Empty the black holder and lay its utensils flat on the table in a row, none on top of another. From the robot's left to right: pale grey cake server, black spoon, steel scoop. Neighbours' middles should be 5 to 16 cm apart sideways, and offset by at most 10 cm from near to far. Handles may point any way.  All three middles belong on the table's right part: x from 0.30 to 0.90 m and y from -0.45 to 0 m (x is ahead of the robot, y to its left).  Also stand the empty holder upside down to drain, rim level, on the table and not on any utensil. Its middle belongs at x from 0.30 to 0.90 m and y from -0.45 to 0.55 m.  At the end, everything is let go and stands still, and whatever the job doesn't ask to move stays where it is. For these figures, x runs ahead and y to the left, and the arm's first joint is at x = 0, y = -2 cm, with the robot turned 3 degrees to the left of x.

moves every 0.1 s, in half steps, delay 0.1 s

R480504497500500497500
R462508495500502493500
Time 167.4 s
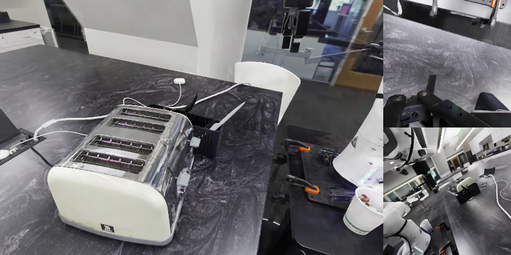C535 R575542411506599485486486402088e676465364

R433512492499504488500
R406514488500506483500
R390514487500506480500
R383516488498506477500
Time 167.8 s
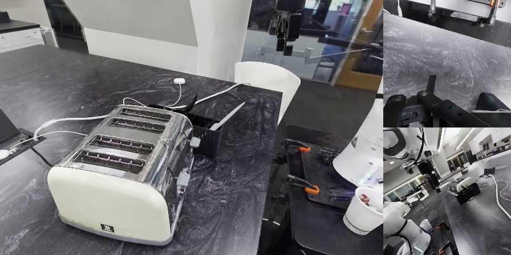C535 R569545410511598486485487402088e668462367

R380518487499508474500
R381520489497508472500
R413510491497508478500
R416510489497508478500
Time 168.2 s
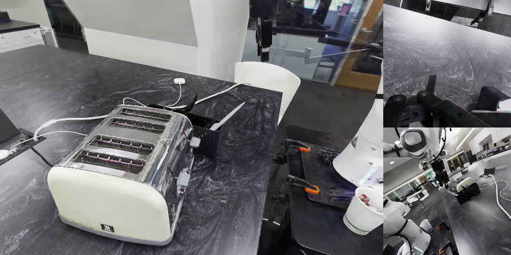C535 R554549408521597486482490402088e649458372

R416506486497508475500
R407506483496508473500
R425502485498506480500
R420508484498506480500
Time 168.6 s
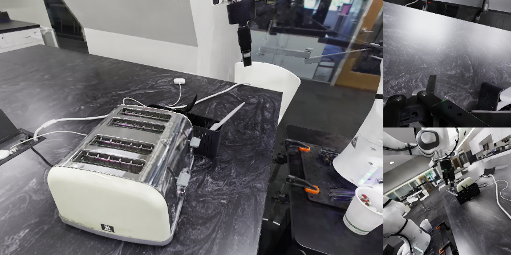C535 R544552406530594485478491403088e633458376

R417512483497508478500
R408512482498508477500
R399516479497508478500
R393520478497508482500
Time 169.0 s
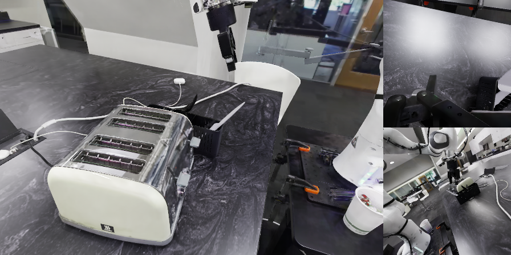C535 R533555404538591484476493403088e617462379

R393522478498506484500
R394522479498506487500
R393522478499504491500
R396522478498504494500
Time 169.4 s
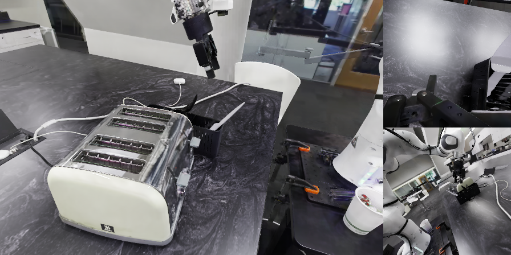C535 R520560401543589483474494404088e602469381

R421512482498504494500
R430510484498504497500
R435508485
R440506484
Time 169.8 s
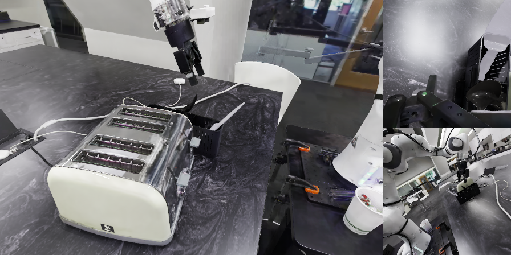C535 R508564399544588483474495404088e591477382

R446504482
R453504482
R460502485
R466500487
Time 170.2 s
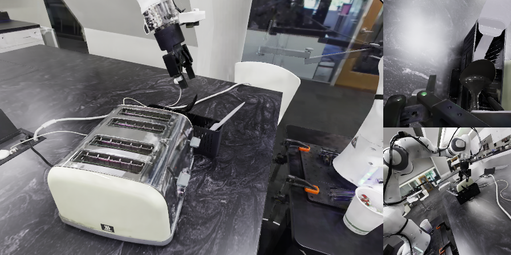C535 R502566398544588483474494404088e586481382

R472498488
R474498487
R475498486
R475498486
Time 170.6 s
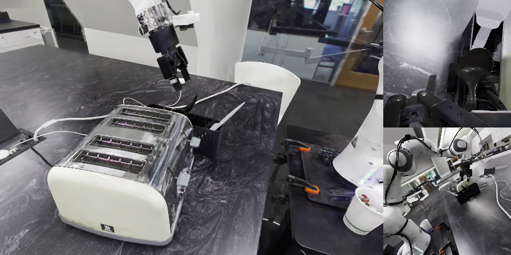C535 R499568398544588483474494404088e582485383

R481496487
R486492488
R490490490
R493490490
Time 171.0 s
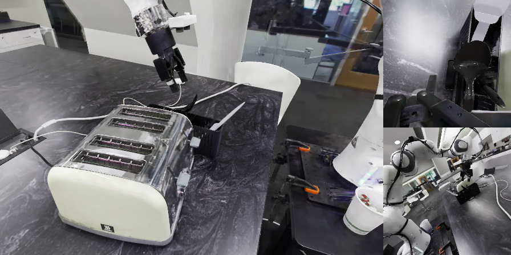C535 R496569397544588483474495404088e580487383

R496488491
R496490491
R497492492
R497496495
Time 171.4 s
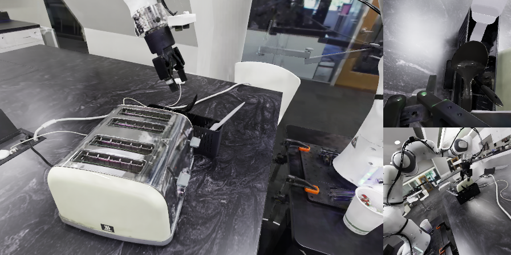C535 R496568396544588482473494404088e580488383

hold
hold
hold
hold
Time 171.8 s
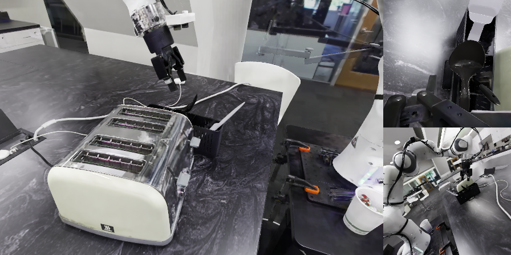C535 R495567396545588482472494404088e579489383

hold
hold
R512518496500498497488
R521536492502494496488
R521536492502494496490
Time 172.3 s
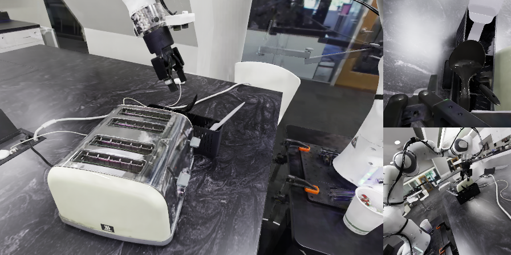C535 R495568396545588482472494404086e579489383

R525544494503494498500
R523544498504494502500
R523544501504494502500
R526538501504494502500
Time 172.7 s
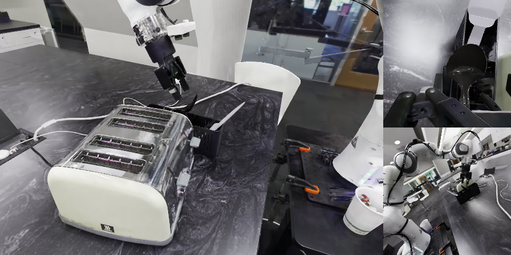C535 R498573394548586481473494404076e579489383

R526530501505494504500
R521522502505494504500
R522518504505492504500
R522516504506494505500
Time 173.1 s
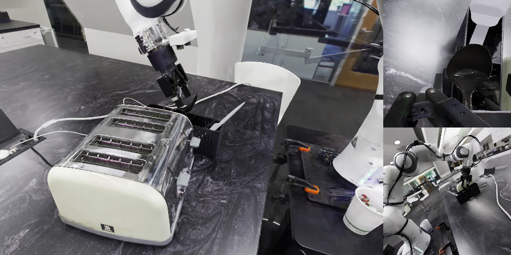C535 R500578393549585481473494404076e579489382

R522516504505494507500
R523516505505494507500
R522510507505494504500
R519506506505492504500
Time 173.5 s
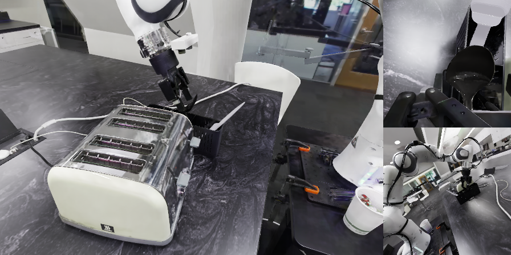C535 R501581392548585481473495404076e579488382

R516502508505492504500
R513502508505492507500
R514500510505494507500
R514500510505494507500
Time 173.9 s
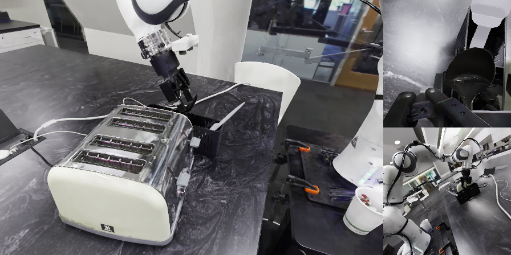C535 R501581392548586482473495404076e580487382

R517500507504494502500
R518504504
R516510501
R510512500
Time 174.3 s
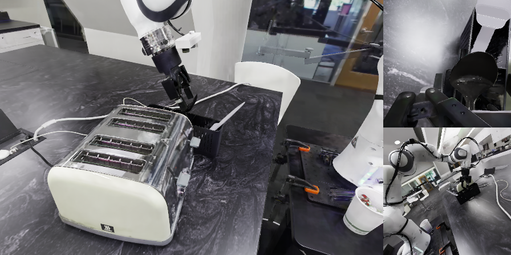C535 R502580393547587484475496403076e582485381

R504510502
R498506501
R497500502
R494500502
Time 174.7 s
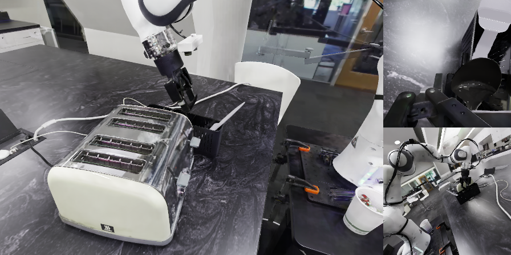C535 R504581393547587485476496403076e583484381

R494500502
R494500502
R494500502
R494500502
R494500502
R494500502
R496500501
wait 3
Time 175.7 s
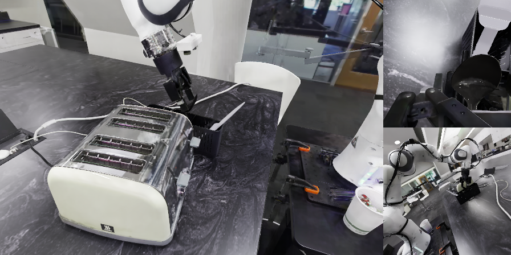C535 R503581393547587485476496403076e582484381

hold
hold
R503498498
R504496499
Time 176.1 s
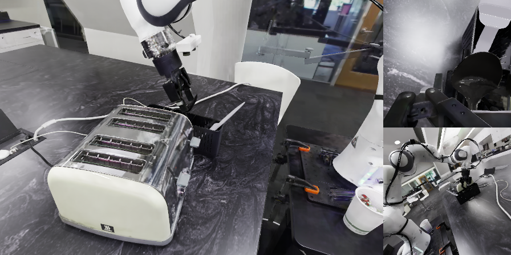C535 R502582393547587485476496403076e582485381

R504498499500500500460
R503498498500500500460
R503498498500500500460
R503498498500500500460
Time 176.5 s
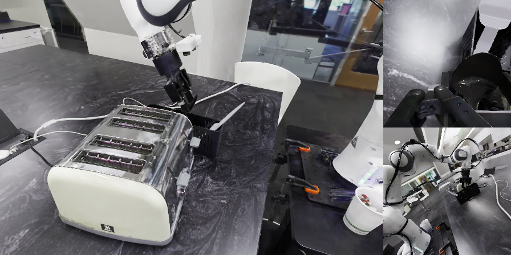C535 R503581393547587485476496403058e582485381

R502498499500500500460
R503498498500500500460
R503498498500500500460
hold
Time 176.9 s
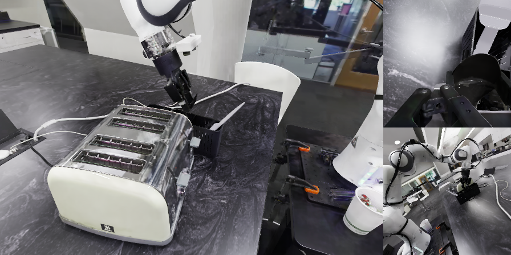C535 R503581393547587485476496403052e582485381

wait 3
R506492498
R508486497
R512472496500500503490
R517462493
R532446490501500512490
R546434485503500518490
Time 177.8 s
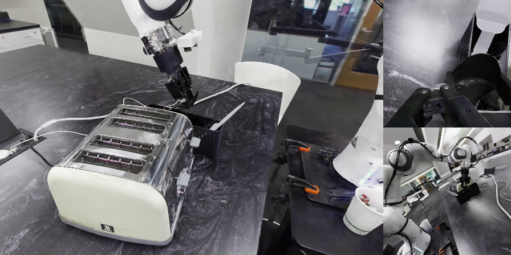C535 R503578393547587485476496403052e584482380

R559432480504500529490
R568436478506502540490
R563456482506502535490
R557474484505502528490
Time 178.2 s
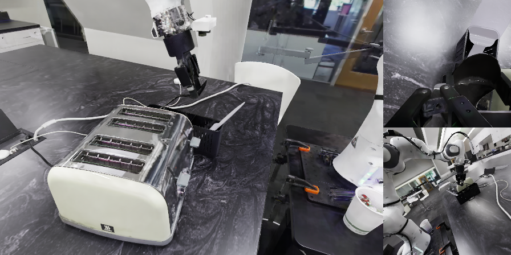C535 R507569391539591486477495403052e594473379

R543492489503500522490
R527504493503500518490
R513510498504500512490
R504512499503500510490
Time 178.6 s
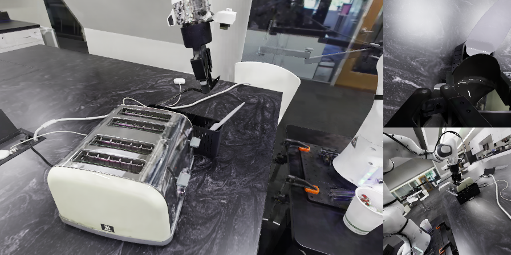C535 R515564389528595487477494403052e609464376

R498510501503500508490
R494508502502500506490
R492506503502500506490
R494504502
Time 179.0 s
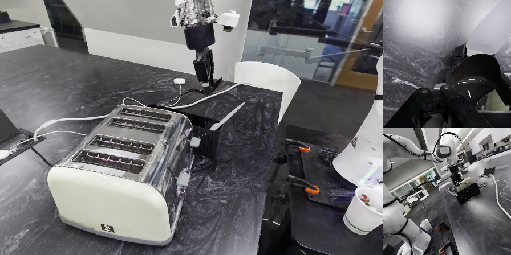C535 R516565388527596488477494403052e611464376

hold
hold
hold
hold
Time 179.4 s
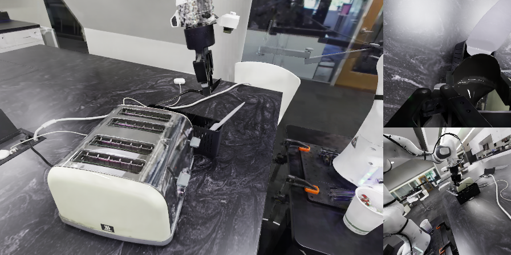C535 R515565388525596488477494403052e612463376

hold
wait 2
R514504517503504500490
R530510532505510504490
R549518551508516504490
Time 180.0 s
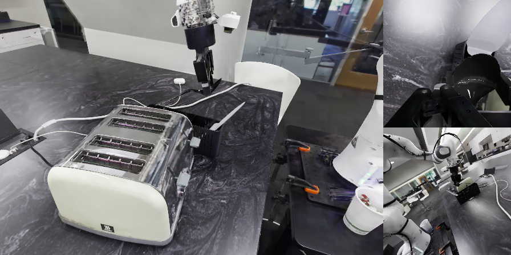C535 R516565389525596488477494403052e613463376

R565524560510522507490
R574528563511526509490
R561520548509522506490
R563524544510524507490
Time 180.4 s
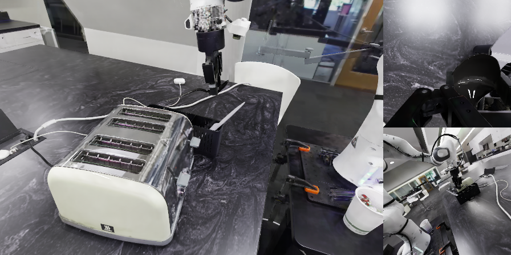C535 R523570398521597490468497405052e618461376

R561530545511528509490
R566538551514532510490
R555530539510526507490
R556532541511526509490
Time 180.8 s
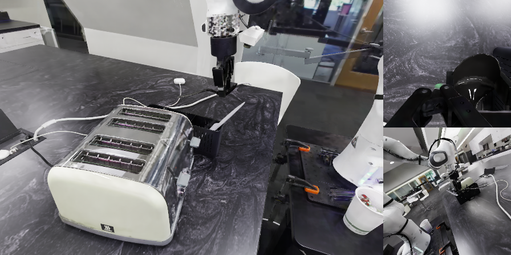C535 R530574404516598493458500409052e625459377

R557534543513530511490
R561540548514532510490
R565548550514534510490
R566552551515536511490
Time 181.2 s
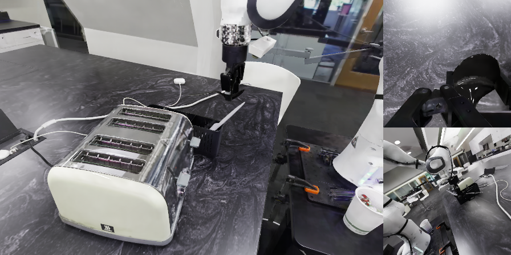C535 R539581411511599497445504416052e631458376

R565552550515536511490
R564556548515536511490
R562558546515536511490
R561560548514534510490
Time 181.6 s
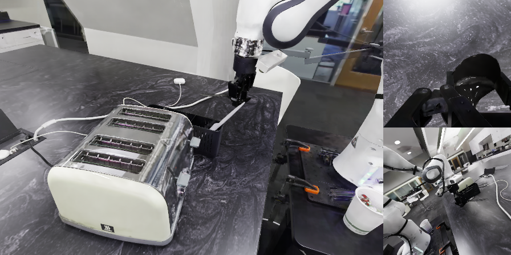C535 R548590418505600504432506427052e635458377

R546544536510526507490
R539546534509524506490
R532546534509524506490
R530550535509522506490
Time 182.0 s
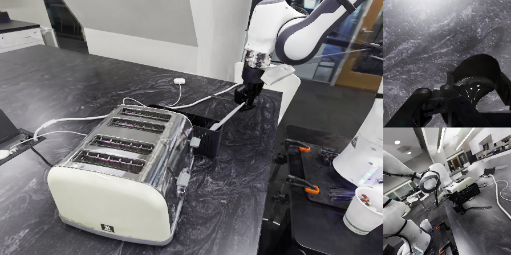C535 R555598422501600508423506436052e635458377

R527550535508520504490
R521544529507516503490
R514538527506514501490
R509534523503512500490
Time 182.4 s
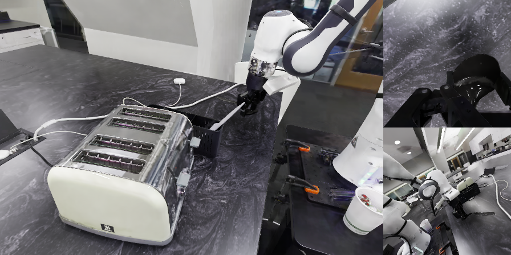C535 R559604425499599512418506442052e633458379

R506530523503512500490
R506528523503510500490
R506526523504510499490
R505526521502508499490
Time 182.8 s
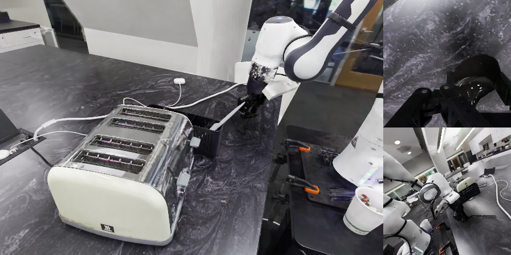C535 R560607425498599513416506445052e630459380

R504526519502508499490
R501522519502506499490
R501516519502506499490
R501512519
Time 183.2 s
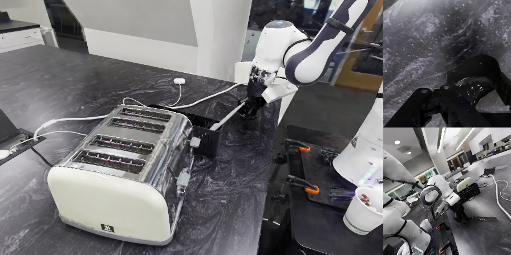C535 R561610426498599514416506446052e628459382

R501508519
R501506519
R501506519
R500506517
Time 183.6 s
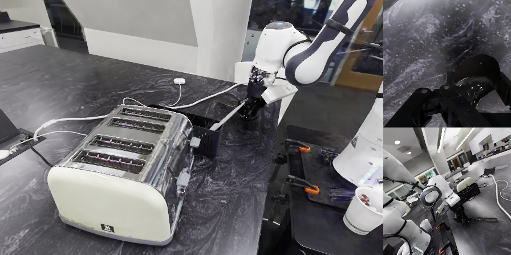C535 R561611426498599514415506447052e627459382

R498504514
R494502509
R493500505
R494500499
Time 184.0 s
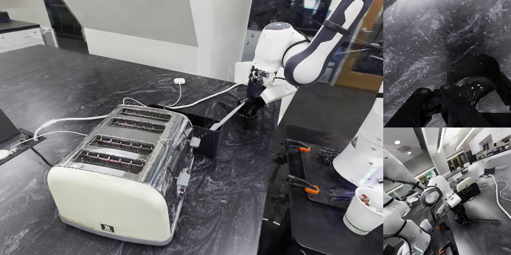C535 R561611428499599514414506449052e626460383

R498500497
R499500496
hold
hold
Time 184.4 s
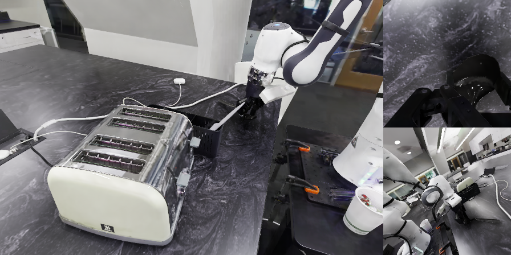C535 R561611428499599514414506449052e626460383

hold
hold
R503498500500500500524
R503498500500500500524
R502498499500500500524
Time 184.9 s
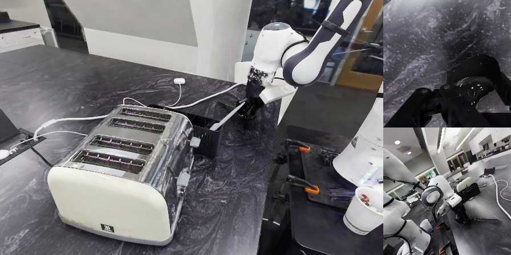C535 R561611428499599514414506449056e626460383

R502498499500500500517
R495480493498498497507
R491462487497494495500
R467434464489488488500
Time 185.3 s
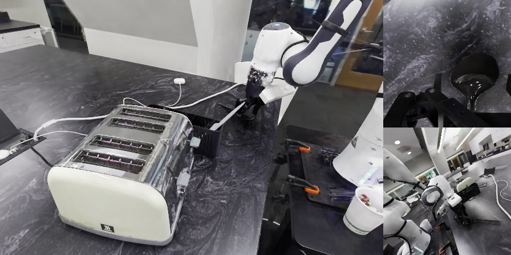C535 R560611428499599514415507448076e626460382

R447408442481480484500
R424396417476472480500
R410396402469468478500
R416414403469468478500
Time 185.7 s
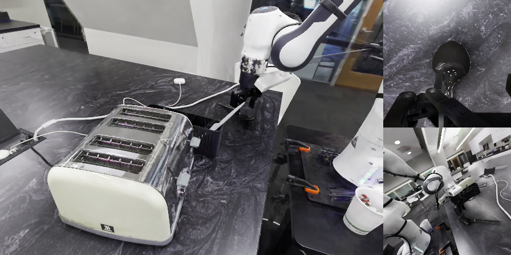C535 R553600422506599508420510441076e630458379

R425432411469470478500
R433448420471472479500
R435458423471472479500
R434462424471474479500
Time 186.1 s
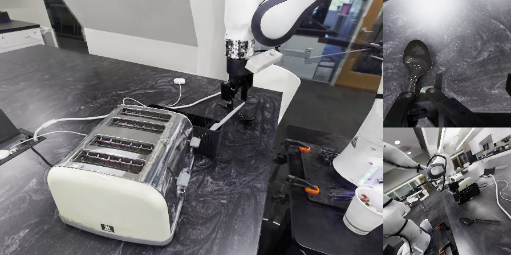C535 R543588410516599498430510430076e628459377

R432462421472474478500
R432462418472474478500
R430462415471474479500
R431462414471474479500
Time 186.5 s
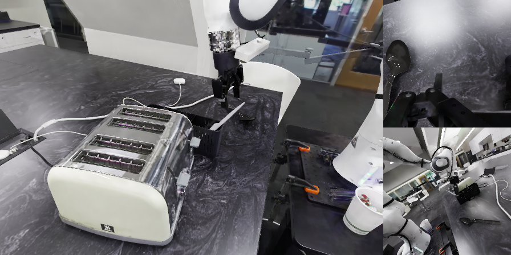C535 R537582401525596492438510422076e622460377

R445472433477480485500
R449474436478484486500
R456476438479486488500
R460474437479486488500
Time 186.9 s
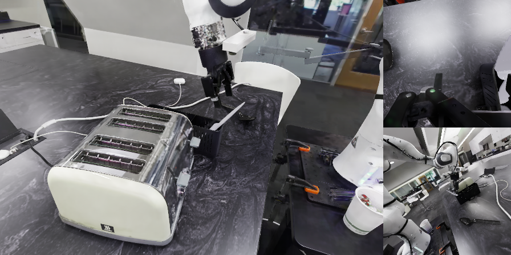C535 R529576392535593487447507415076e613463377

R463476441481486491500
R466480446483488493500
R472484454485490493500
R478488459485492493500
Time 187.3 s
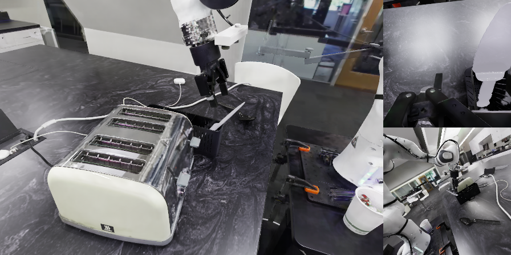C535 R525572386539591484452506413076e608465377

R481490462487494495500
R482490461487494495500
R482490461488494496500
R482490461488494496500
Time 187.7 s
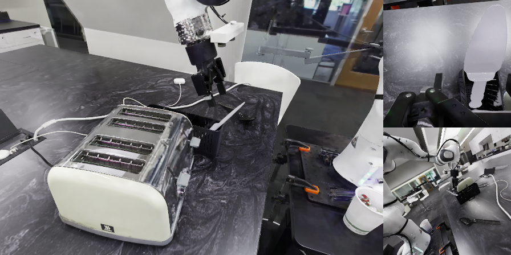C535 R523571384541590483453505412076e606466377

R483490463488494496500
R487494468488494496500
R489496471489496498500
R491498474489496498500
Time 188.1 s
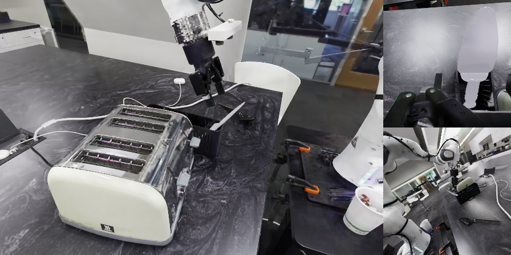C535 R522570382542589483455504411076e604467377

R493498476489496498500
R494498475490496497500
R494498475490496497500
R493500480492498499500
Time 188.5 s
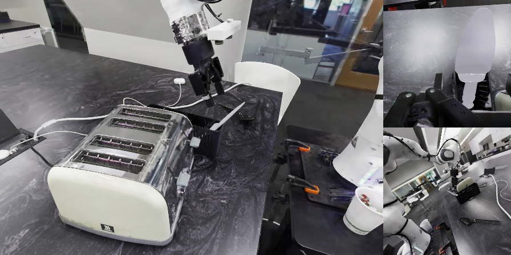C535 R522570380543589482455503411076e604467377

R495500489
hold
hold
hold
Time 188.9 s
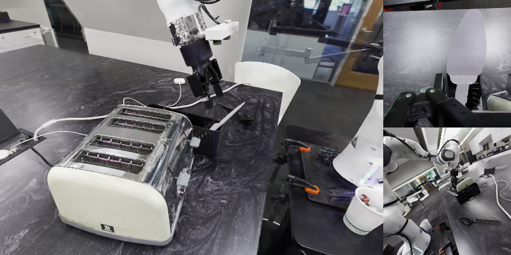C535 R521570378543588479456500410076e603468377

hold
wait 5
R512518496
R523536494498504501500
R521536495
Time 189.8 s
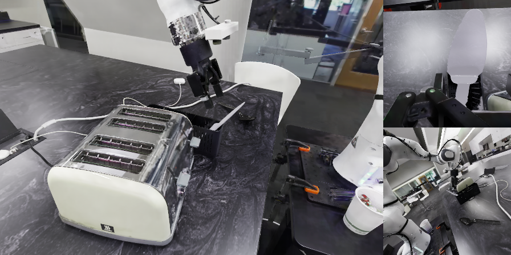C535 R521570378544587479456500410076e602468377

R523544494
R520544493499504506500
R519544492499504506500
R519540492499502506500
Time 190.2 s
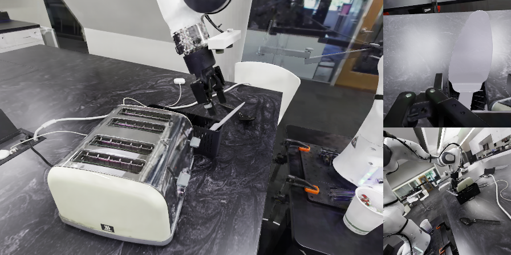C535 R524575377545586477454500411076e602468377

R517534493499502506500
R514526495500502507500
R511524495500502507500
R511522495500500507500
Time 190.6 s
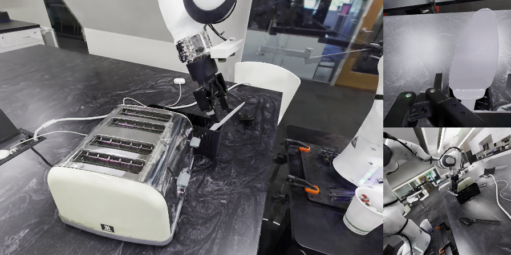C535 R526579376545586476454499411076e602468377

R513522494500500507500
R513522494500500507500
R511516495500500507500
R508510497502500506500
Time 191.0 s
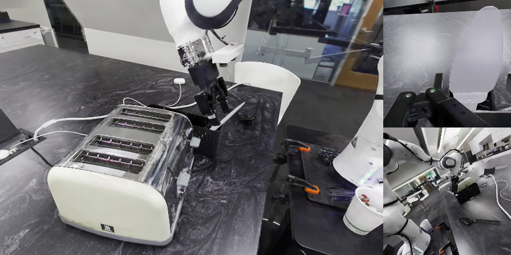C535 R527582376544586476453499412076e602468377

R506506498502500506500
R504504499502500506500
R504504499502500506500
R504504499502500506500
R506504498502500506500
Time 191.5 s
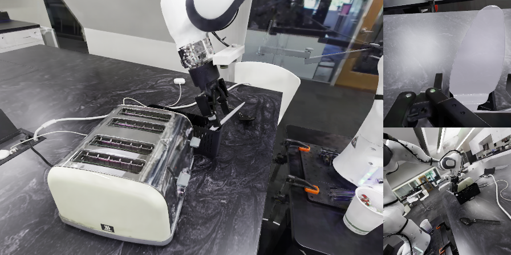C535 R527583376544586476453499412076e603468377

R506502498
R503500498
hold
hold
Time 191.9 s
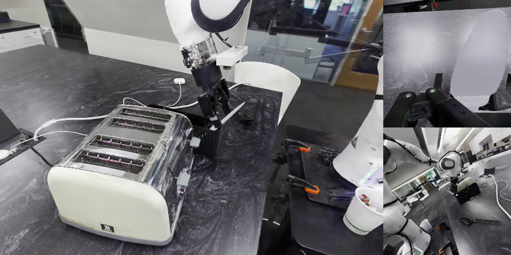C535 R528583376542588476453498412076e605467377

hold
hold
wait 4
R498502501500500500460
R498502501500500500460
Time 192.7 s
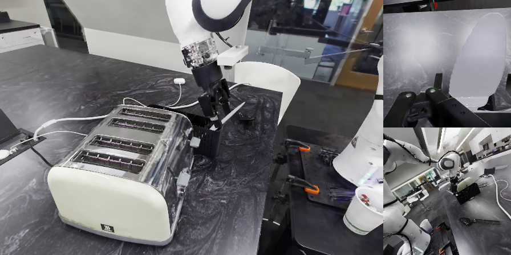C535 R528583375542588476454498411074e605466376

R498502501500500500460
R498502501500500500460
R500502503499500498460
R500502503499500498460
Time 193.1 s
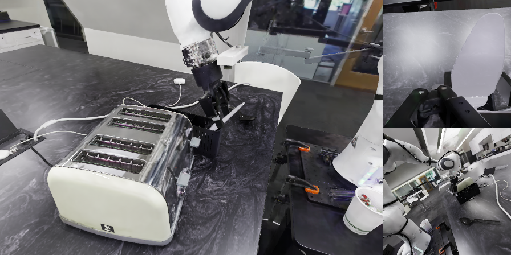C535 R528583375542588476454498411057e605466376

R500502503499500498460
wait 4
R500496500
R503490498
R508478494500500500490
R514466492
R521452488502500503490
R528438485503500505490
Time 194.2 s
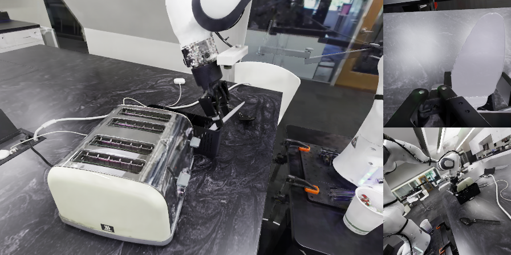C535 R528582375542588476454498411057e606466376

R547414476506500513490
R566398468510502520490
R585394461516502530490
R599396456521504537490
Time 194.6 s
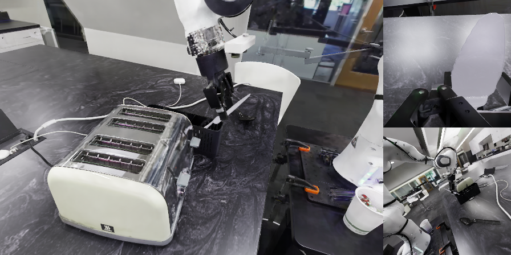C535 R530574373537590477455496411057e614463375

R591420462521504537490
R582444471522504534490
R561472486515502524490
R541490495512502516490
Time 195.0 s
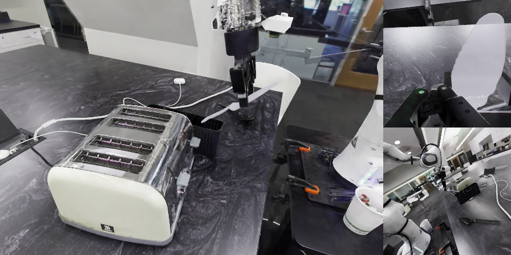C535 R539562368524596483455496411057e636457370

R526500501509504509490
R514502502506504505490
R510500500506502505490
R507498500506502505490
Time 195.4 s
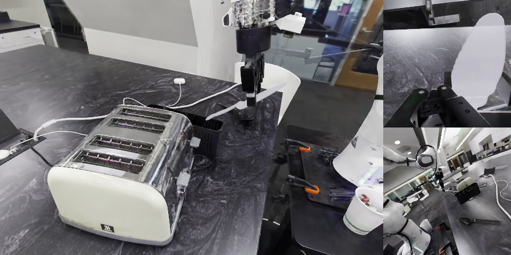C535 R542561367520597485455495411057e643457369

R509496499505502504490
R509494499
R507494500
R504496502
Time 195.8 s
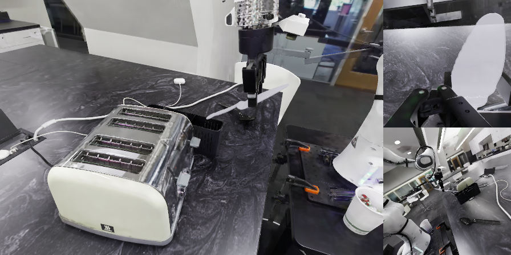C535 R543561367519597487454497411057e645457369

hold
hold
R497504500
R497502500
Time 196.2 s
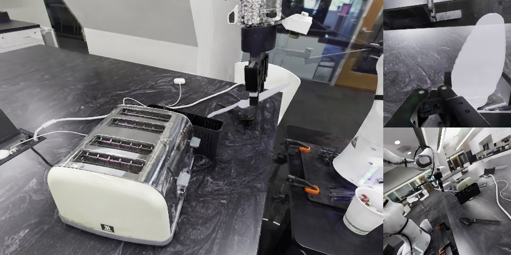C535 R544561367518598487454497411057e646457369

R496502498
R496502498
R497502500
R496502501
R496502501
R496500501
R496500501
R496498501
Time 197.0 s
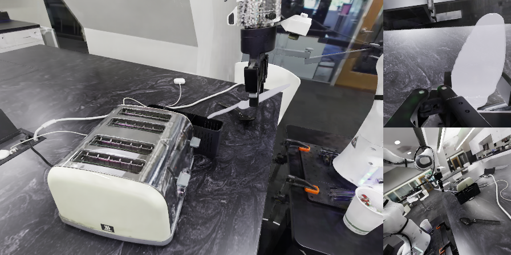C535 R544561367518597487454497411057e646457369

R496496501
R497496500
hold
hold
hold
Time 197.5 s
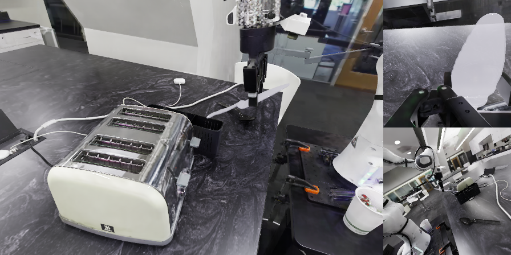C535 R543561367518598487454497411057e645457369

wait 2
R501504519504504502490
R499508540506510505490
R496520567513518511490
R494532585518526514490
R501536580518526514490
R504546578519530516490
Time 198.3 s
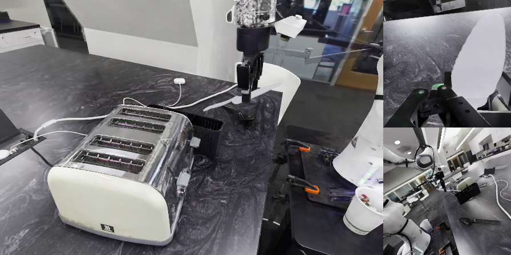C535 R541563376513599491448500415057e645457369

R506552577521534519490
R509544560519528516490
R513550560520530518490
R511554561521534519490
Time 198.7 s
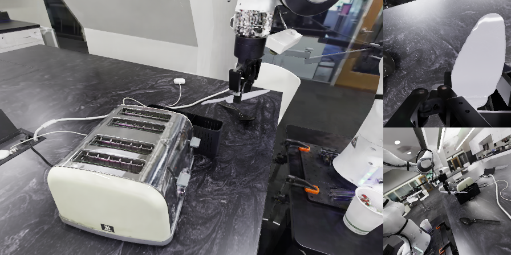C535 R539570387506600499437503423057e645457369

R514542547519528516490
R516550547520530518490
R514556551523532518490
R513546540519526516490
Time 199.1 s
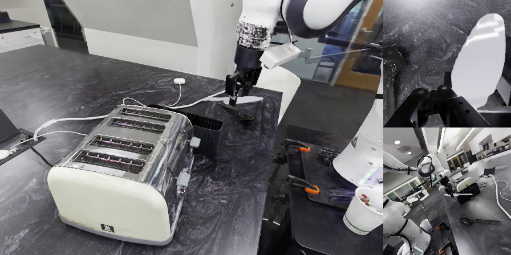C535 R539577395498600508426504433057e645457369

R515556541519528516490
R511562546520532518490
R510568549521532519490
R514574547520532518490
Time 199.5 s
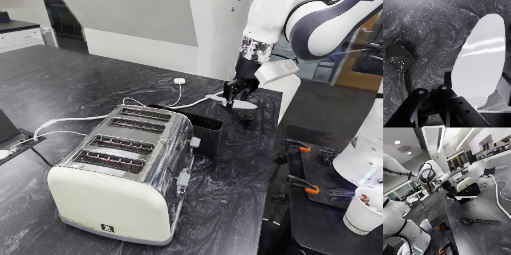C535 R540584402492598519417504444057e642457368

R513570540516528516490
R512566533513526515490
R510560527509522513490
R509556523509520513490
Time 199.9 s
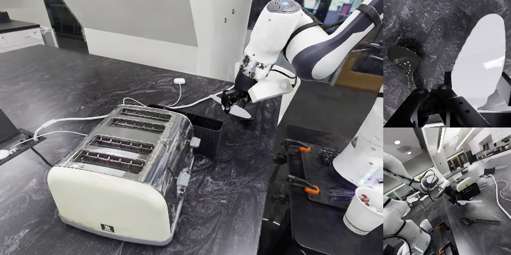C535 R541593410489595531410503456057e635458370

R510556520506518513490
R506556518506518513490
R501556519504514509490
R496556515500510507490
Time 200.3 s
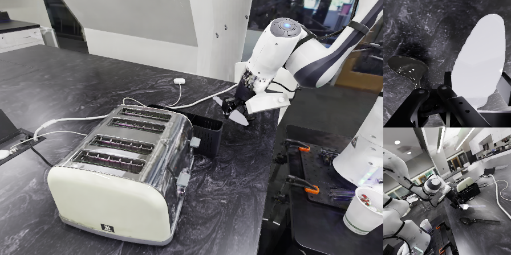C535 R543600413487592537407501463057e629458374

R495552511499508506490
R493540505496506505490
R496534501495504503490
R496528501
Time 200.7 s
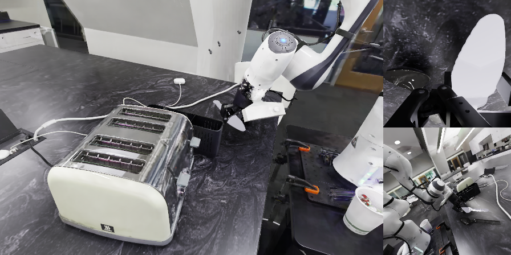C535 R543607416486591539406500467057e622460381

R498524501
R501524502
R503520500
R504520499
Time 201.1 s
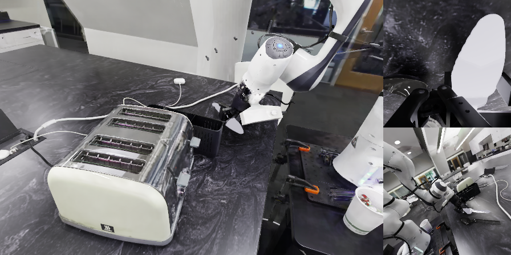C535 R542611417486591539405500467057e618462384

R504520499
R503516498
R503512498
R503506498
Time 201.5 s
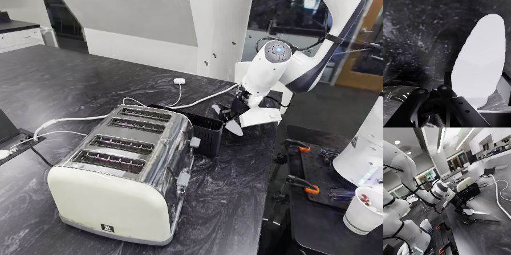C535 R542613417486591539405500467057e616463386

R503502498
R506502498
R506502498
R506502498
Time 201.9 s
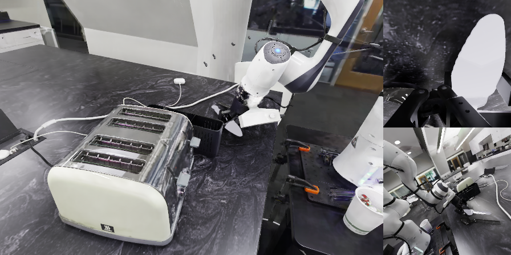C535 R542614417486591539405499468057e616463387

R505502497
R505500494
R505500494
R505500494
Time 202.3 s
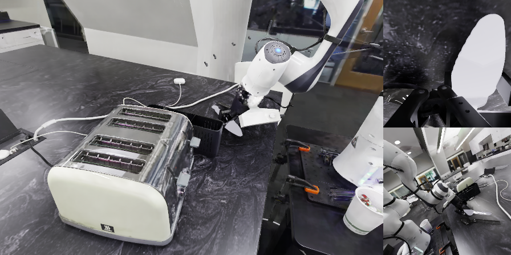C535 R542614417486591538405498468057e616463387

R505500497
hold
hold
hold
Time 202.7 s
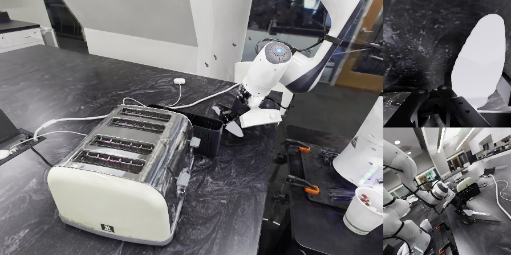C535 R542614417486592537405498468057e616463387

R500496500
R500496500
R500496500
R500496500
R500496500
R500496500
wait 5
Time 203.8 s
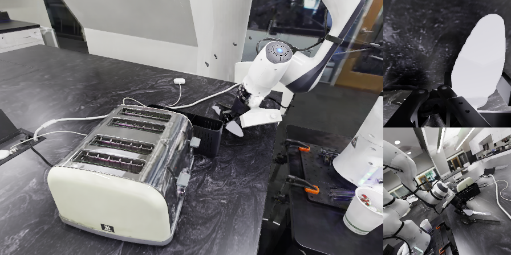C535 R542614417486592538405498468057e616463387

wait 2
R500500500500500500520
R500500500500500500520
R500500500500500500520
R500500500500500500513
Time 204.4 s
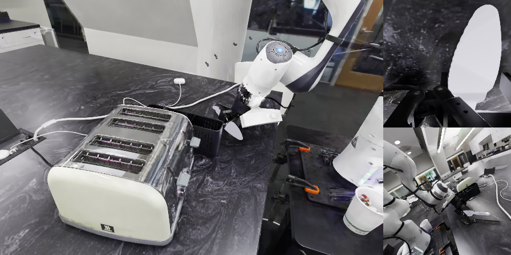C535 R543614417486592538405498468069e616463386

R499486498
R499472496
R495448486
R495428479
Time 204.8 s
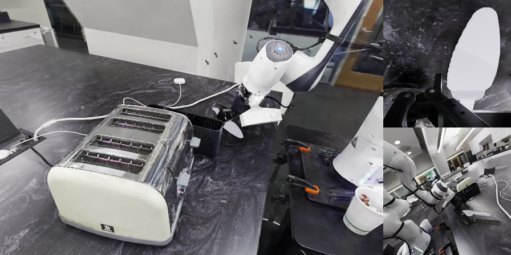C535 R542612417486592538405498469077e618462385

R493420473500490497500
R494420470500484497500
R493428466499476496500
R492436464498472494500
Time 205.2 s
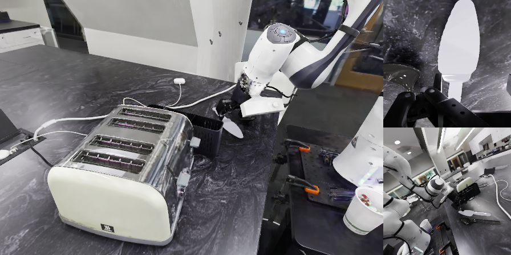C535 R540602414485592536406498466077e625459377

R489442461495468493500
R485448459494466492500
R483450458494462492500
R481452457493460490500
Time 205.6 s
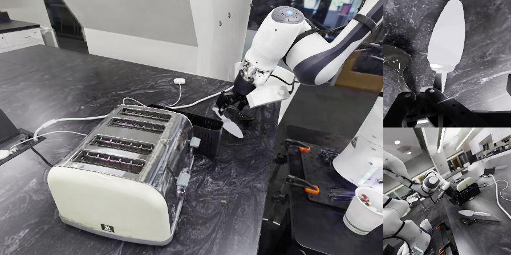C535 R537593408482593532412499452077e633458370

R481454452493456490500
R478456449494454487500
R477458443492452486500
R472460436491450484500
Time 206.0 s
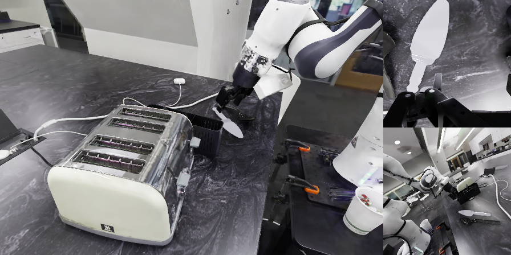C535 R533586402478594525424500435077e638457368

R465464430491448484500
R462470426491448484500
R471482442492460486500
R475490447492466486500
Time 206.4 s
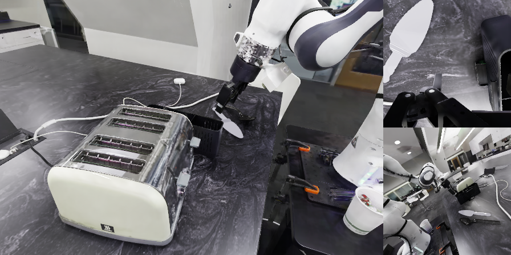C535 R529581393477596518440501420077e641457368

R476498453494472487500
R475502454494474487500
R476504456494478487500
R478508462492482489500
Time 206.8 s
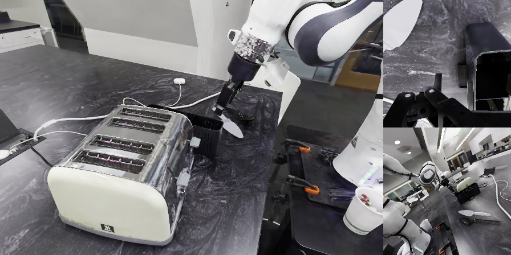C535 R526579386477596513454501411077e641457368

R480508468492484489500
R483508473493486490500
R483508473495488489500
R483508473495490489500
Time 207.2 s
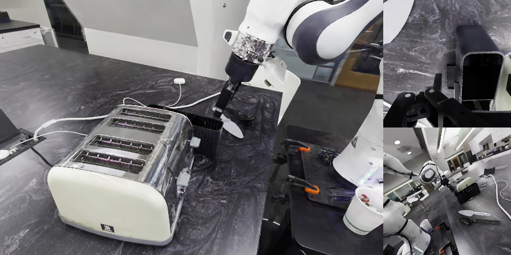C535 R524578382478597511460501409077e640457368

R483508473495490489500
R485508476494492492500
R487510482494494492500
R490510485494496492500
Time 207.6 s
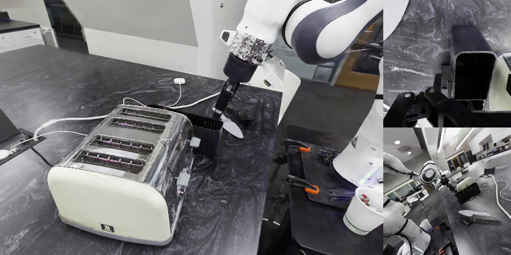C535 R523578380478597510462501407077e639457369

R491510487494496492500
R491508487494496492500
R491508487496496491500
R491508491497496492500
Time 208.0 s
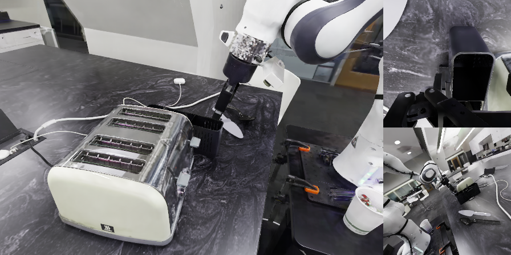C535 R523579379479597509463500407077e638457369

R492506496
R496504498
hold
hold
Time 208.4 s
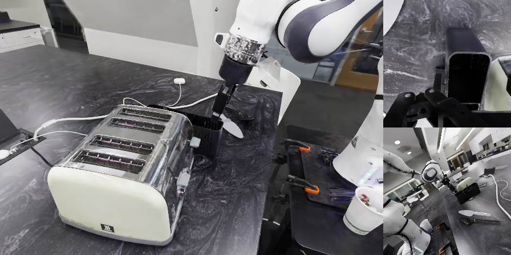C535 R522580378482598507464500407077e636457370

R503498500
R503498500
R503498500
R503498500
R503498500
R503498500
R503498500
R503498500
R501512502501500502512
R498528504501500502512
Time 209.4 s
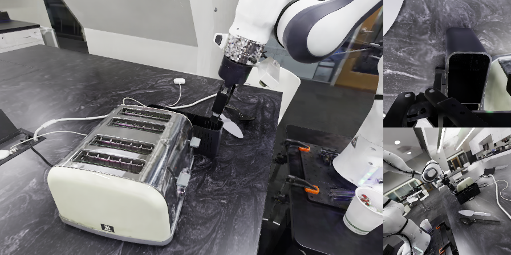C535 R521580378482598507465500406078e635457370

R495550506501500502509
R489564508
R484570512
R484556512
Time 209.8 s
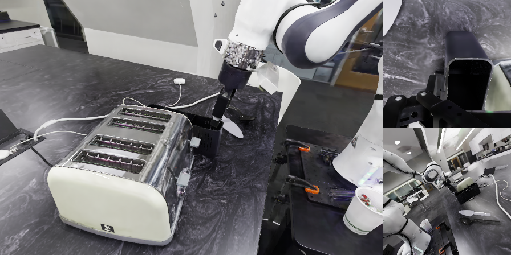C535 R522584378483598507465500406089e633458370

R484550512
R484542512
R484538512
R484534512
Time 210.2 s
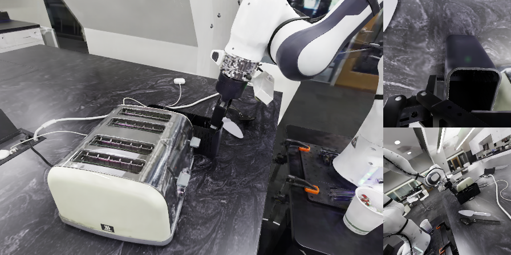C535 R521590378483598506466500406089e627459371

R484532512
R485526510
R484526509
R484526509
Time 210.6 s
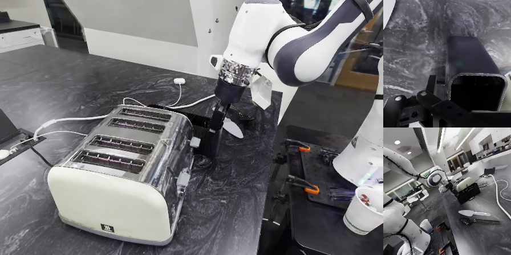C535 R521593379483598507466500406089e624459372

R483526510
R484522509
R484518509
R484512509
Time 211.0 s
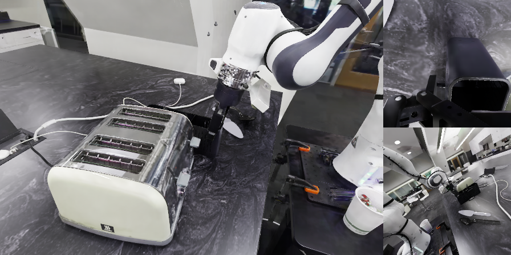C535 R521596379483598507465501406089e622460372

R483510507
R483508507
R484510509
R487510506
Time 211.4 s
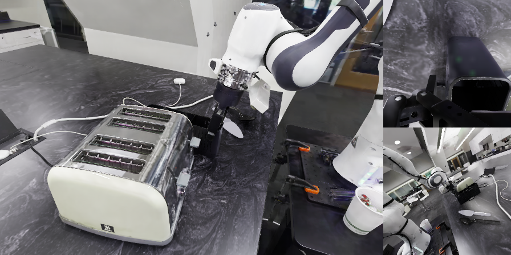C535 R520596380483598507465501406089e622460372

R492508503
R494504499
R498500497
R499498496
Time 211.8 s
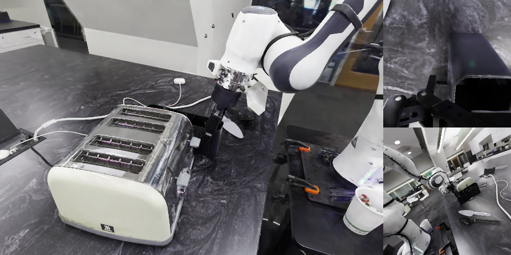C535 R519597381482598508464501407089e620460373

R500498497
hold
hold
hold
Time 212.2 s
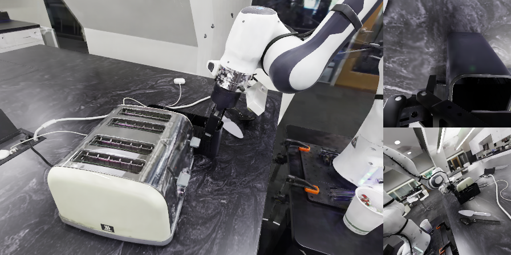C535 R518597380481598508465500407089e619460373

hold
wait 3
R503498500500500500460
R503498500500500500460
R503498500500500500460
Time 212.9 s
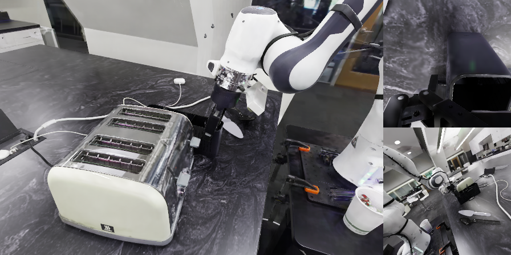C535 R518597380481598508464500407081e619460373

R503498500500500500460
R502498499500500500460
R502498499500500500460
R502498499500500500460
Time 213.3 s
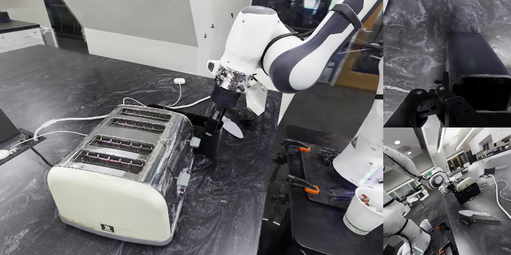C535 R518597380481598508464500407060e619460373

R502498499500500500460
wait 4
R508494497500506500490
R512490496500514500490
R524486495500530500490
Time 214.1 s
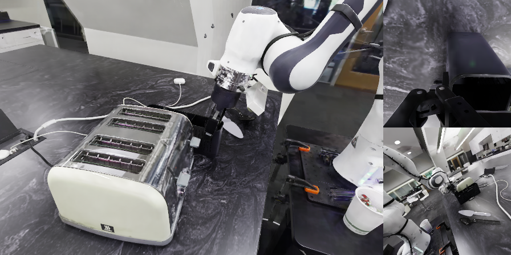C535 R518597380481598508463500407060e620460373

R531484495500542500490
R538484495500550500490
R540484494502552499490
R540486494502554499490
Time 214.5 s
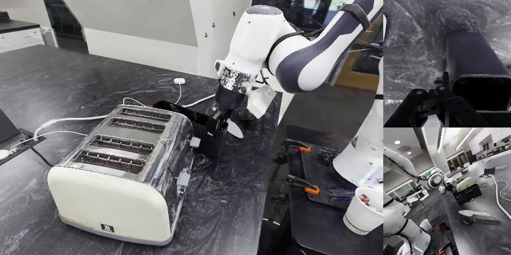C535 R522597379483598510445499416060e622460372

R537488493502550499490
R528488495502538499490
R523492498503532500490
R522494499503530500490
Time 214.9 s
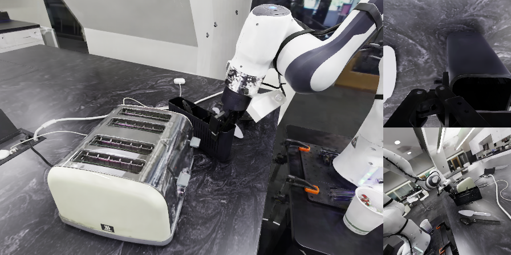C535 R527596378487598514427500431060e626459371

R522496499503530500490
R519496499502526499490
R517498500502522499490
R516500501502520499490
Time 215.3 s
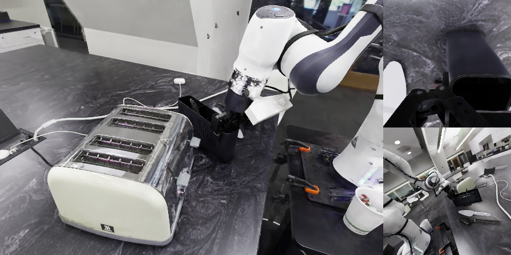C535 R529597377488598515419499442060e627459370

R511500502502514499490
R510500503502508499490
R508500504
R508500504
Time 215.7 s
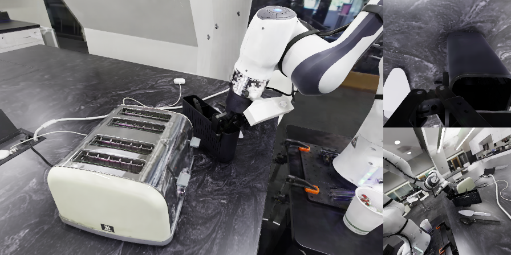C535 R530597377489598516415499447060e627459370

R508500504
R508500504
R508500504
R505498504
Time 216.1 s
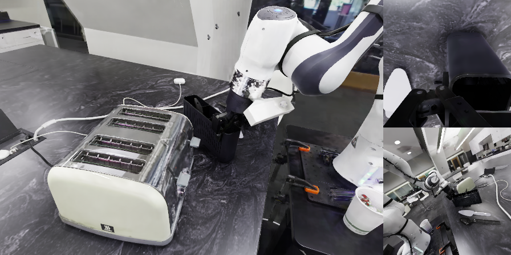C535 R531597377489598516415499448060e627459370

hold
hold
hold
hold
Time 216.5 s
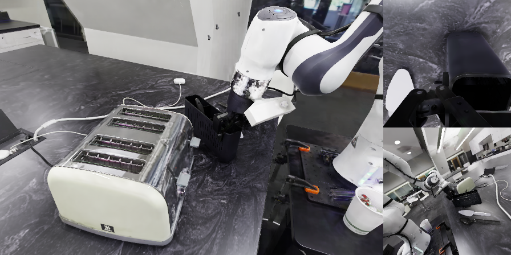C535 R531597377490598517415500448060e628458370

hold
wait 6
R499500498500500500516
R499500498500500500516
R499500498500500500516
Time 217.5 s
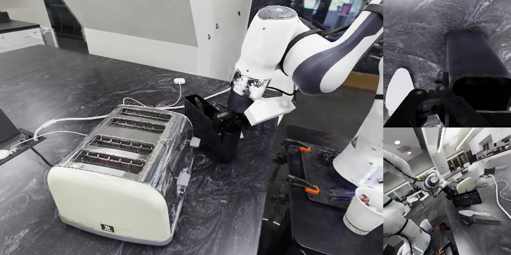C535 R531597377490598517415500448063e628458370

R499502498502500499510
R501484502
R500466503
R484432526508498497500
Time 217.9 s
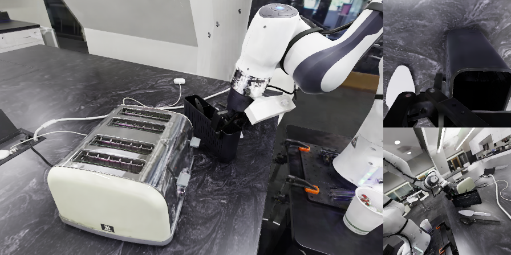C535 R531595378489598518415500448076e629458370

R469406546512494496500
R444400567517490496500
R429406583521488495500
R425432578518488494500
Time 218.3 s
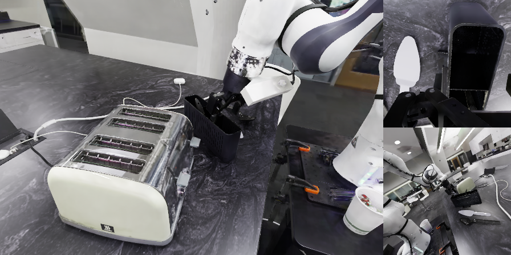C535 R526582385489596525415504447076e634458369

R432458563515490494500
R441480545510492493500
R449496532507494493500
R455502522504494492500
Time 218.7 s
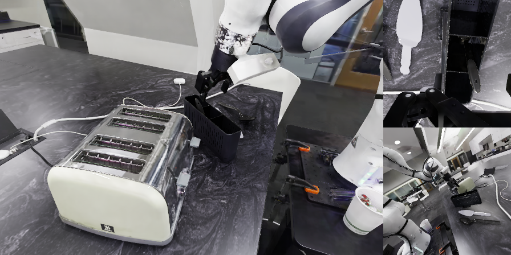C535 R518571394489594533417509445076e633458370

R463508517503494493500
R467508516501494494500
R470508514498494494500
R473508514498496494500
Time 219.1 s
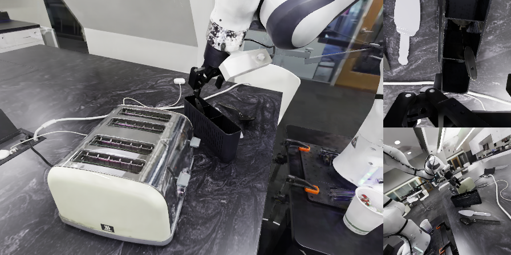C535 R514569396489593536417511445076e630458371

R474508511498496494500
R474510511498496494500
R476512507497496495500
R480514507497496495500
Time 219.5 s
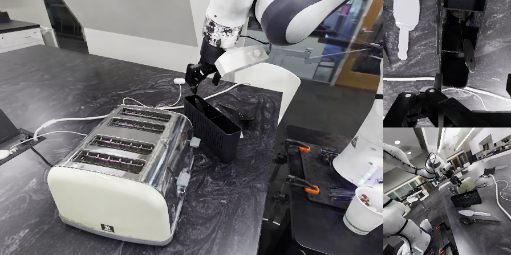C535 R512568398489593536417512445076e628458371

R485516503497496495500
R487518502497496495500
R488518501497496495500
R490518500497494495500
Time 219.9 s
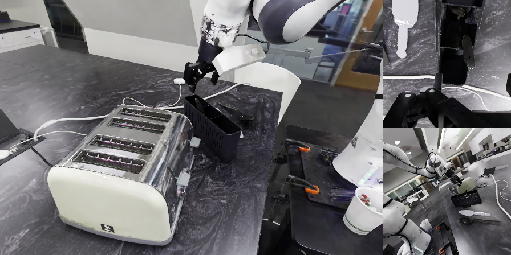C535 R511567399489593536417512445076e627459371

R491518501497496495500
R493514500
R496508498
R497502495
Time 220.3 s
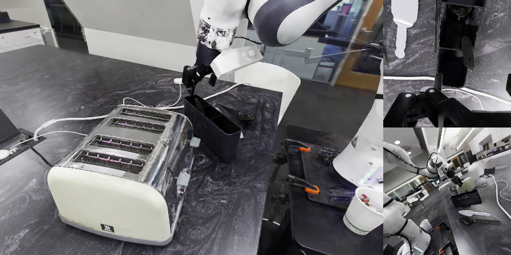C535 R510570399491593535419514443076e625459372

R499498496
R502496496
R503496498
R503498498
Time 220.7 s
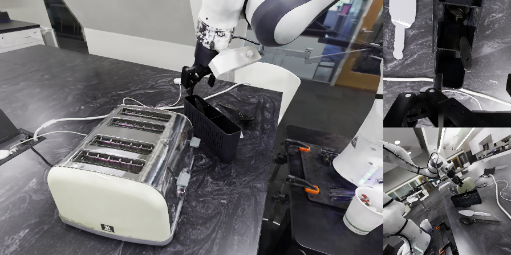C535 R509570399491593534419513443076e624459372

R503498498
R503498498
R503498498
R503498498
R503498498
R503518505502502503464
R501540512505504504464
R501540512505504504467
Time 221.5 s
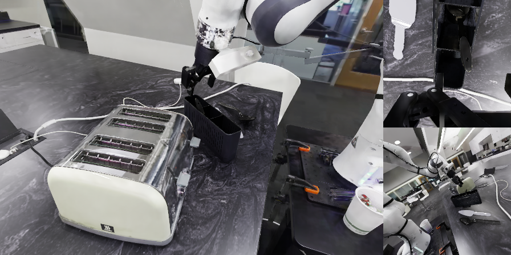C535 R509570399491593534419513443073e624459372

R496550518503504505477
R491552521503502505487
R487552524503502505500
R489548523503502505500
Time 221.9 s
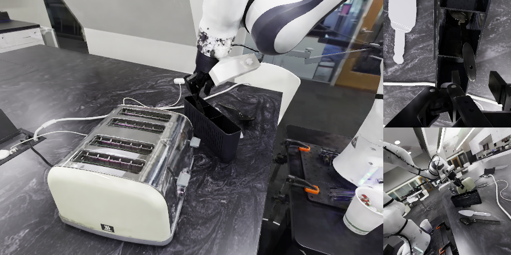C535 R510575400492593535418514444040e622460373

R488544518503502505500
R489536515503502505500
R490532514503502505500
R490530514503502505500
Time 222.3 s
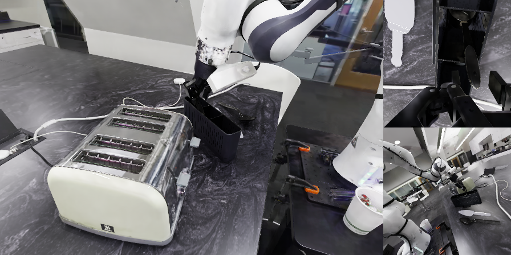C535 R510580402492593536418514445040e619461374

R490530514503502505500
R490530514
R489526513
R490522510
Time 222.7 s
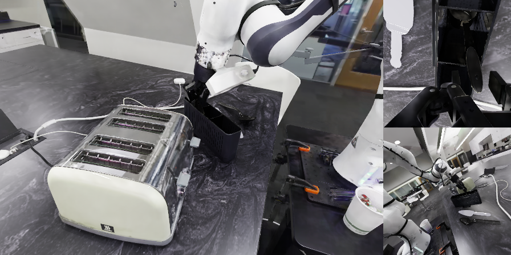C535 R510582403492593536417514445040e617461375

R490516507
R490514507
R490512507
R490512507
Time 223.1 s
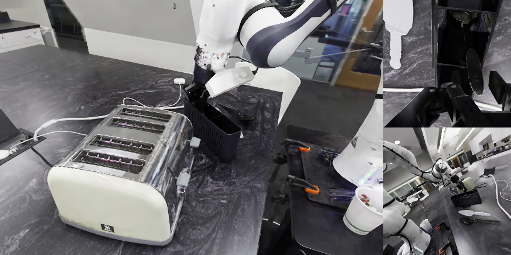C535 R510583403492593536417514445040e617461375

R492512506
R496510505
R500506503
hold
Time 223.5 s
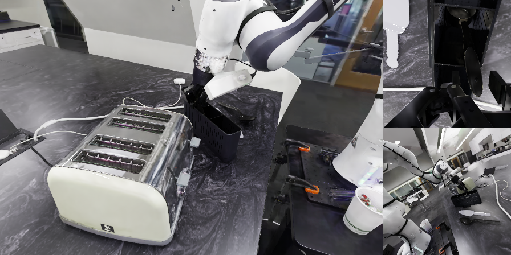C535 R509585404490592537417513446040e615462375

hold
R502496499
hold
R502496499
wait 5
R502496499500500500460
R502498499500500500460
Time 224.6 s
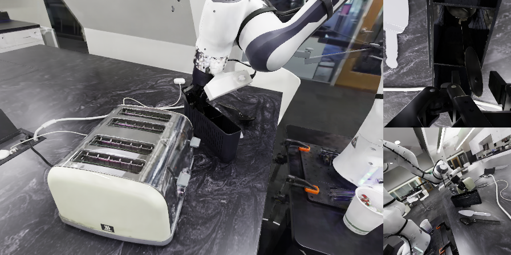C535 R508585404490592537417513446038e615462375

R502498499500500500463
R502500499500500500474
R502502499500500500482
R502502499500500500482
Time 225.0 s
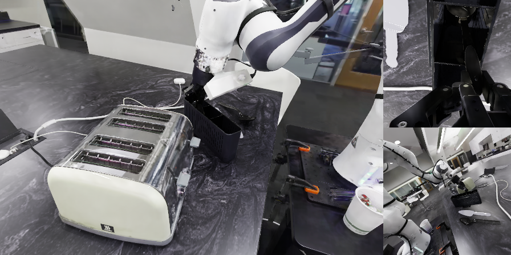C535 R509585404490592537417513446018e616462375

R502500499500500500482
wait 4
R500496500
R499490498
R499478498
R499466498
R499456498498500497490
R500448497
R500430497497498492490
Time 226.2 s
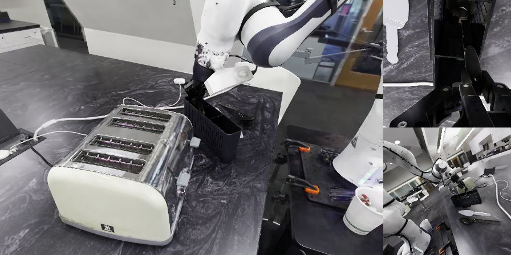C535 R508582404488592538417512446018e617461375

R495410496496498491490
R489390495494498487490
R485378496491498484490
R485394493491498484490
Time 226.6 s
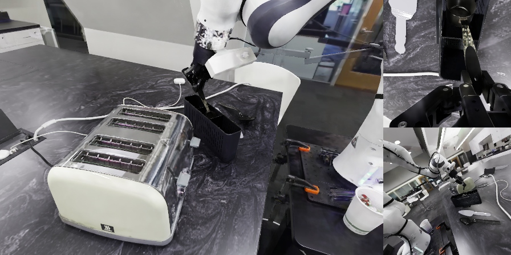C535 R508569405490593537417513446018e623460373

R485416493491498484490
R489454491494498487490
R490482490493498490490
R492498489494498492490
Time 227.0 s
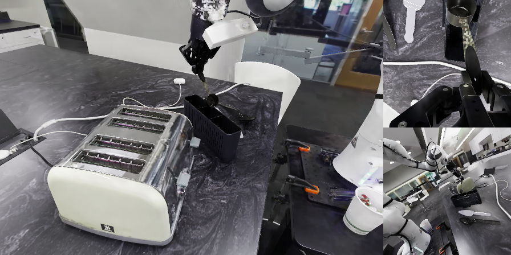C535 R507556406494593535417515446018e625459372

R494502487494498492490
R492502489494498492490
R492502489494498492490
R490502493495498493490
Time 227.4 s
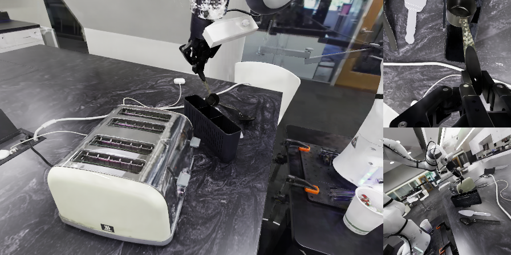C535 R507556405495594534418516445018e625459372

R490502497
R493502500
hold
hold
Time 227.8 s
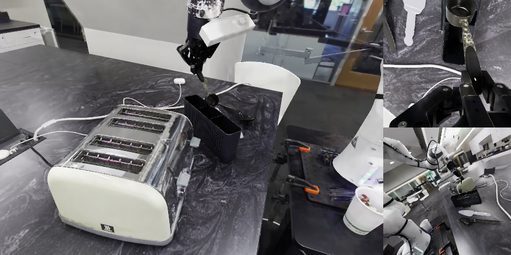C535 R506556404497594533419517445018e623460373

hold
R504498499
R504498499
R504498499
R504498499
R504498499
R504498499
R504498499
R516498518497502500490
R528500536493502497490
R545504559487502495490
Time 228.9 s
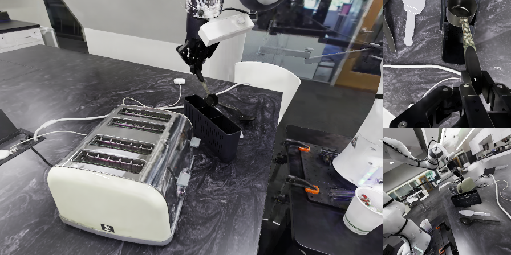C535 R506556404497595532418517445018e622460373

R557508580480504492490
R563512588477504492490
R550510567483502493490
R550520563483502493490
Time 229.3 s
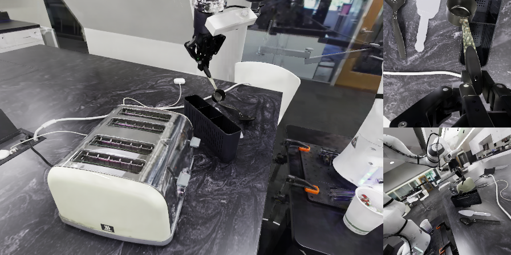C535 R512557413502597524418515445018e624459375

R549528558479502491490
R555534567475504489490
R543530560480504492490
R539538565479504491490
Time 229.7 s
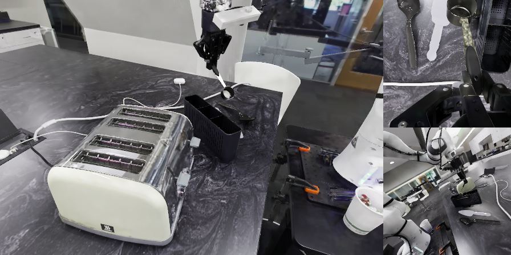C535 R520559423507599512418513445018e625459377

R536546565476504490490
R541552571471504486490
R528542564477504489490
R524546569477504489490
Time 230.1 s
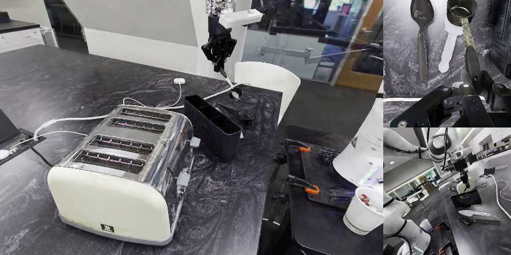C535 R527564430511599501417510445018e623460380

R524550569476504487490
R529556572472506485490
R521546564477504489490
R520552567476506487490
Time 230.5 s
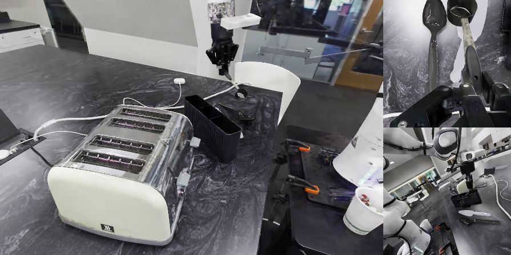C535 R534571438518597486417507445018e617463386

R523556567475506486490
R529562572472506485490
R521552564479504488490
R522558568477506489490
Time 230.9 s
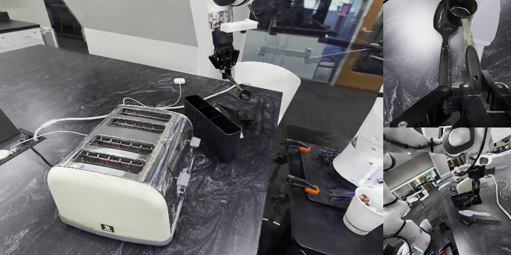C535 R539577445523594473416505446018e610467393

R523560567476506487490
R529566572472506485490
R523558567479506488490
R524566569479506488490
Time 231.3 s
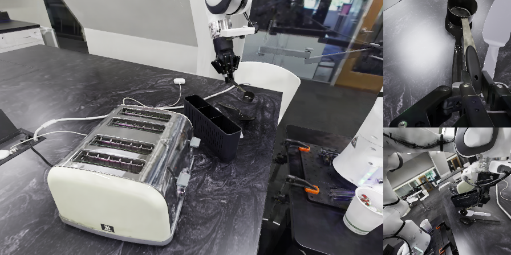C535 R544584452527588461415503447018e604474402

R524572569478506486490
R528576571475506486490
R522566563479504488490
R522572563482504488490
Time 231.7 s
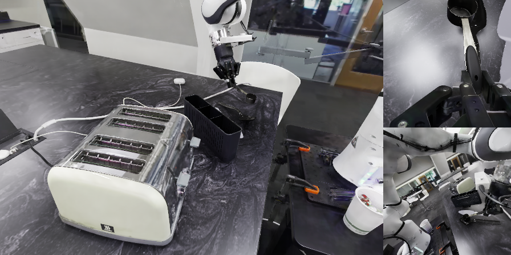C535 R548592458531581450415501448018e598484411

R519570558485504489490
R517566554486504490490
R516562550489504491490
R512552545491504491490
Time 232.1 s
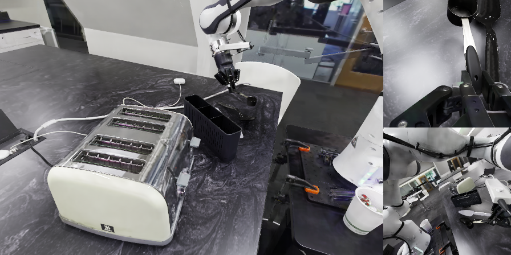C535 R551599463533575443414499449018e594493419

R511546539493504493490
R509540533495504493490
R506536530497504495490
R507534527497504495490
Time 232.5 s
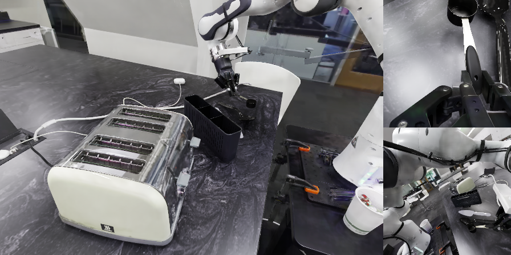C535 R553605467535571439414499449018e592502424

R509532526498504494490
R509534523498504494490
R508534521
R507530520
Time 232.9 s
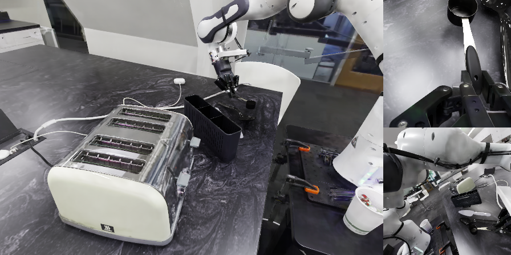C535 R553608468535570437414499450018e592506426

R506524518
R507520517
R507516517
R509514516
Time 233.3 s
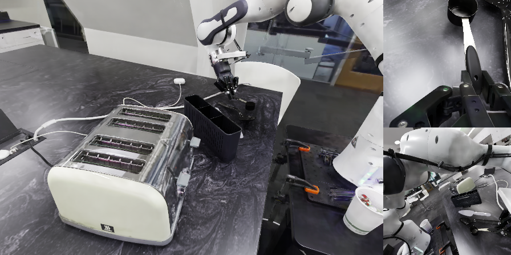C535 R553610468536569437414499450018e591508427

R508514514
R507510510
R503506505
hold
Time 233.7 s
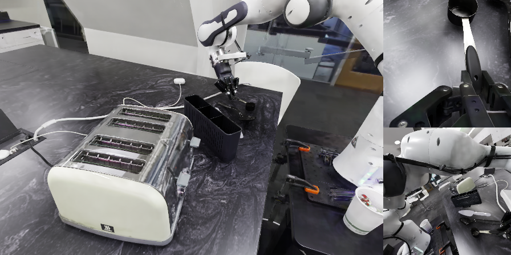C535 R554611470535569437413499451018e592510428

hold
hold
hold
hold
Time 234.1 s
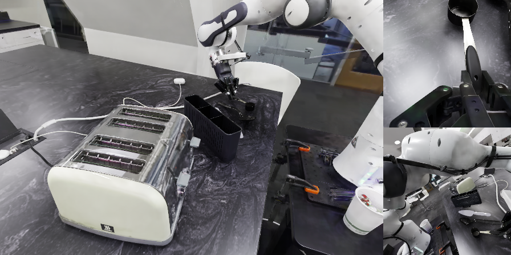C535 R554612470535569437413500451018e592510428

hold
hold
hold
hold
hold
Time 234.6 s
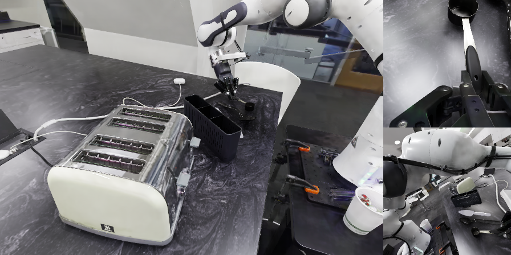C535 R554612470535569437413500451018e591510428

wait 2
R503498500500498500540
R503498500500498500540
R503498500500498500540
R503498500500498500540
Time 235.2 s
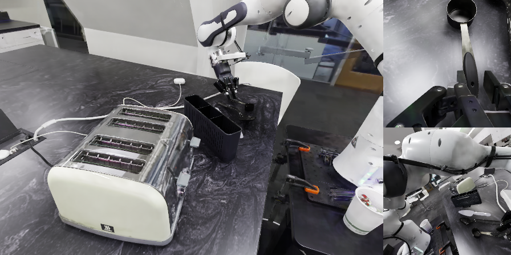C535 R554612470535569437413500451028e591510428

R493482497501500502539
R484466494501500502530
R453442475502498503520
R424426456505500504511
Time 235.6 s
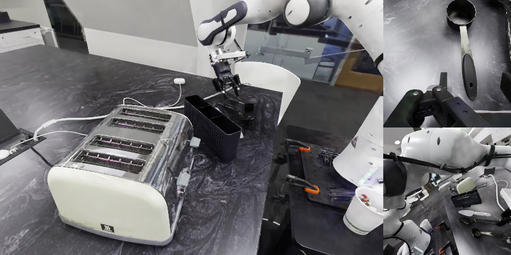C535 R553609470536569437413500451070e591509427

R409430442505500504500
R406440434505502504500
R412452435503502505500
R440472454501504504500
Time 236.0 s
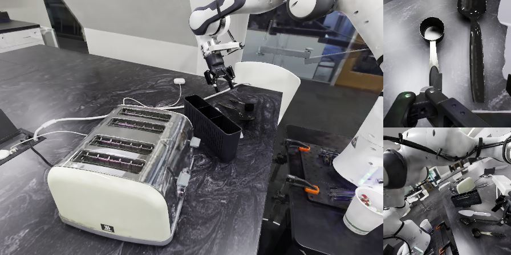C535 R542599463537572441414502448076e589504422

R443476455499506506500
R441476451499506506500
R429472442500506507500
R442476453499506506500
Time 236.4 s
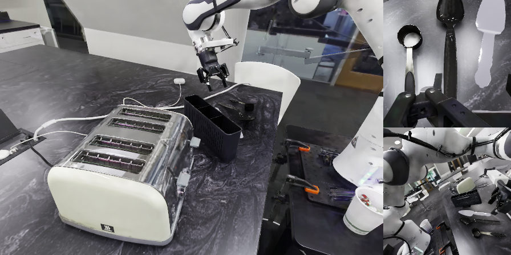C535 R534595456537573443415502448076e587502418

R437474449500506507500
R433474447500506507500
R424474441502506506500
R439480455502506506500
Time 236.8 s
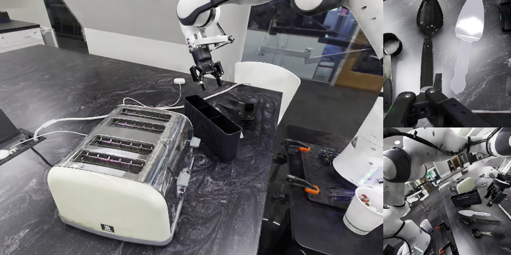C535 R527592450537574444415502448076e586500415

R433480454502504506500
R429480452501504509500
R421478444501506509500
R435484458500506507500
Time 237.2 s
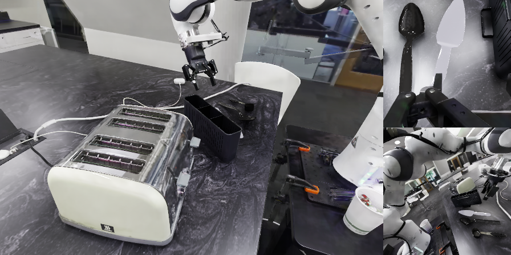C535 R519588441536576446415503447076e584499411

R437484459502506506500
R441486461500506507500
R442486463500506507500
R444488466500506507500
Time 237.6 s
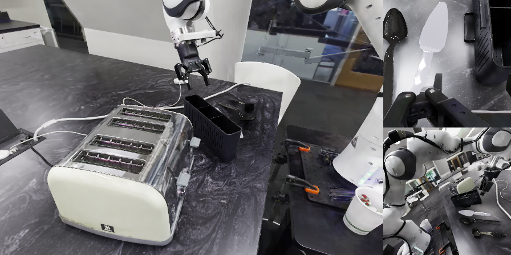C535 R512585436536577447415503447076e582499409

R449490470500506507500
R457494477499506506500
R460496482497506507500
R464498484497506507500
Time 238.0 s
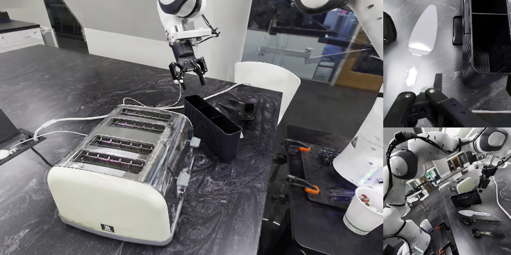C535 R507583431535578448415503447076e581499407

R465498486497506507500
R465498486496506505500
R464498484496506505500
R465500486496506505500
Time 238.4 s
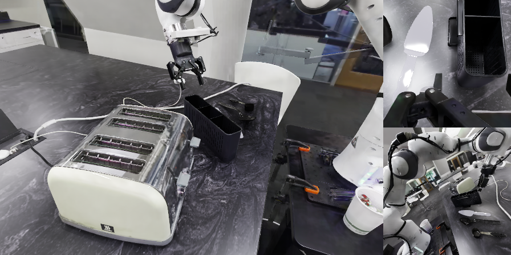C535 R506582429535578449415503447076e580499406

R469502488496504505500
R473504493496504505500
R477506495496506505500
R478506496495506503500
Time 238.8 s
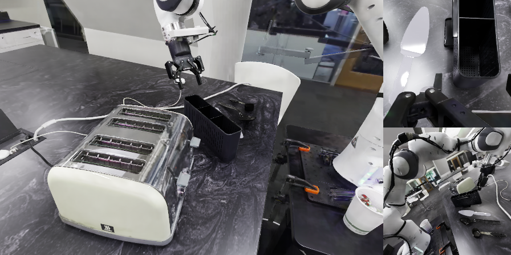C535 R504581428534579449415503447076e580499405

R478506496495506503500
R478506496495506503500
R480508500497504502500
R487506502
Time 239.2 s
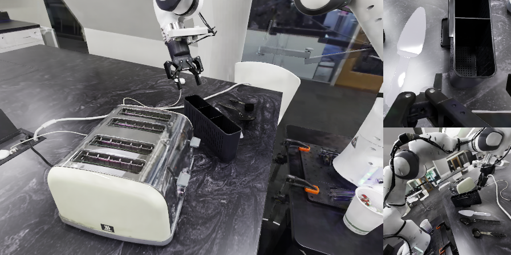C535 R503581427533579448415502448076e580500406

R492504503
hold
hold
R502496499
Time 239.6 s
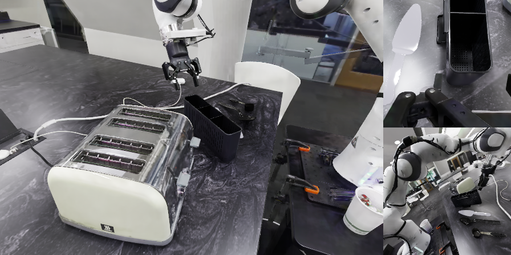C535 R501583428532578447414501449076e579502407

R503496498
R503496498
R503498498
hold
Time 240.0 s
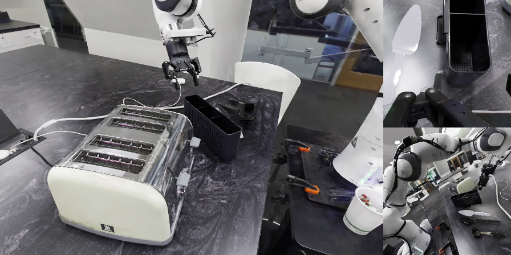C535 R501582428532578447414500449076e579502407

hold
hold
R506510491501500502512
R511520485501500502512
R517538473503500500510
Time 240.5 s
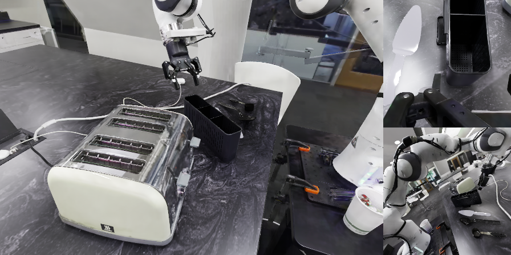C535 R501582427532578446414501449083e579502407

R522550465
R524550461
R522532469
R523524474
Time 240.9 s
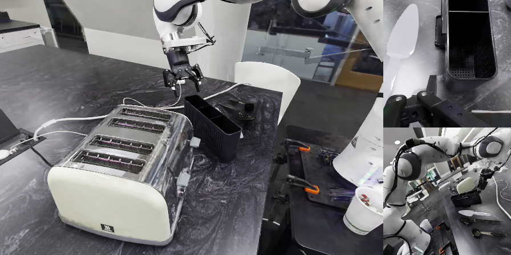C535 R503589423533577446414502449088e579501405

R522518479503500505500
R520518480503500505500
R519518482502498506500
R517518483502498506500
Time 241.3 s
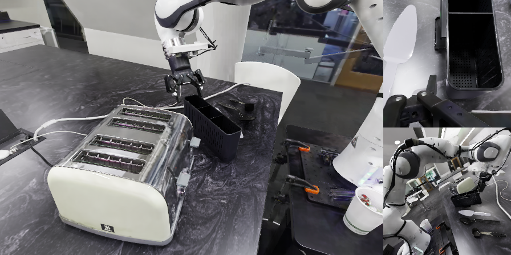C535 R505593421534577446414503450088e580498404

R515514487502498506500
R514512488503498508500
R514512488503498508500
R514512485503498508500
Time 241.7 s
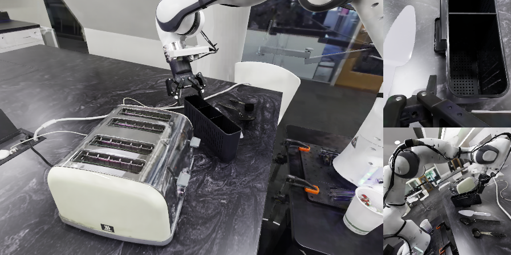C535 R506595419534577446413503450088e580498403

R514510488502496506500
R511506492502496506500
R508502494502496506500
R508502497503496508500
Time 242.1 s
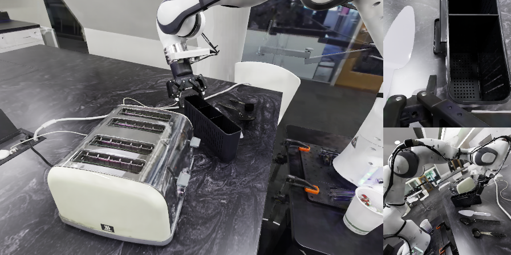C535 R506596418534577446413503450088e580496403

R508502497503496508500
R511500495
R514502495
R512504496
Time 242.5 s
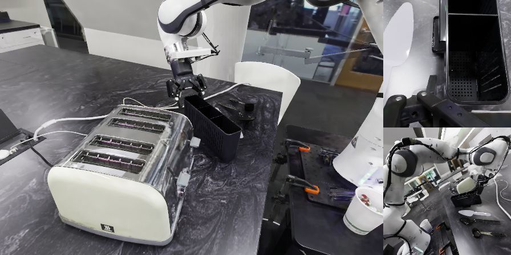C535 R506596418532579447414500449088e581495402

R508506501
R504506502
R501504504
R497502502
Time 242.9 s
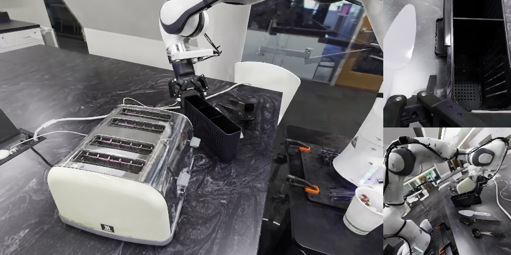C535 R508596417532579447414500449088e582493401

R497500502
R496500501
R496500501
R496500501
R496500501
R495500503
R495500503
R497500502
R496500501
hold
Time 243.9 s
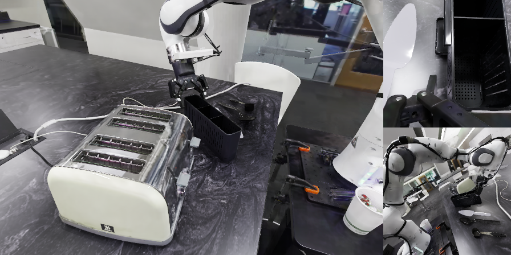C535 R508596418532579448414500449088e582493401

hold
hold
hold
hold
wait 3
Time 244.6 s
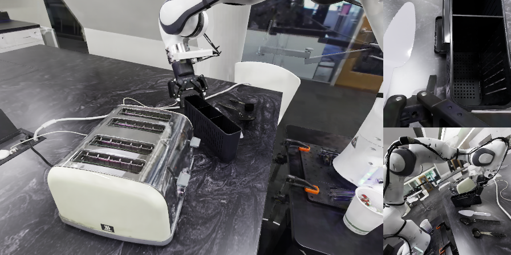C535 R507597418532579448414500449088e582494401

hold
hold
R503498498499502498460
R503498498499502498460
R503498500499502498460
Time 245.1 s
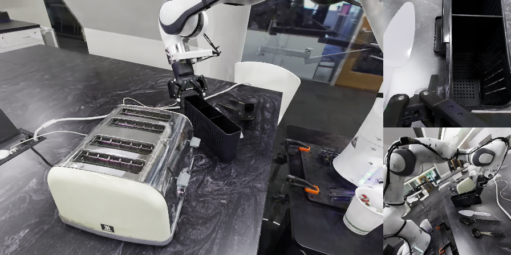C535 R507596418532579447414500449080e582494401

R503500500499502498460
R501500502500502500460
R501500502500500500460
R501500502500500500460
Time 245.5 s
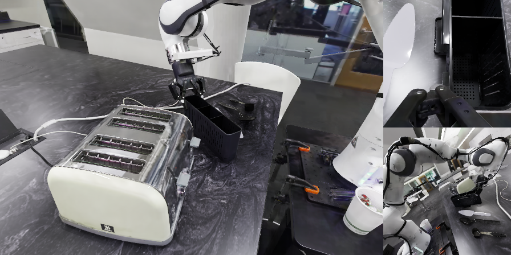C535 R507596417532579447414500449060e582494401

R501500502500500500460
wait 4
R503480498506502501490
R505462494511502505490
R508428484523504508490
R514398475535504514490
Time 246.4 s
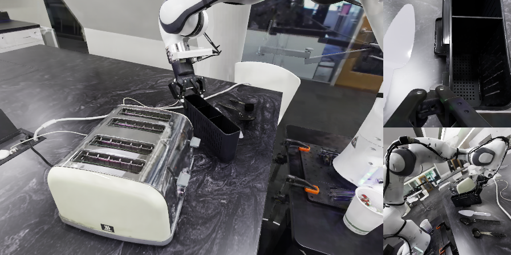C535 R507595418531579448413501450060e583492400

R522398469536502513490
R531408468534502513490
R534442476524500510490
R533474488516500506490
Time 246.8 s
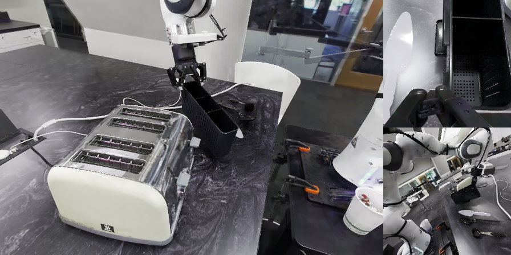C535 R505581414525587458412502452060e589481394

R529498496511498502490
R523506501508498501490
R516506501508498501490
R511502502508496504490
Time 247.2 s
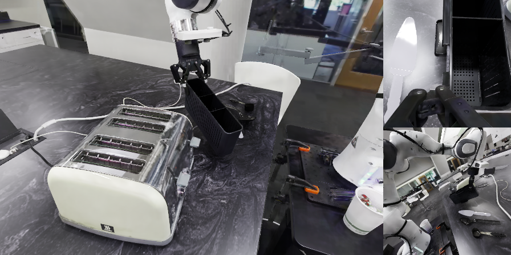C535 R508580414524589460412503453060e593477391

R510496497507496503490
R509492496
R508494497
R503496500
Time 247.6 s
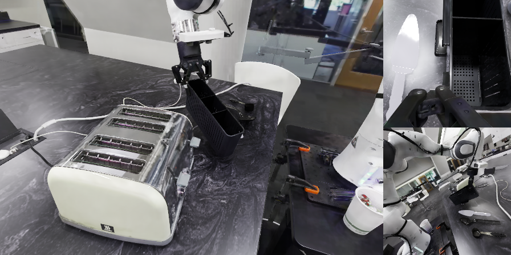C535 R509580413524590463412504452060e594476390

hold
R498504504
R497506502
R496504501
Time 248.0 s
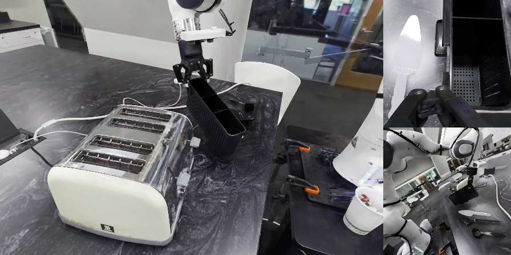C535 R510579413524590464412504452060e595475390

R496504501
R496504501
R496504501
R496504501
R496502501
R496502501
R496500501
R496498501
R496498501
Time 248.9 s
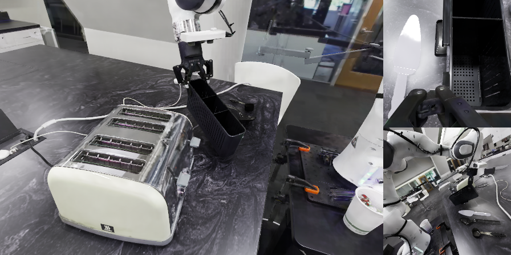C535 R510580413524590464412504452060e595475390

R496498501
R496498501
hold
hold
hold
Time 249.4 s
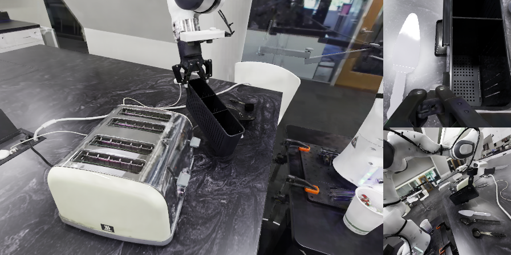C535 R509580414523590464412504452060e595475390

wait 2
R504482492507502503490
R508468487513502505490
R513440476528506512490
R523416467542508517490
R535404456550510518490
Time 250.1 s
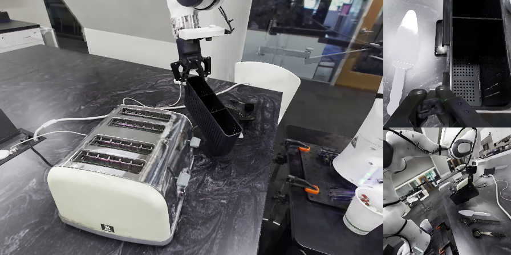C535 R507576413521593470412504452060e597473388

R546404448552510522490
R552416448553512523490
R553432450552512524490
R554446455552510524490
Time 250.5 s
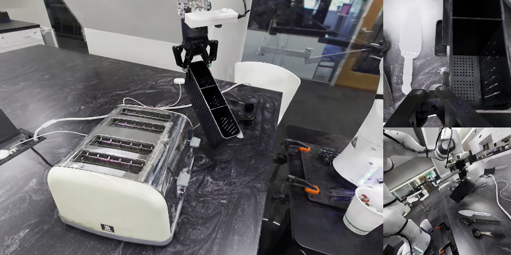C535 R508563408513599491411508456060e610464380

R550456457552510524490
R546464458550510526490
R543470457551508527490
R541478458551508527490
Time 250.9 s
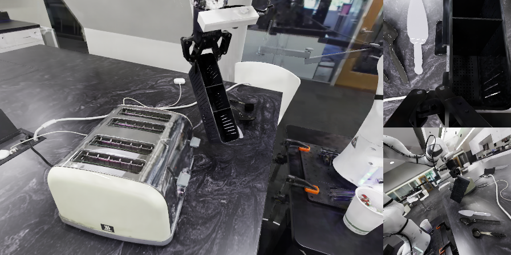C535 R512554402503598521408511463060e626459373

R540484459551508527490
R538494461550506528490
R535500460549506527490
R534512461549504527490
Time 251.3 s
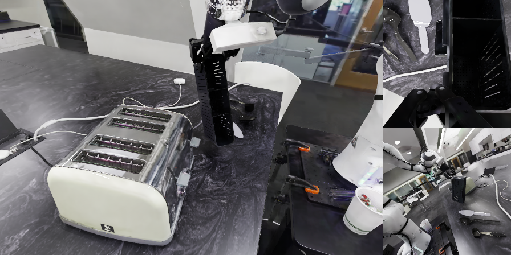C535 R516552396495590544406511468060e634458370

R533518464545504525490
R531516475536504519490
R530516484528504515490
R524512493521502512490
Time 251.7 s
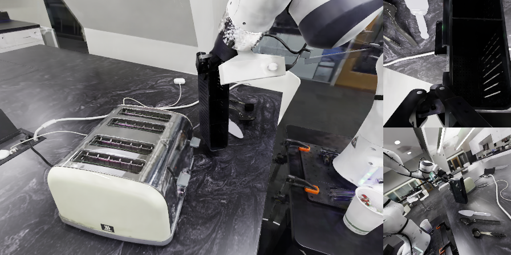C535 R518554390487575564404506473060e636457366

R521514495519502509490
R518516494516502506490
R517518493516502506490
R515514494512500504490
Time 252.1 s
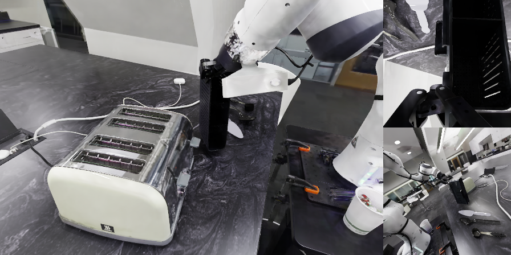C535 R520556389485570570403504474060e636458366

R514514495510500503490
R513514498507500503490
R513510501507500503490
R513506501506500501490
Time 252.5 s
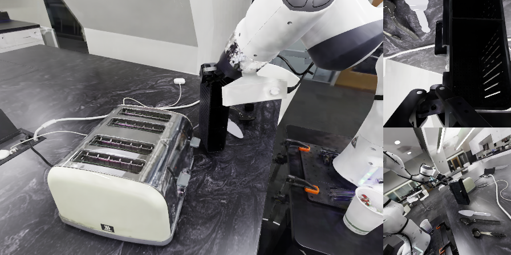C535 R520558388484567572403504475060e634458365

R513504501
R512502499
R512502499
R512502499
R512502499
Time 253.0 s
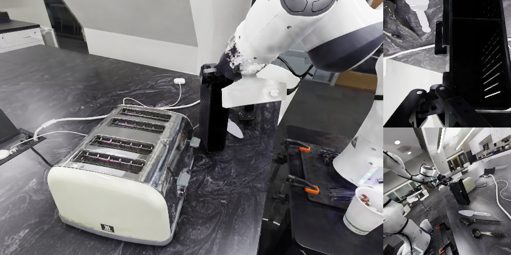C535 R520558388484567573403504475060e634458365

R509500499
R506498501
R504496502
R503496500
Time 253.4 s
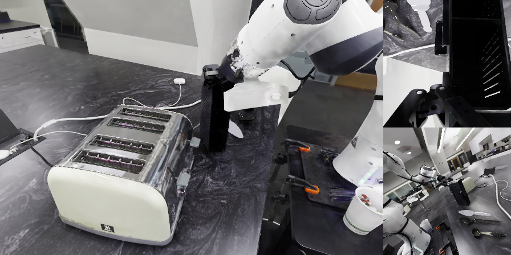C535 R521559388484566574403504475060e634458365

R503496500
R501496502
R501496502
hold
hold
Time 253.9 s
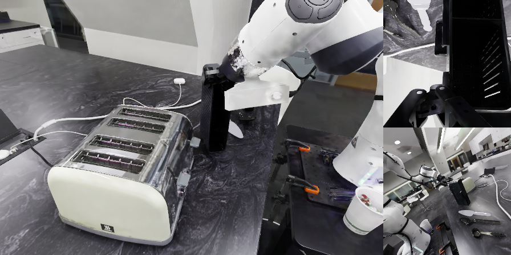C535 R522558388484565574403504475060e634458365

hold
hold
hold
R500502500500498500529
R500502500500498500529
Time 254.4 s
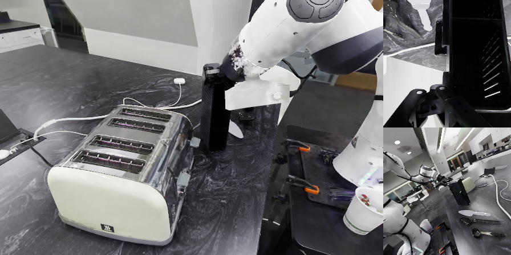C535 R522558388484565574403504475060e635458365

R500500500500498500529
R499502498500500500521
R500506500492500499512
R501510502484500494500
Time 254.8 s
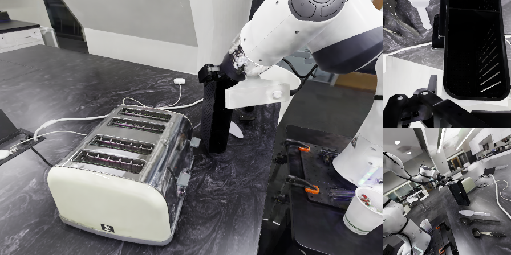C535 R522557388483565574403504475088e635458365

R501510504468500493500
R500512507453500489500
R497508510446500489500
R495504511443500489500
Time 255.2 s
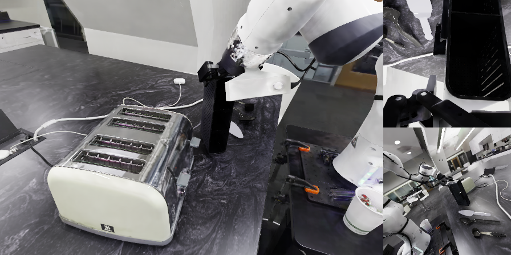C535 R522559389486574565403504475089e637457366

R493504510443500489500
R490504507443500489500
R485504506441500490500
R482504506441502490500
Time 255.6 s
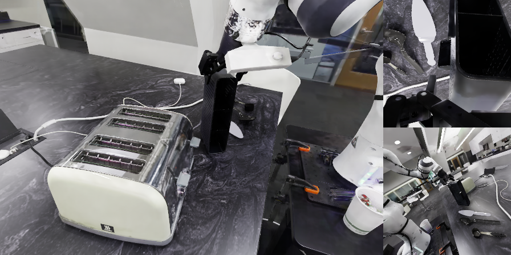C535 R524559391492588546403504475089e641457368

R479502508443502492500
R477502509444502491500
R477504509443502489500
R478506511444502486500
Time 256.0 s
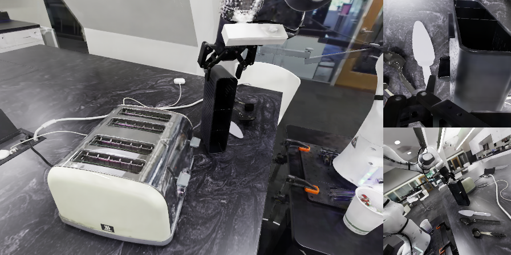C535 R524559392497599517403501475089e640457371

R478508511445502485500
R477506512445502485500
R477506512445502485500
R475504513444502486500
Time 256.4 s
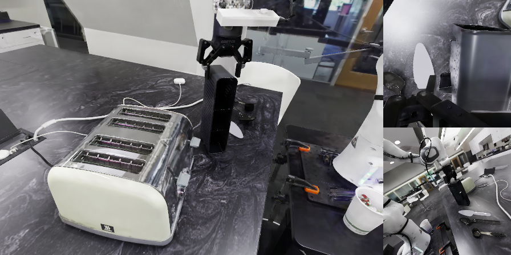C535 R525559393503599490403501475089e635458374

R473504514444502486500
R473504517444502486500
R471504518444502486500
R470504519446502487500
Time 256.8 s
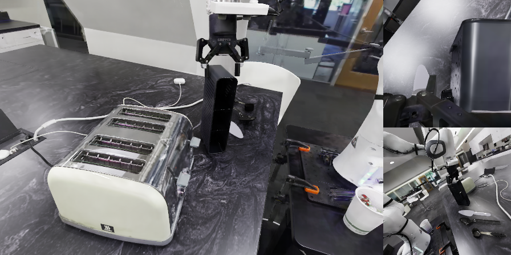C535 R525559394509594467403500476089e627459377

R468504518455502488500
R467504516464502491500
R469504512477502495500
R473502510485502496500
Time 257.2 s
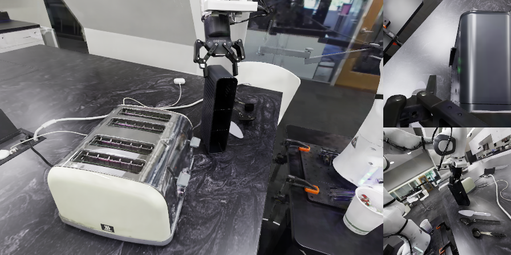C535 R524559395514583445403501476089e616462382

R477500506492502499500
R480498507493502500500
R482498506493504500500
R482500506494504499500
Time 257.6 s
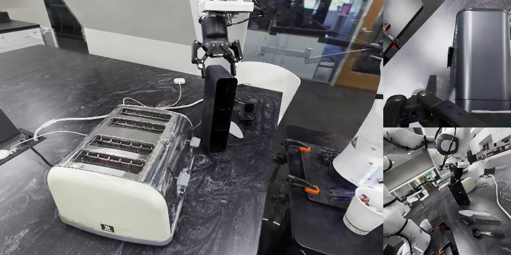C535 R523559395515581443403501475089e613463383

R486502508
R489504508
R493504505
hold
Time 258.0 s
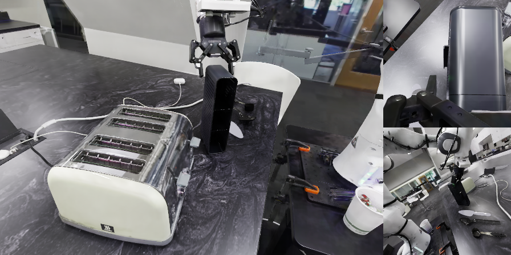C535 R521559396514580441403500477089e612464383

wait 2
R503496498
R503498498
R503498498
R503498498
R503498498
R503498498
R503498498
R503498498500500500460
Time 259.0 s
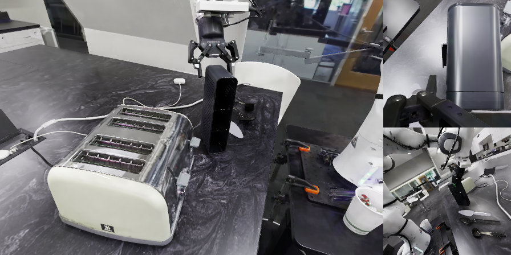C535 R521560397515579441403501477089e610465384

R503498498500500500460
R503500498500500500460
R503500498500500500460
R503502498500500500460
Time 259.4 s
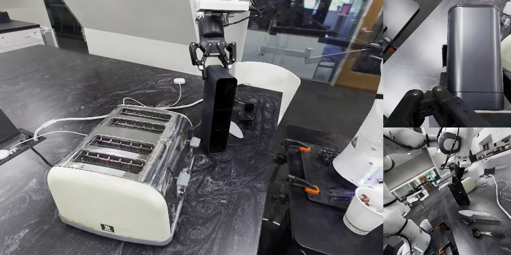C535 R521559396514579441403500477062e611465384

R503502498500500500460
R503502498500500500460
R502502499500500500460
hold
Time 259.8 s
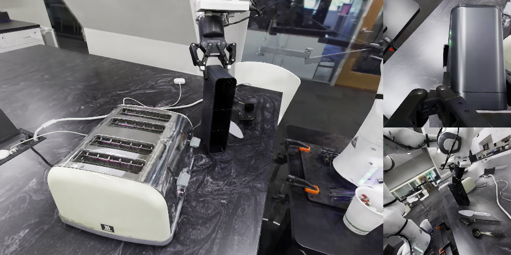C535 R521559396515579441403501477059e611464383

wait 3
R502490496507500503490
R503478493512498504490
R505464487526498509490
R506452484538498512490
R506452484538500512490
R507456483533500511490
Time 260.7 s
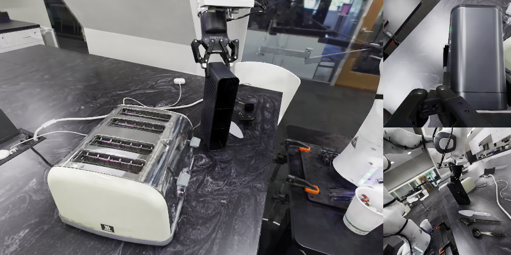C535 R522556395513585449403500474059e616462381

R506472491523502508490
R502488503515504504490
R499498508511504502490
R494502512508504501490
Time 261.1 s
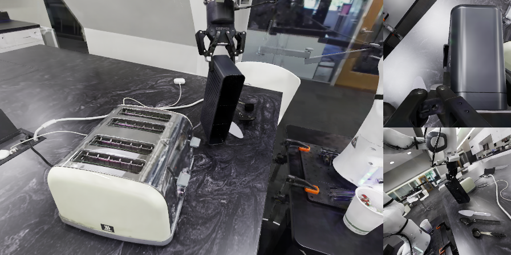C535 R524551391511589456404499473059e624460378

R491500511508504501490
R488498511508504501490
R490496507507502503490
R492494503
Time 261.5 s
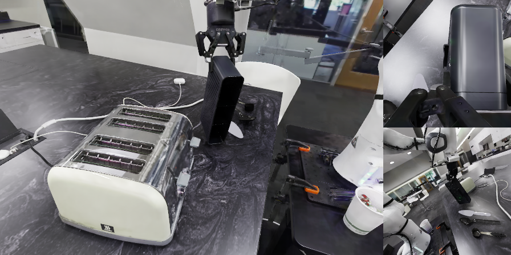C535 R523552393510590458403499475059e625459378

R496494501
R498496501
hold
hold
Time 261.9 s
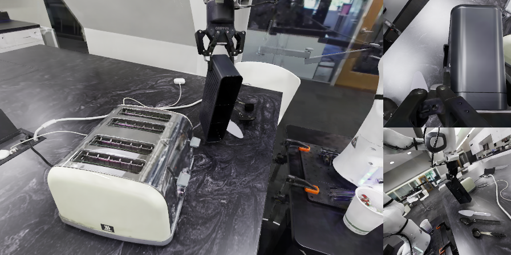C535 R523551393509591459403499475059e625459378

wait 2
R500500497506500501490
R501498492514498502490
R507496483527498507490
R514496471538498512490
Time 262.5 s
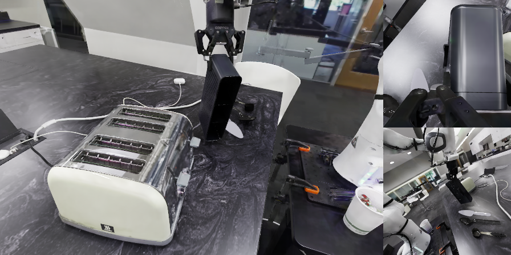C535 R522551393509593463403499475059e627459377

R521500463545496515490
R528504460547496518490
R532514462547496518490
R534524468547496518490
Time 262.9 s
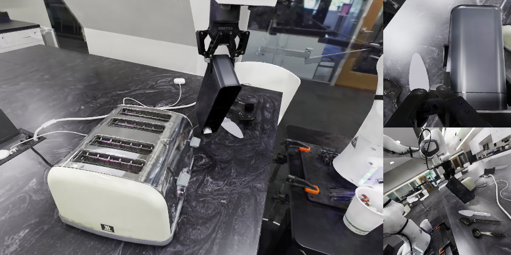C535 R522551389504598483404499473059e634458374

R534536471547496518490
R532544472549496517490
R530552474549496517490
R527558473549496517490
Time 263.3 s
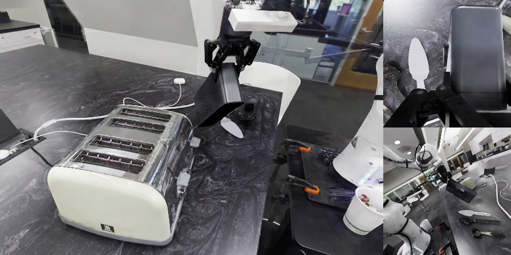C535 R525556384494599512405498470059e644457370

R527564476547496518490
R527566479547496518490
R524568485546496516490
R522570489545496515490
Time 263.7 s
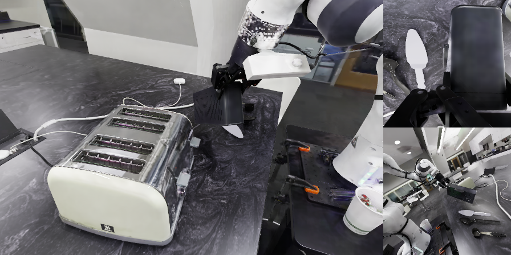C535 R528565378485592537406497467059e647457366

R519570492541496513490
R513574491539498509490
R509580489536498509490
R507584490536498509490
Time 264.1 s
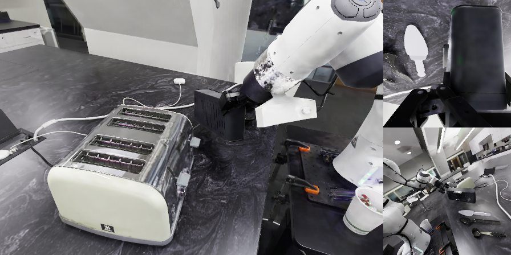C535 R531573375477581554407497465059e645458362

R504562499527502503490
R503558500524502503490
R501548504523502501490
R496544505524502503490
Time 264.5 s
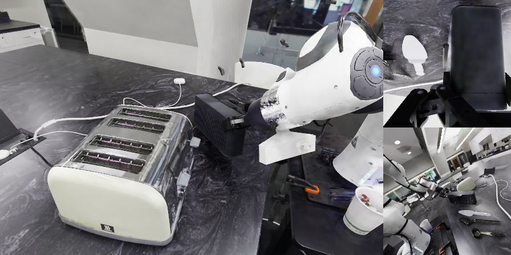C535 R533584372471570565407497462059e633458362

R496542501522502499490
R492530503516504498490
R491526501513504498490
R492520503512502499490
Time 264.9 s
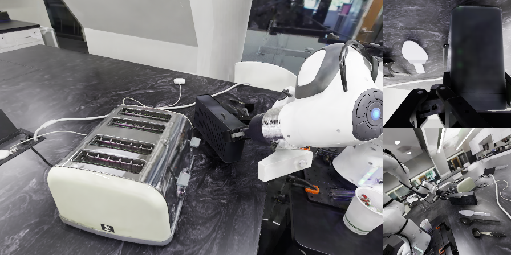C535 R534590371469564570408497462059e625459362

R494518502513502498490
R497518502512502496490
R497518502512502496490
R497516502510502497490
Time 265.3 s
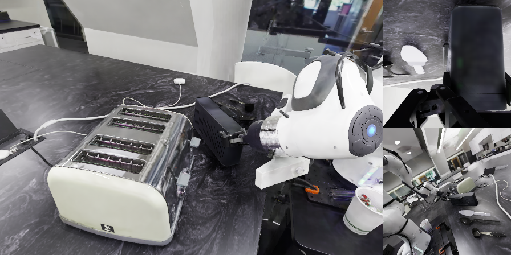C535 R533593371469562572407498462059e619461363

R498516504510502497490
R498512504508502497490
R499510506507502495490
R499508506505502494490
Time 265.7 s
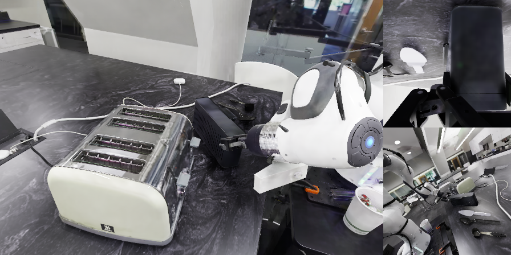C535 R533594370468560574407498462059e616462363

R499506506505502494490
R499506506504502495490
R501506504504502495490
R501506504504500495490
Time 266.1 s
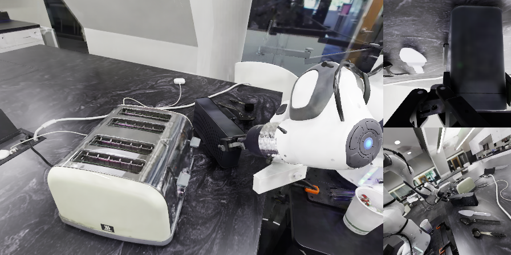C535 R533594370469560574407498463059e616462364

R501504504
hold
hold
hold
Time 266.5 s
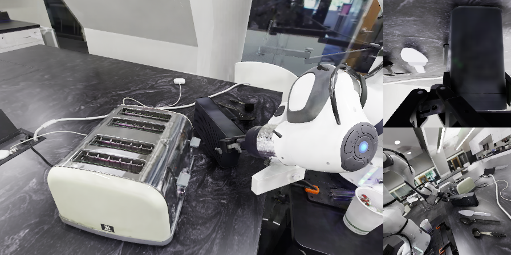C535 R533595371470559575407500463059e614463364

hold
hold
R500498500500500500530
R500498500500500500530
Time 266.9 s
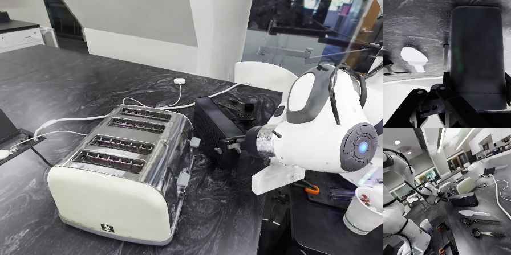C535 R533595371470559575407501463059e614463364

R500498500500500500530
R502498499500500500522
R506486491500500500512
R510472480
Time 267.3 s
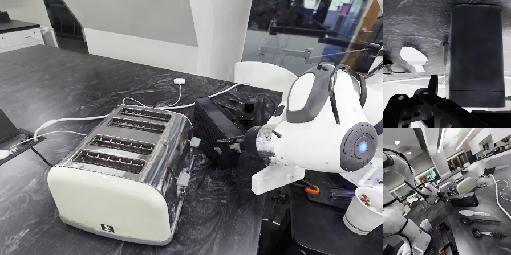C535 R532595371470559575407501462087e614462364

R519440462
R528412446
R531388441
R533378442
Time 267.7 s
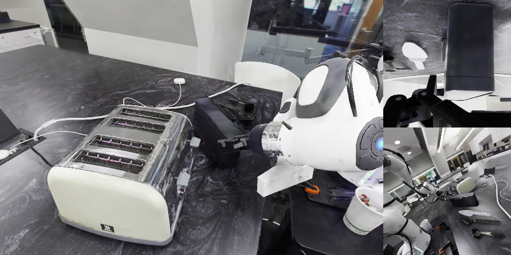C535 R534589365471560575407502462088e620461362

R530394459
R526416474
R519450492
R516476501
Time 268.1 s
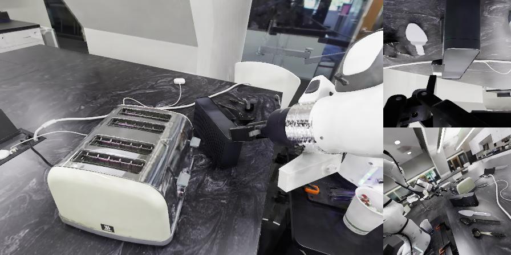C535 R536574357469559575408500461088e633459359

R513494505
R515502507
R515502507
R515502507
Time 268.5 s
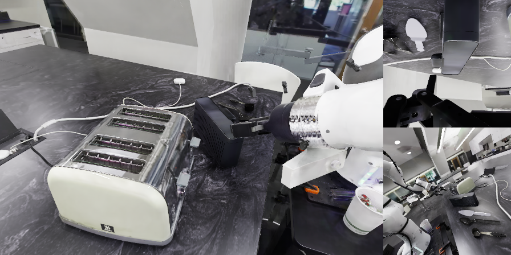C535 R536572357468558575408500461088e636458358

R512502506
R508500504
R505498504
R501496502
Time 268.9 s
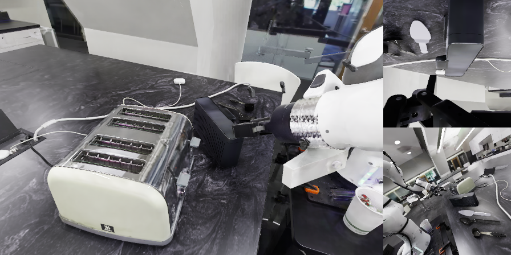C535 R538573358470559575407501462088e637458358

hold
hold
hold
hold
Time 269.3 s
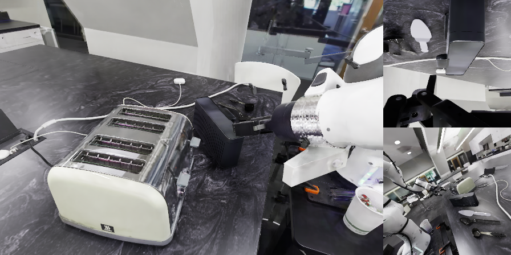C535 R538572358470559575407501463088e637458358

hold
hold
hold
hold
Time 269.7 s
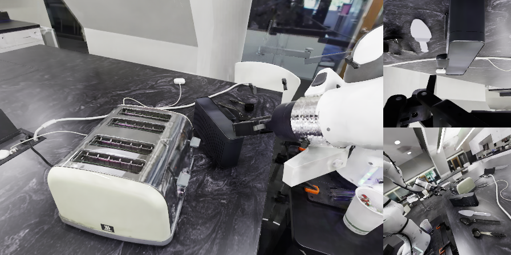C535 R538572358470559575407501463088e637458358

hold
hold
hold
hold
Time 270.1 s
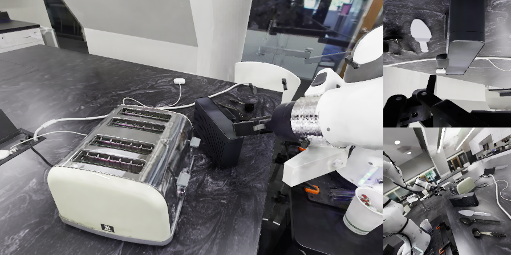C535 R538572358470559575407501463088e637458358

hold
hold
hold
hold
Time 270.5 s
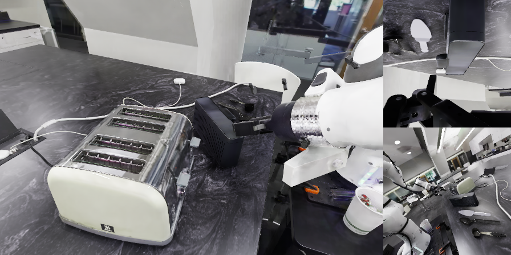C535 R538572358470559575407501463088e637458358

done
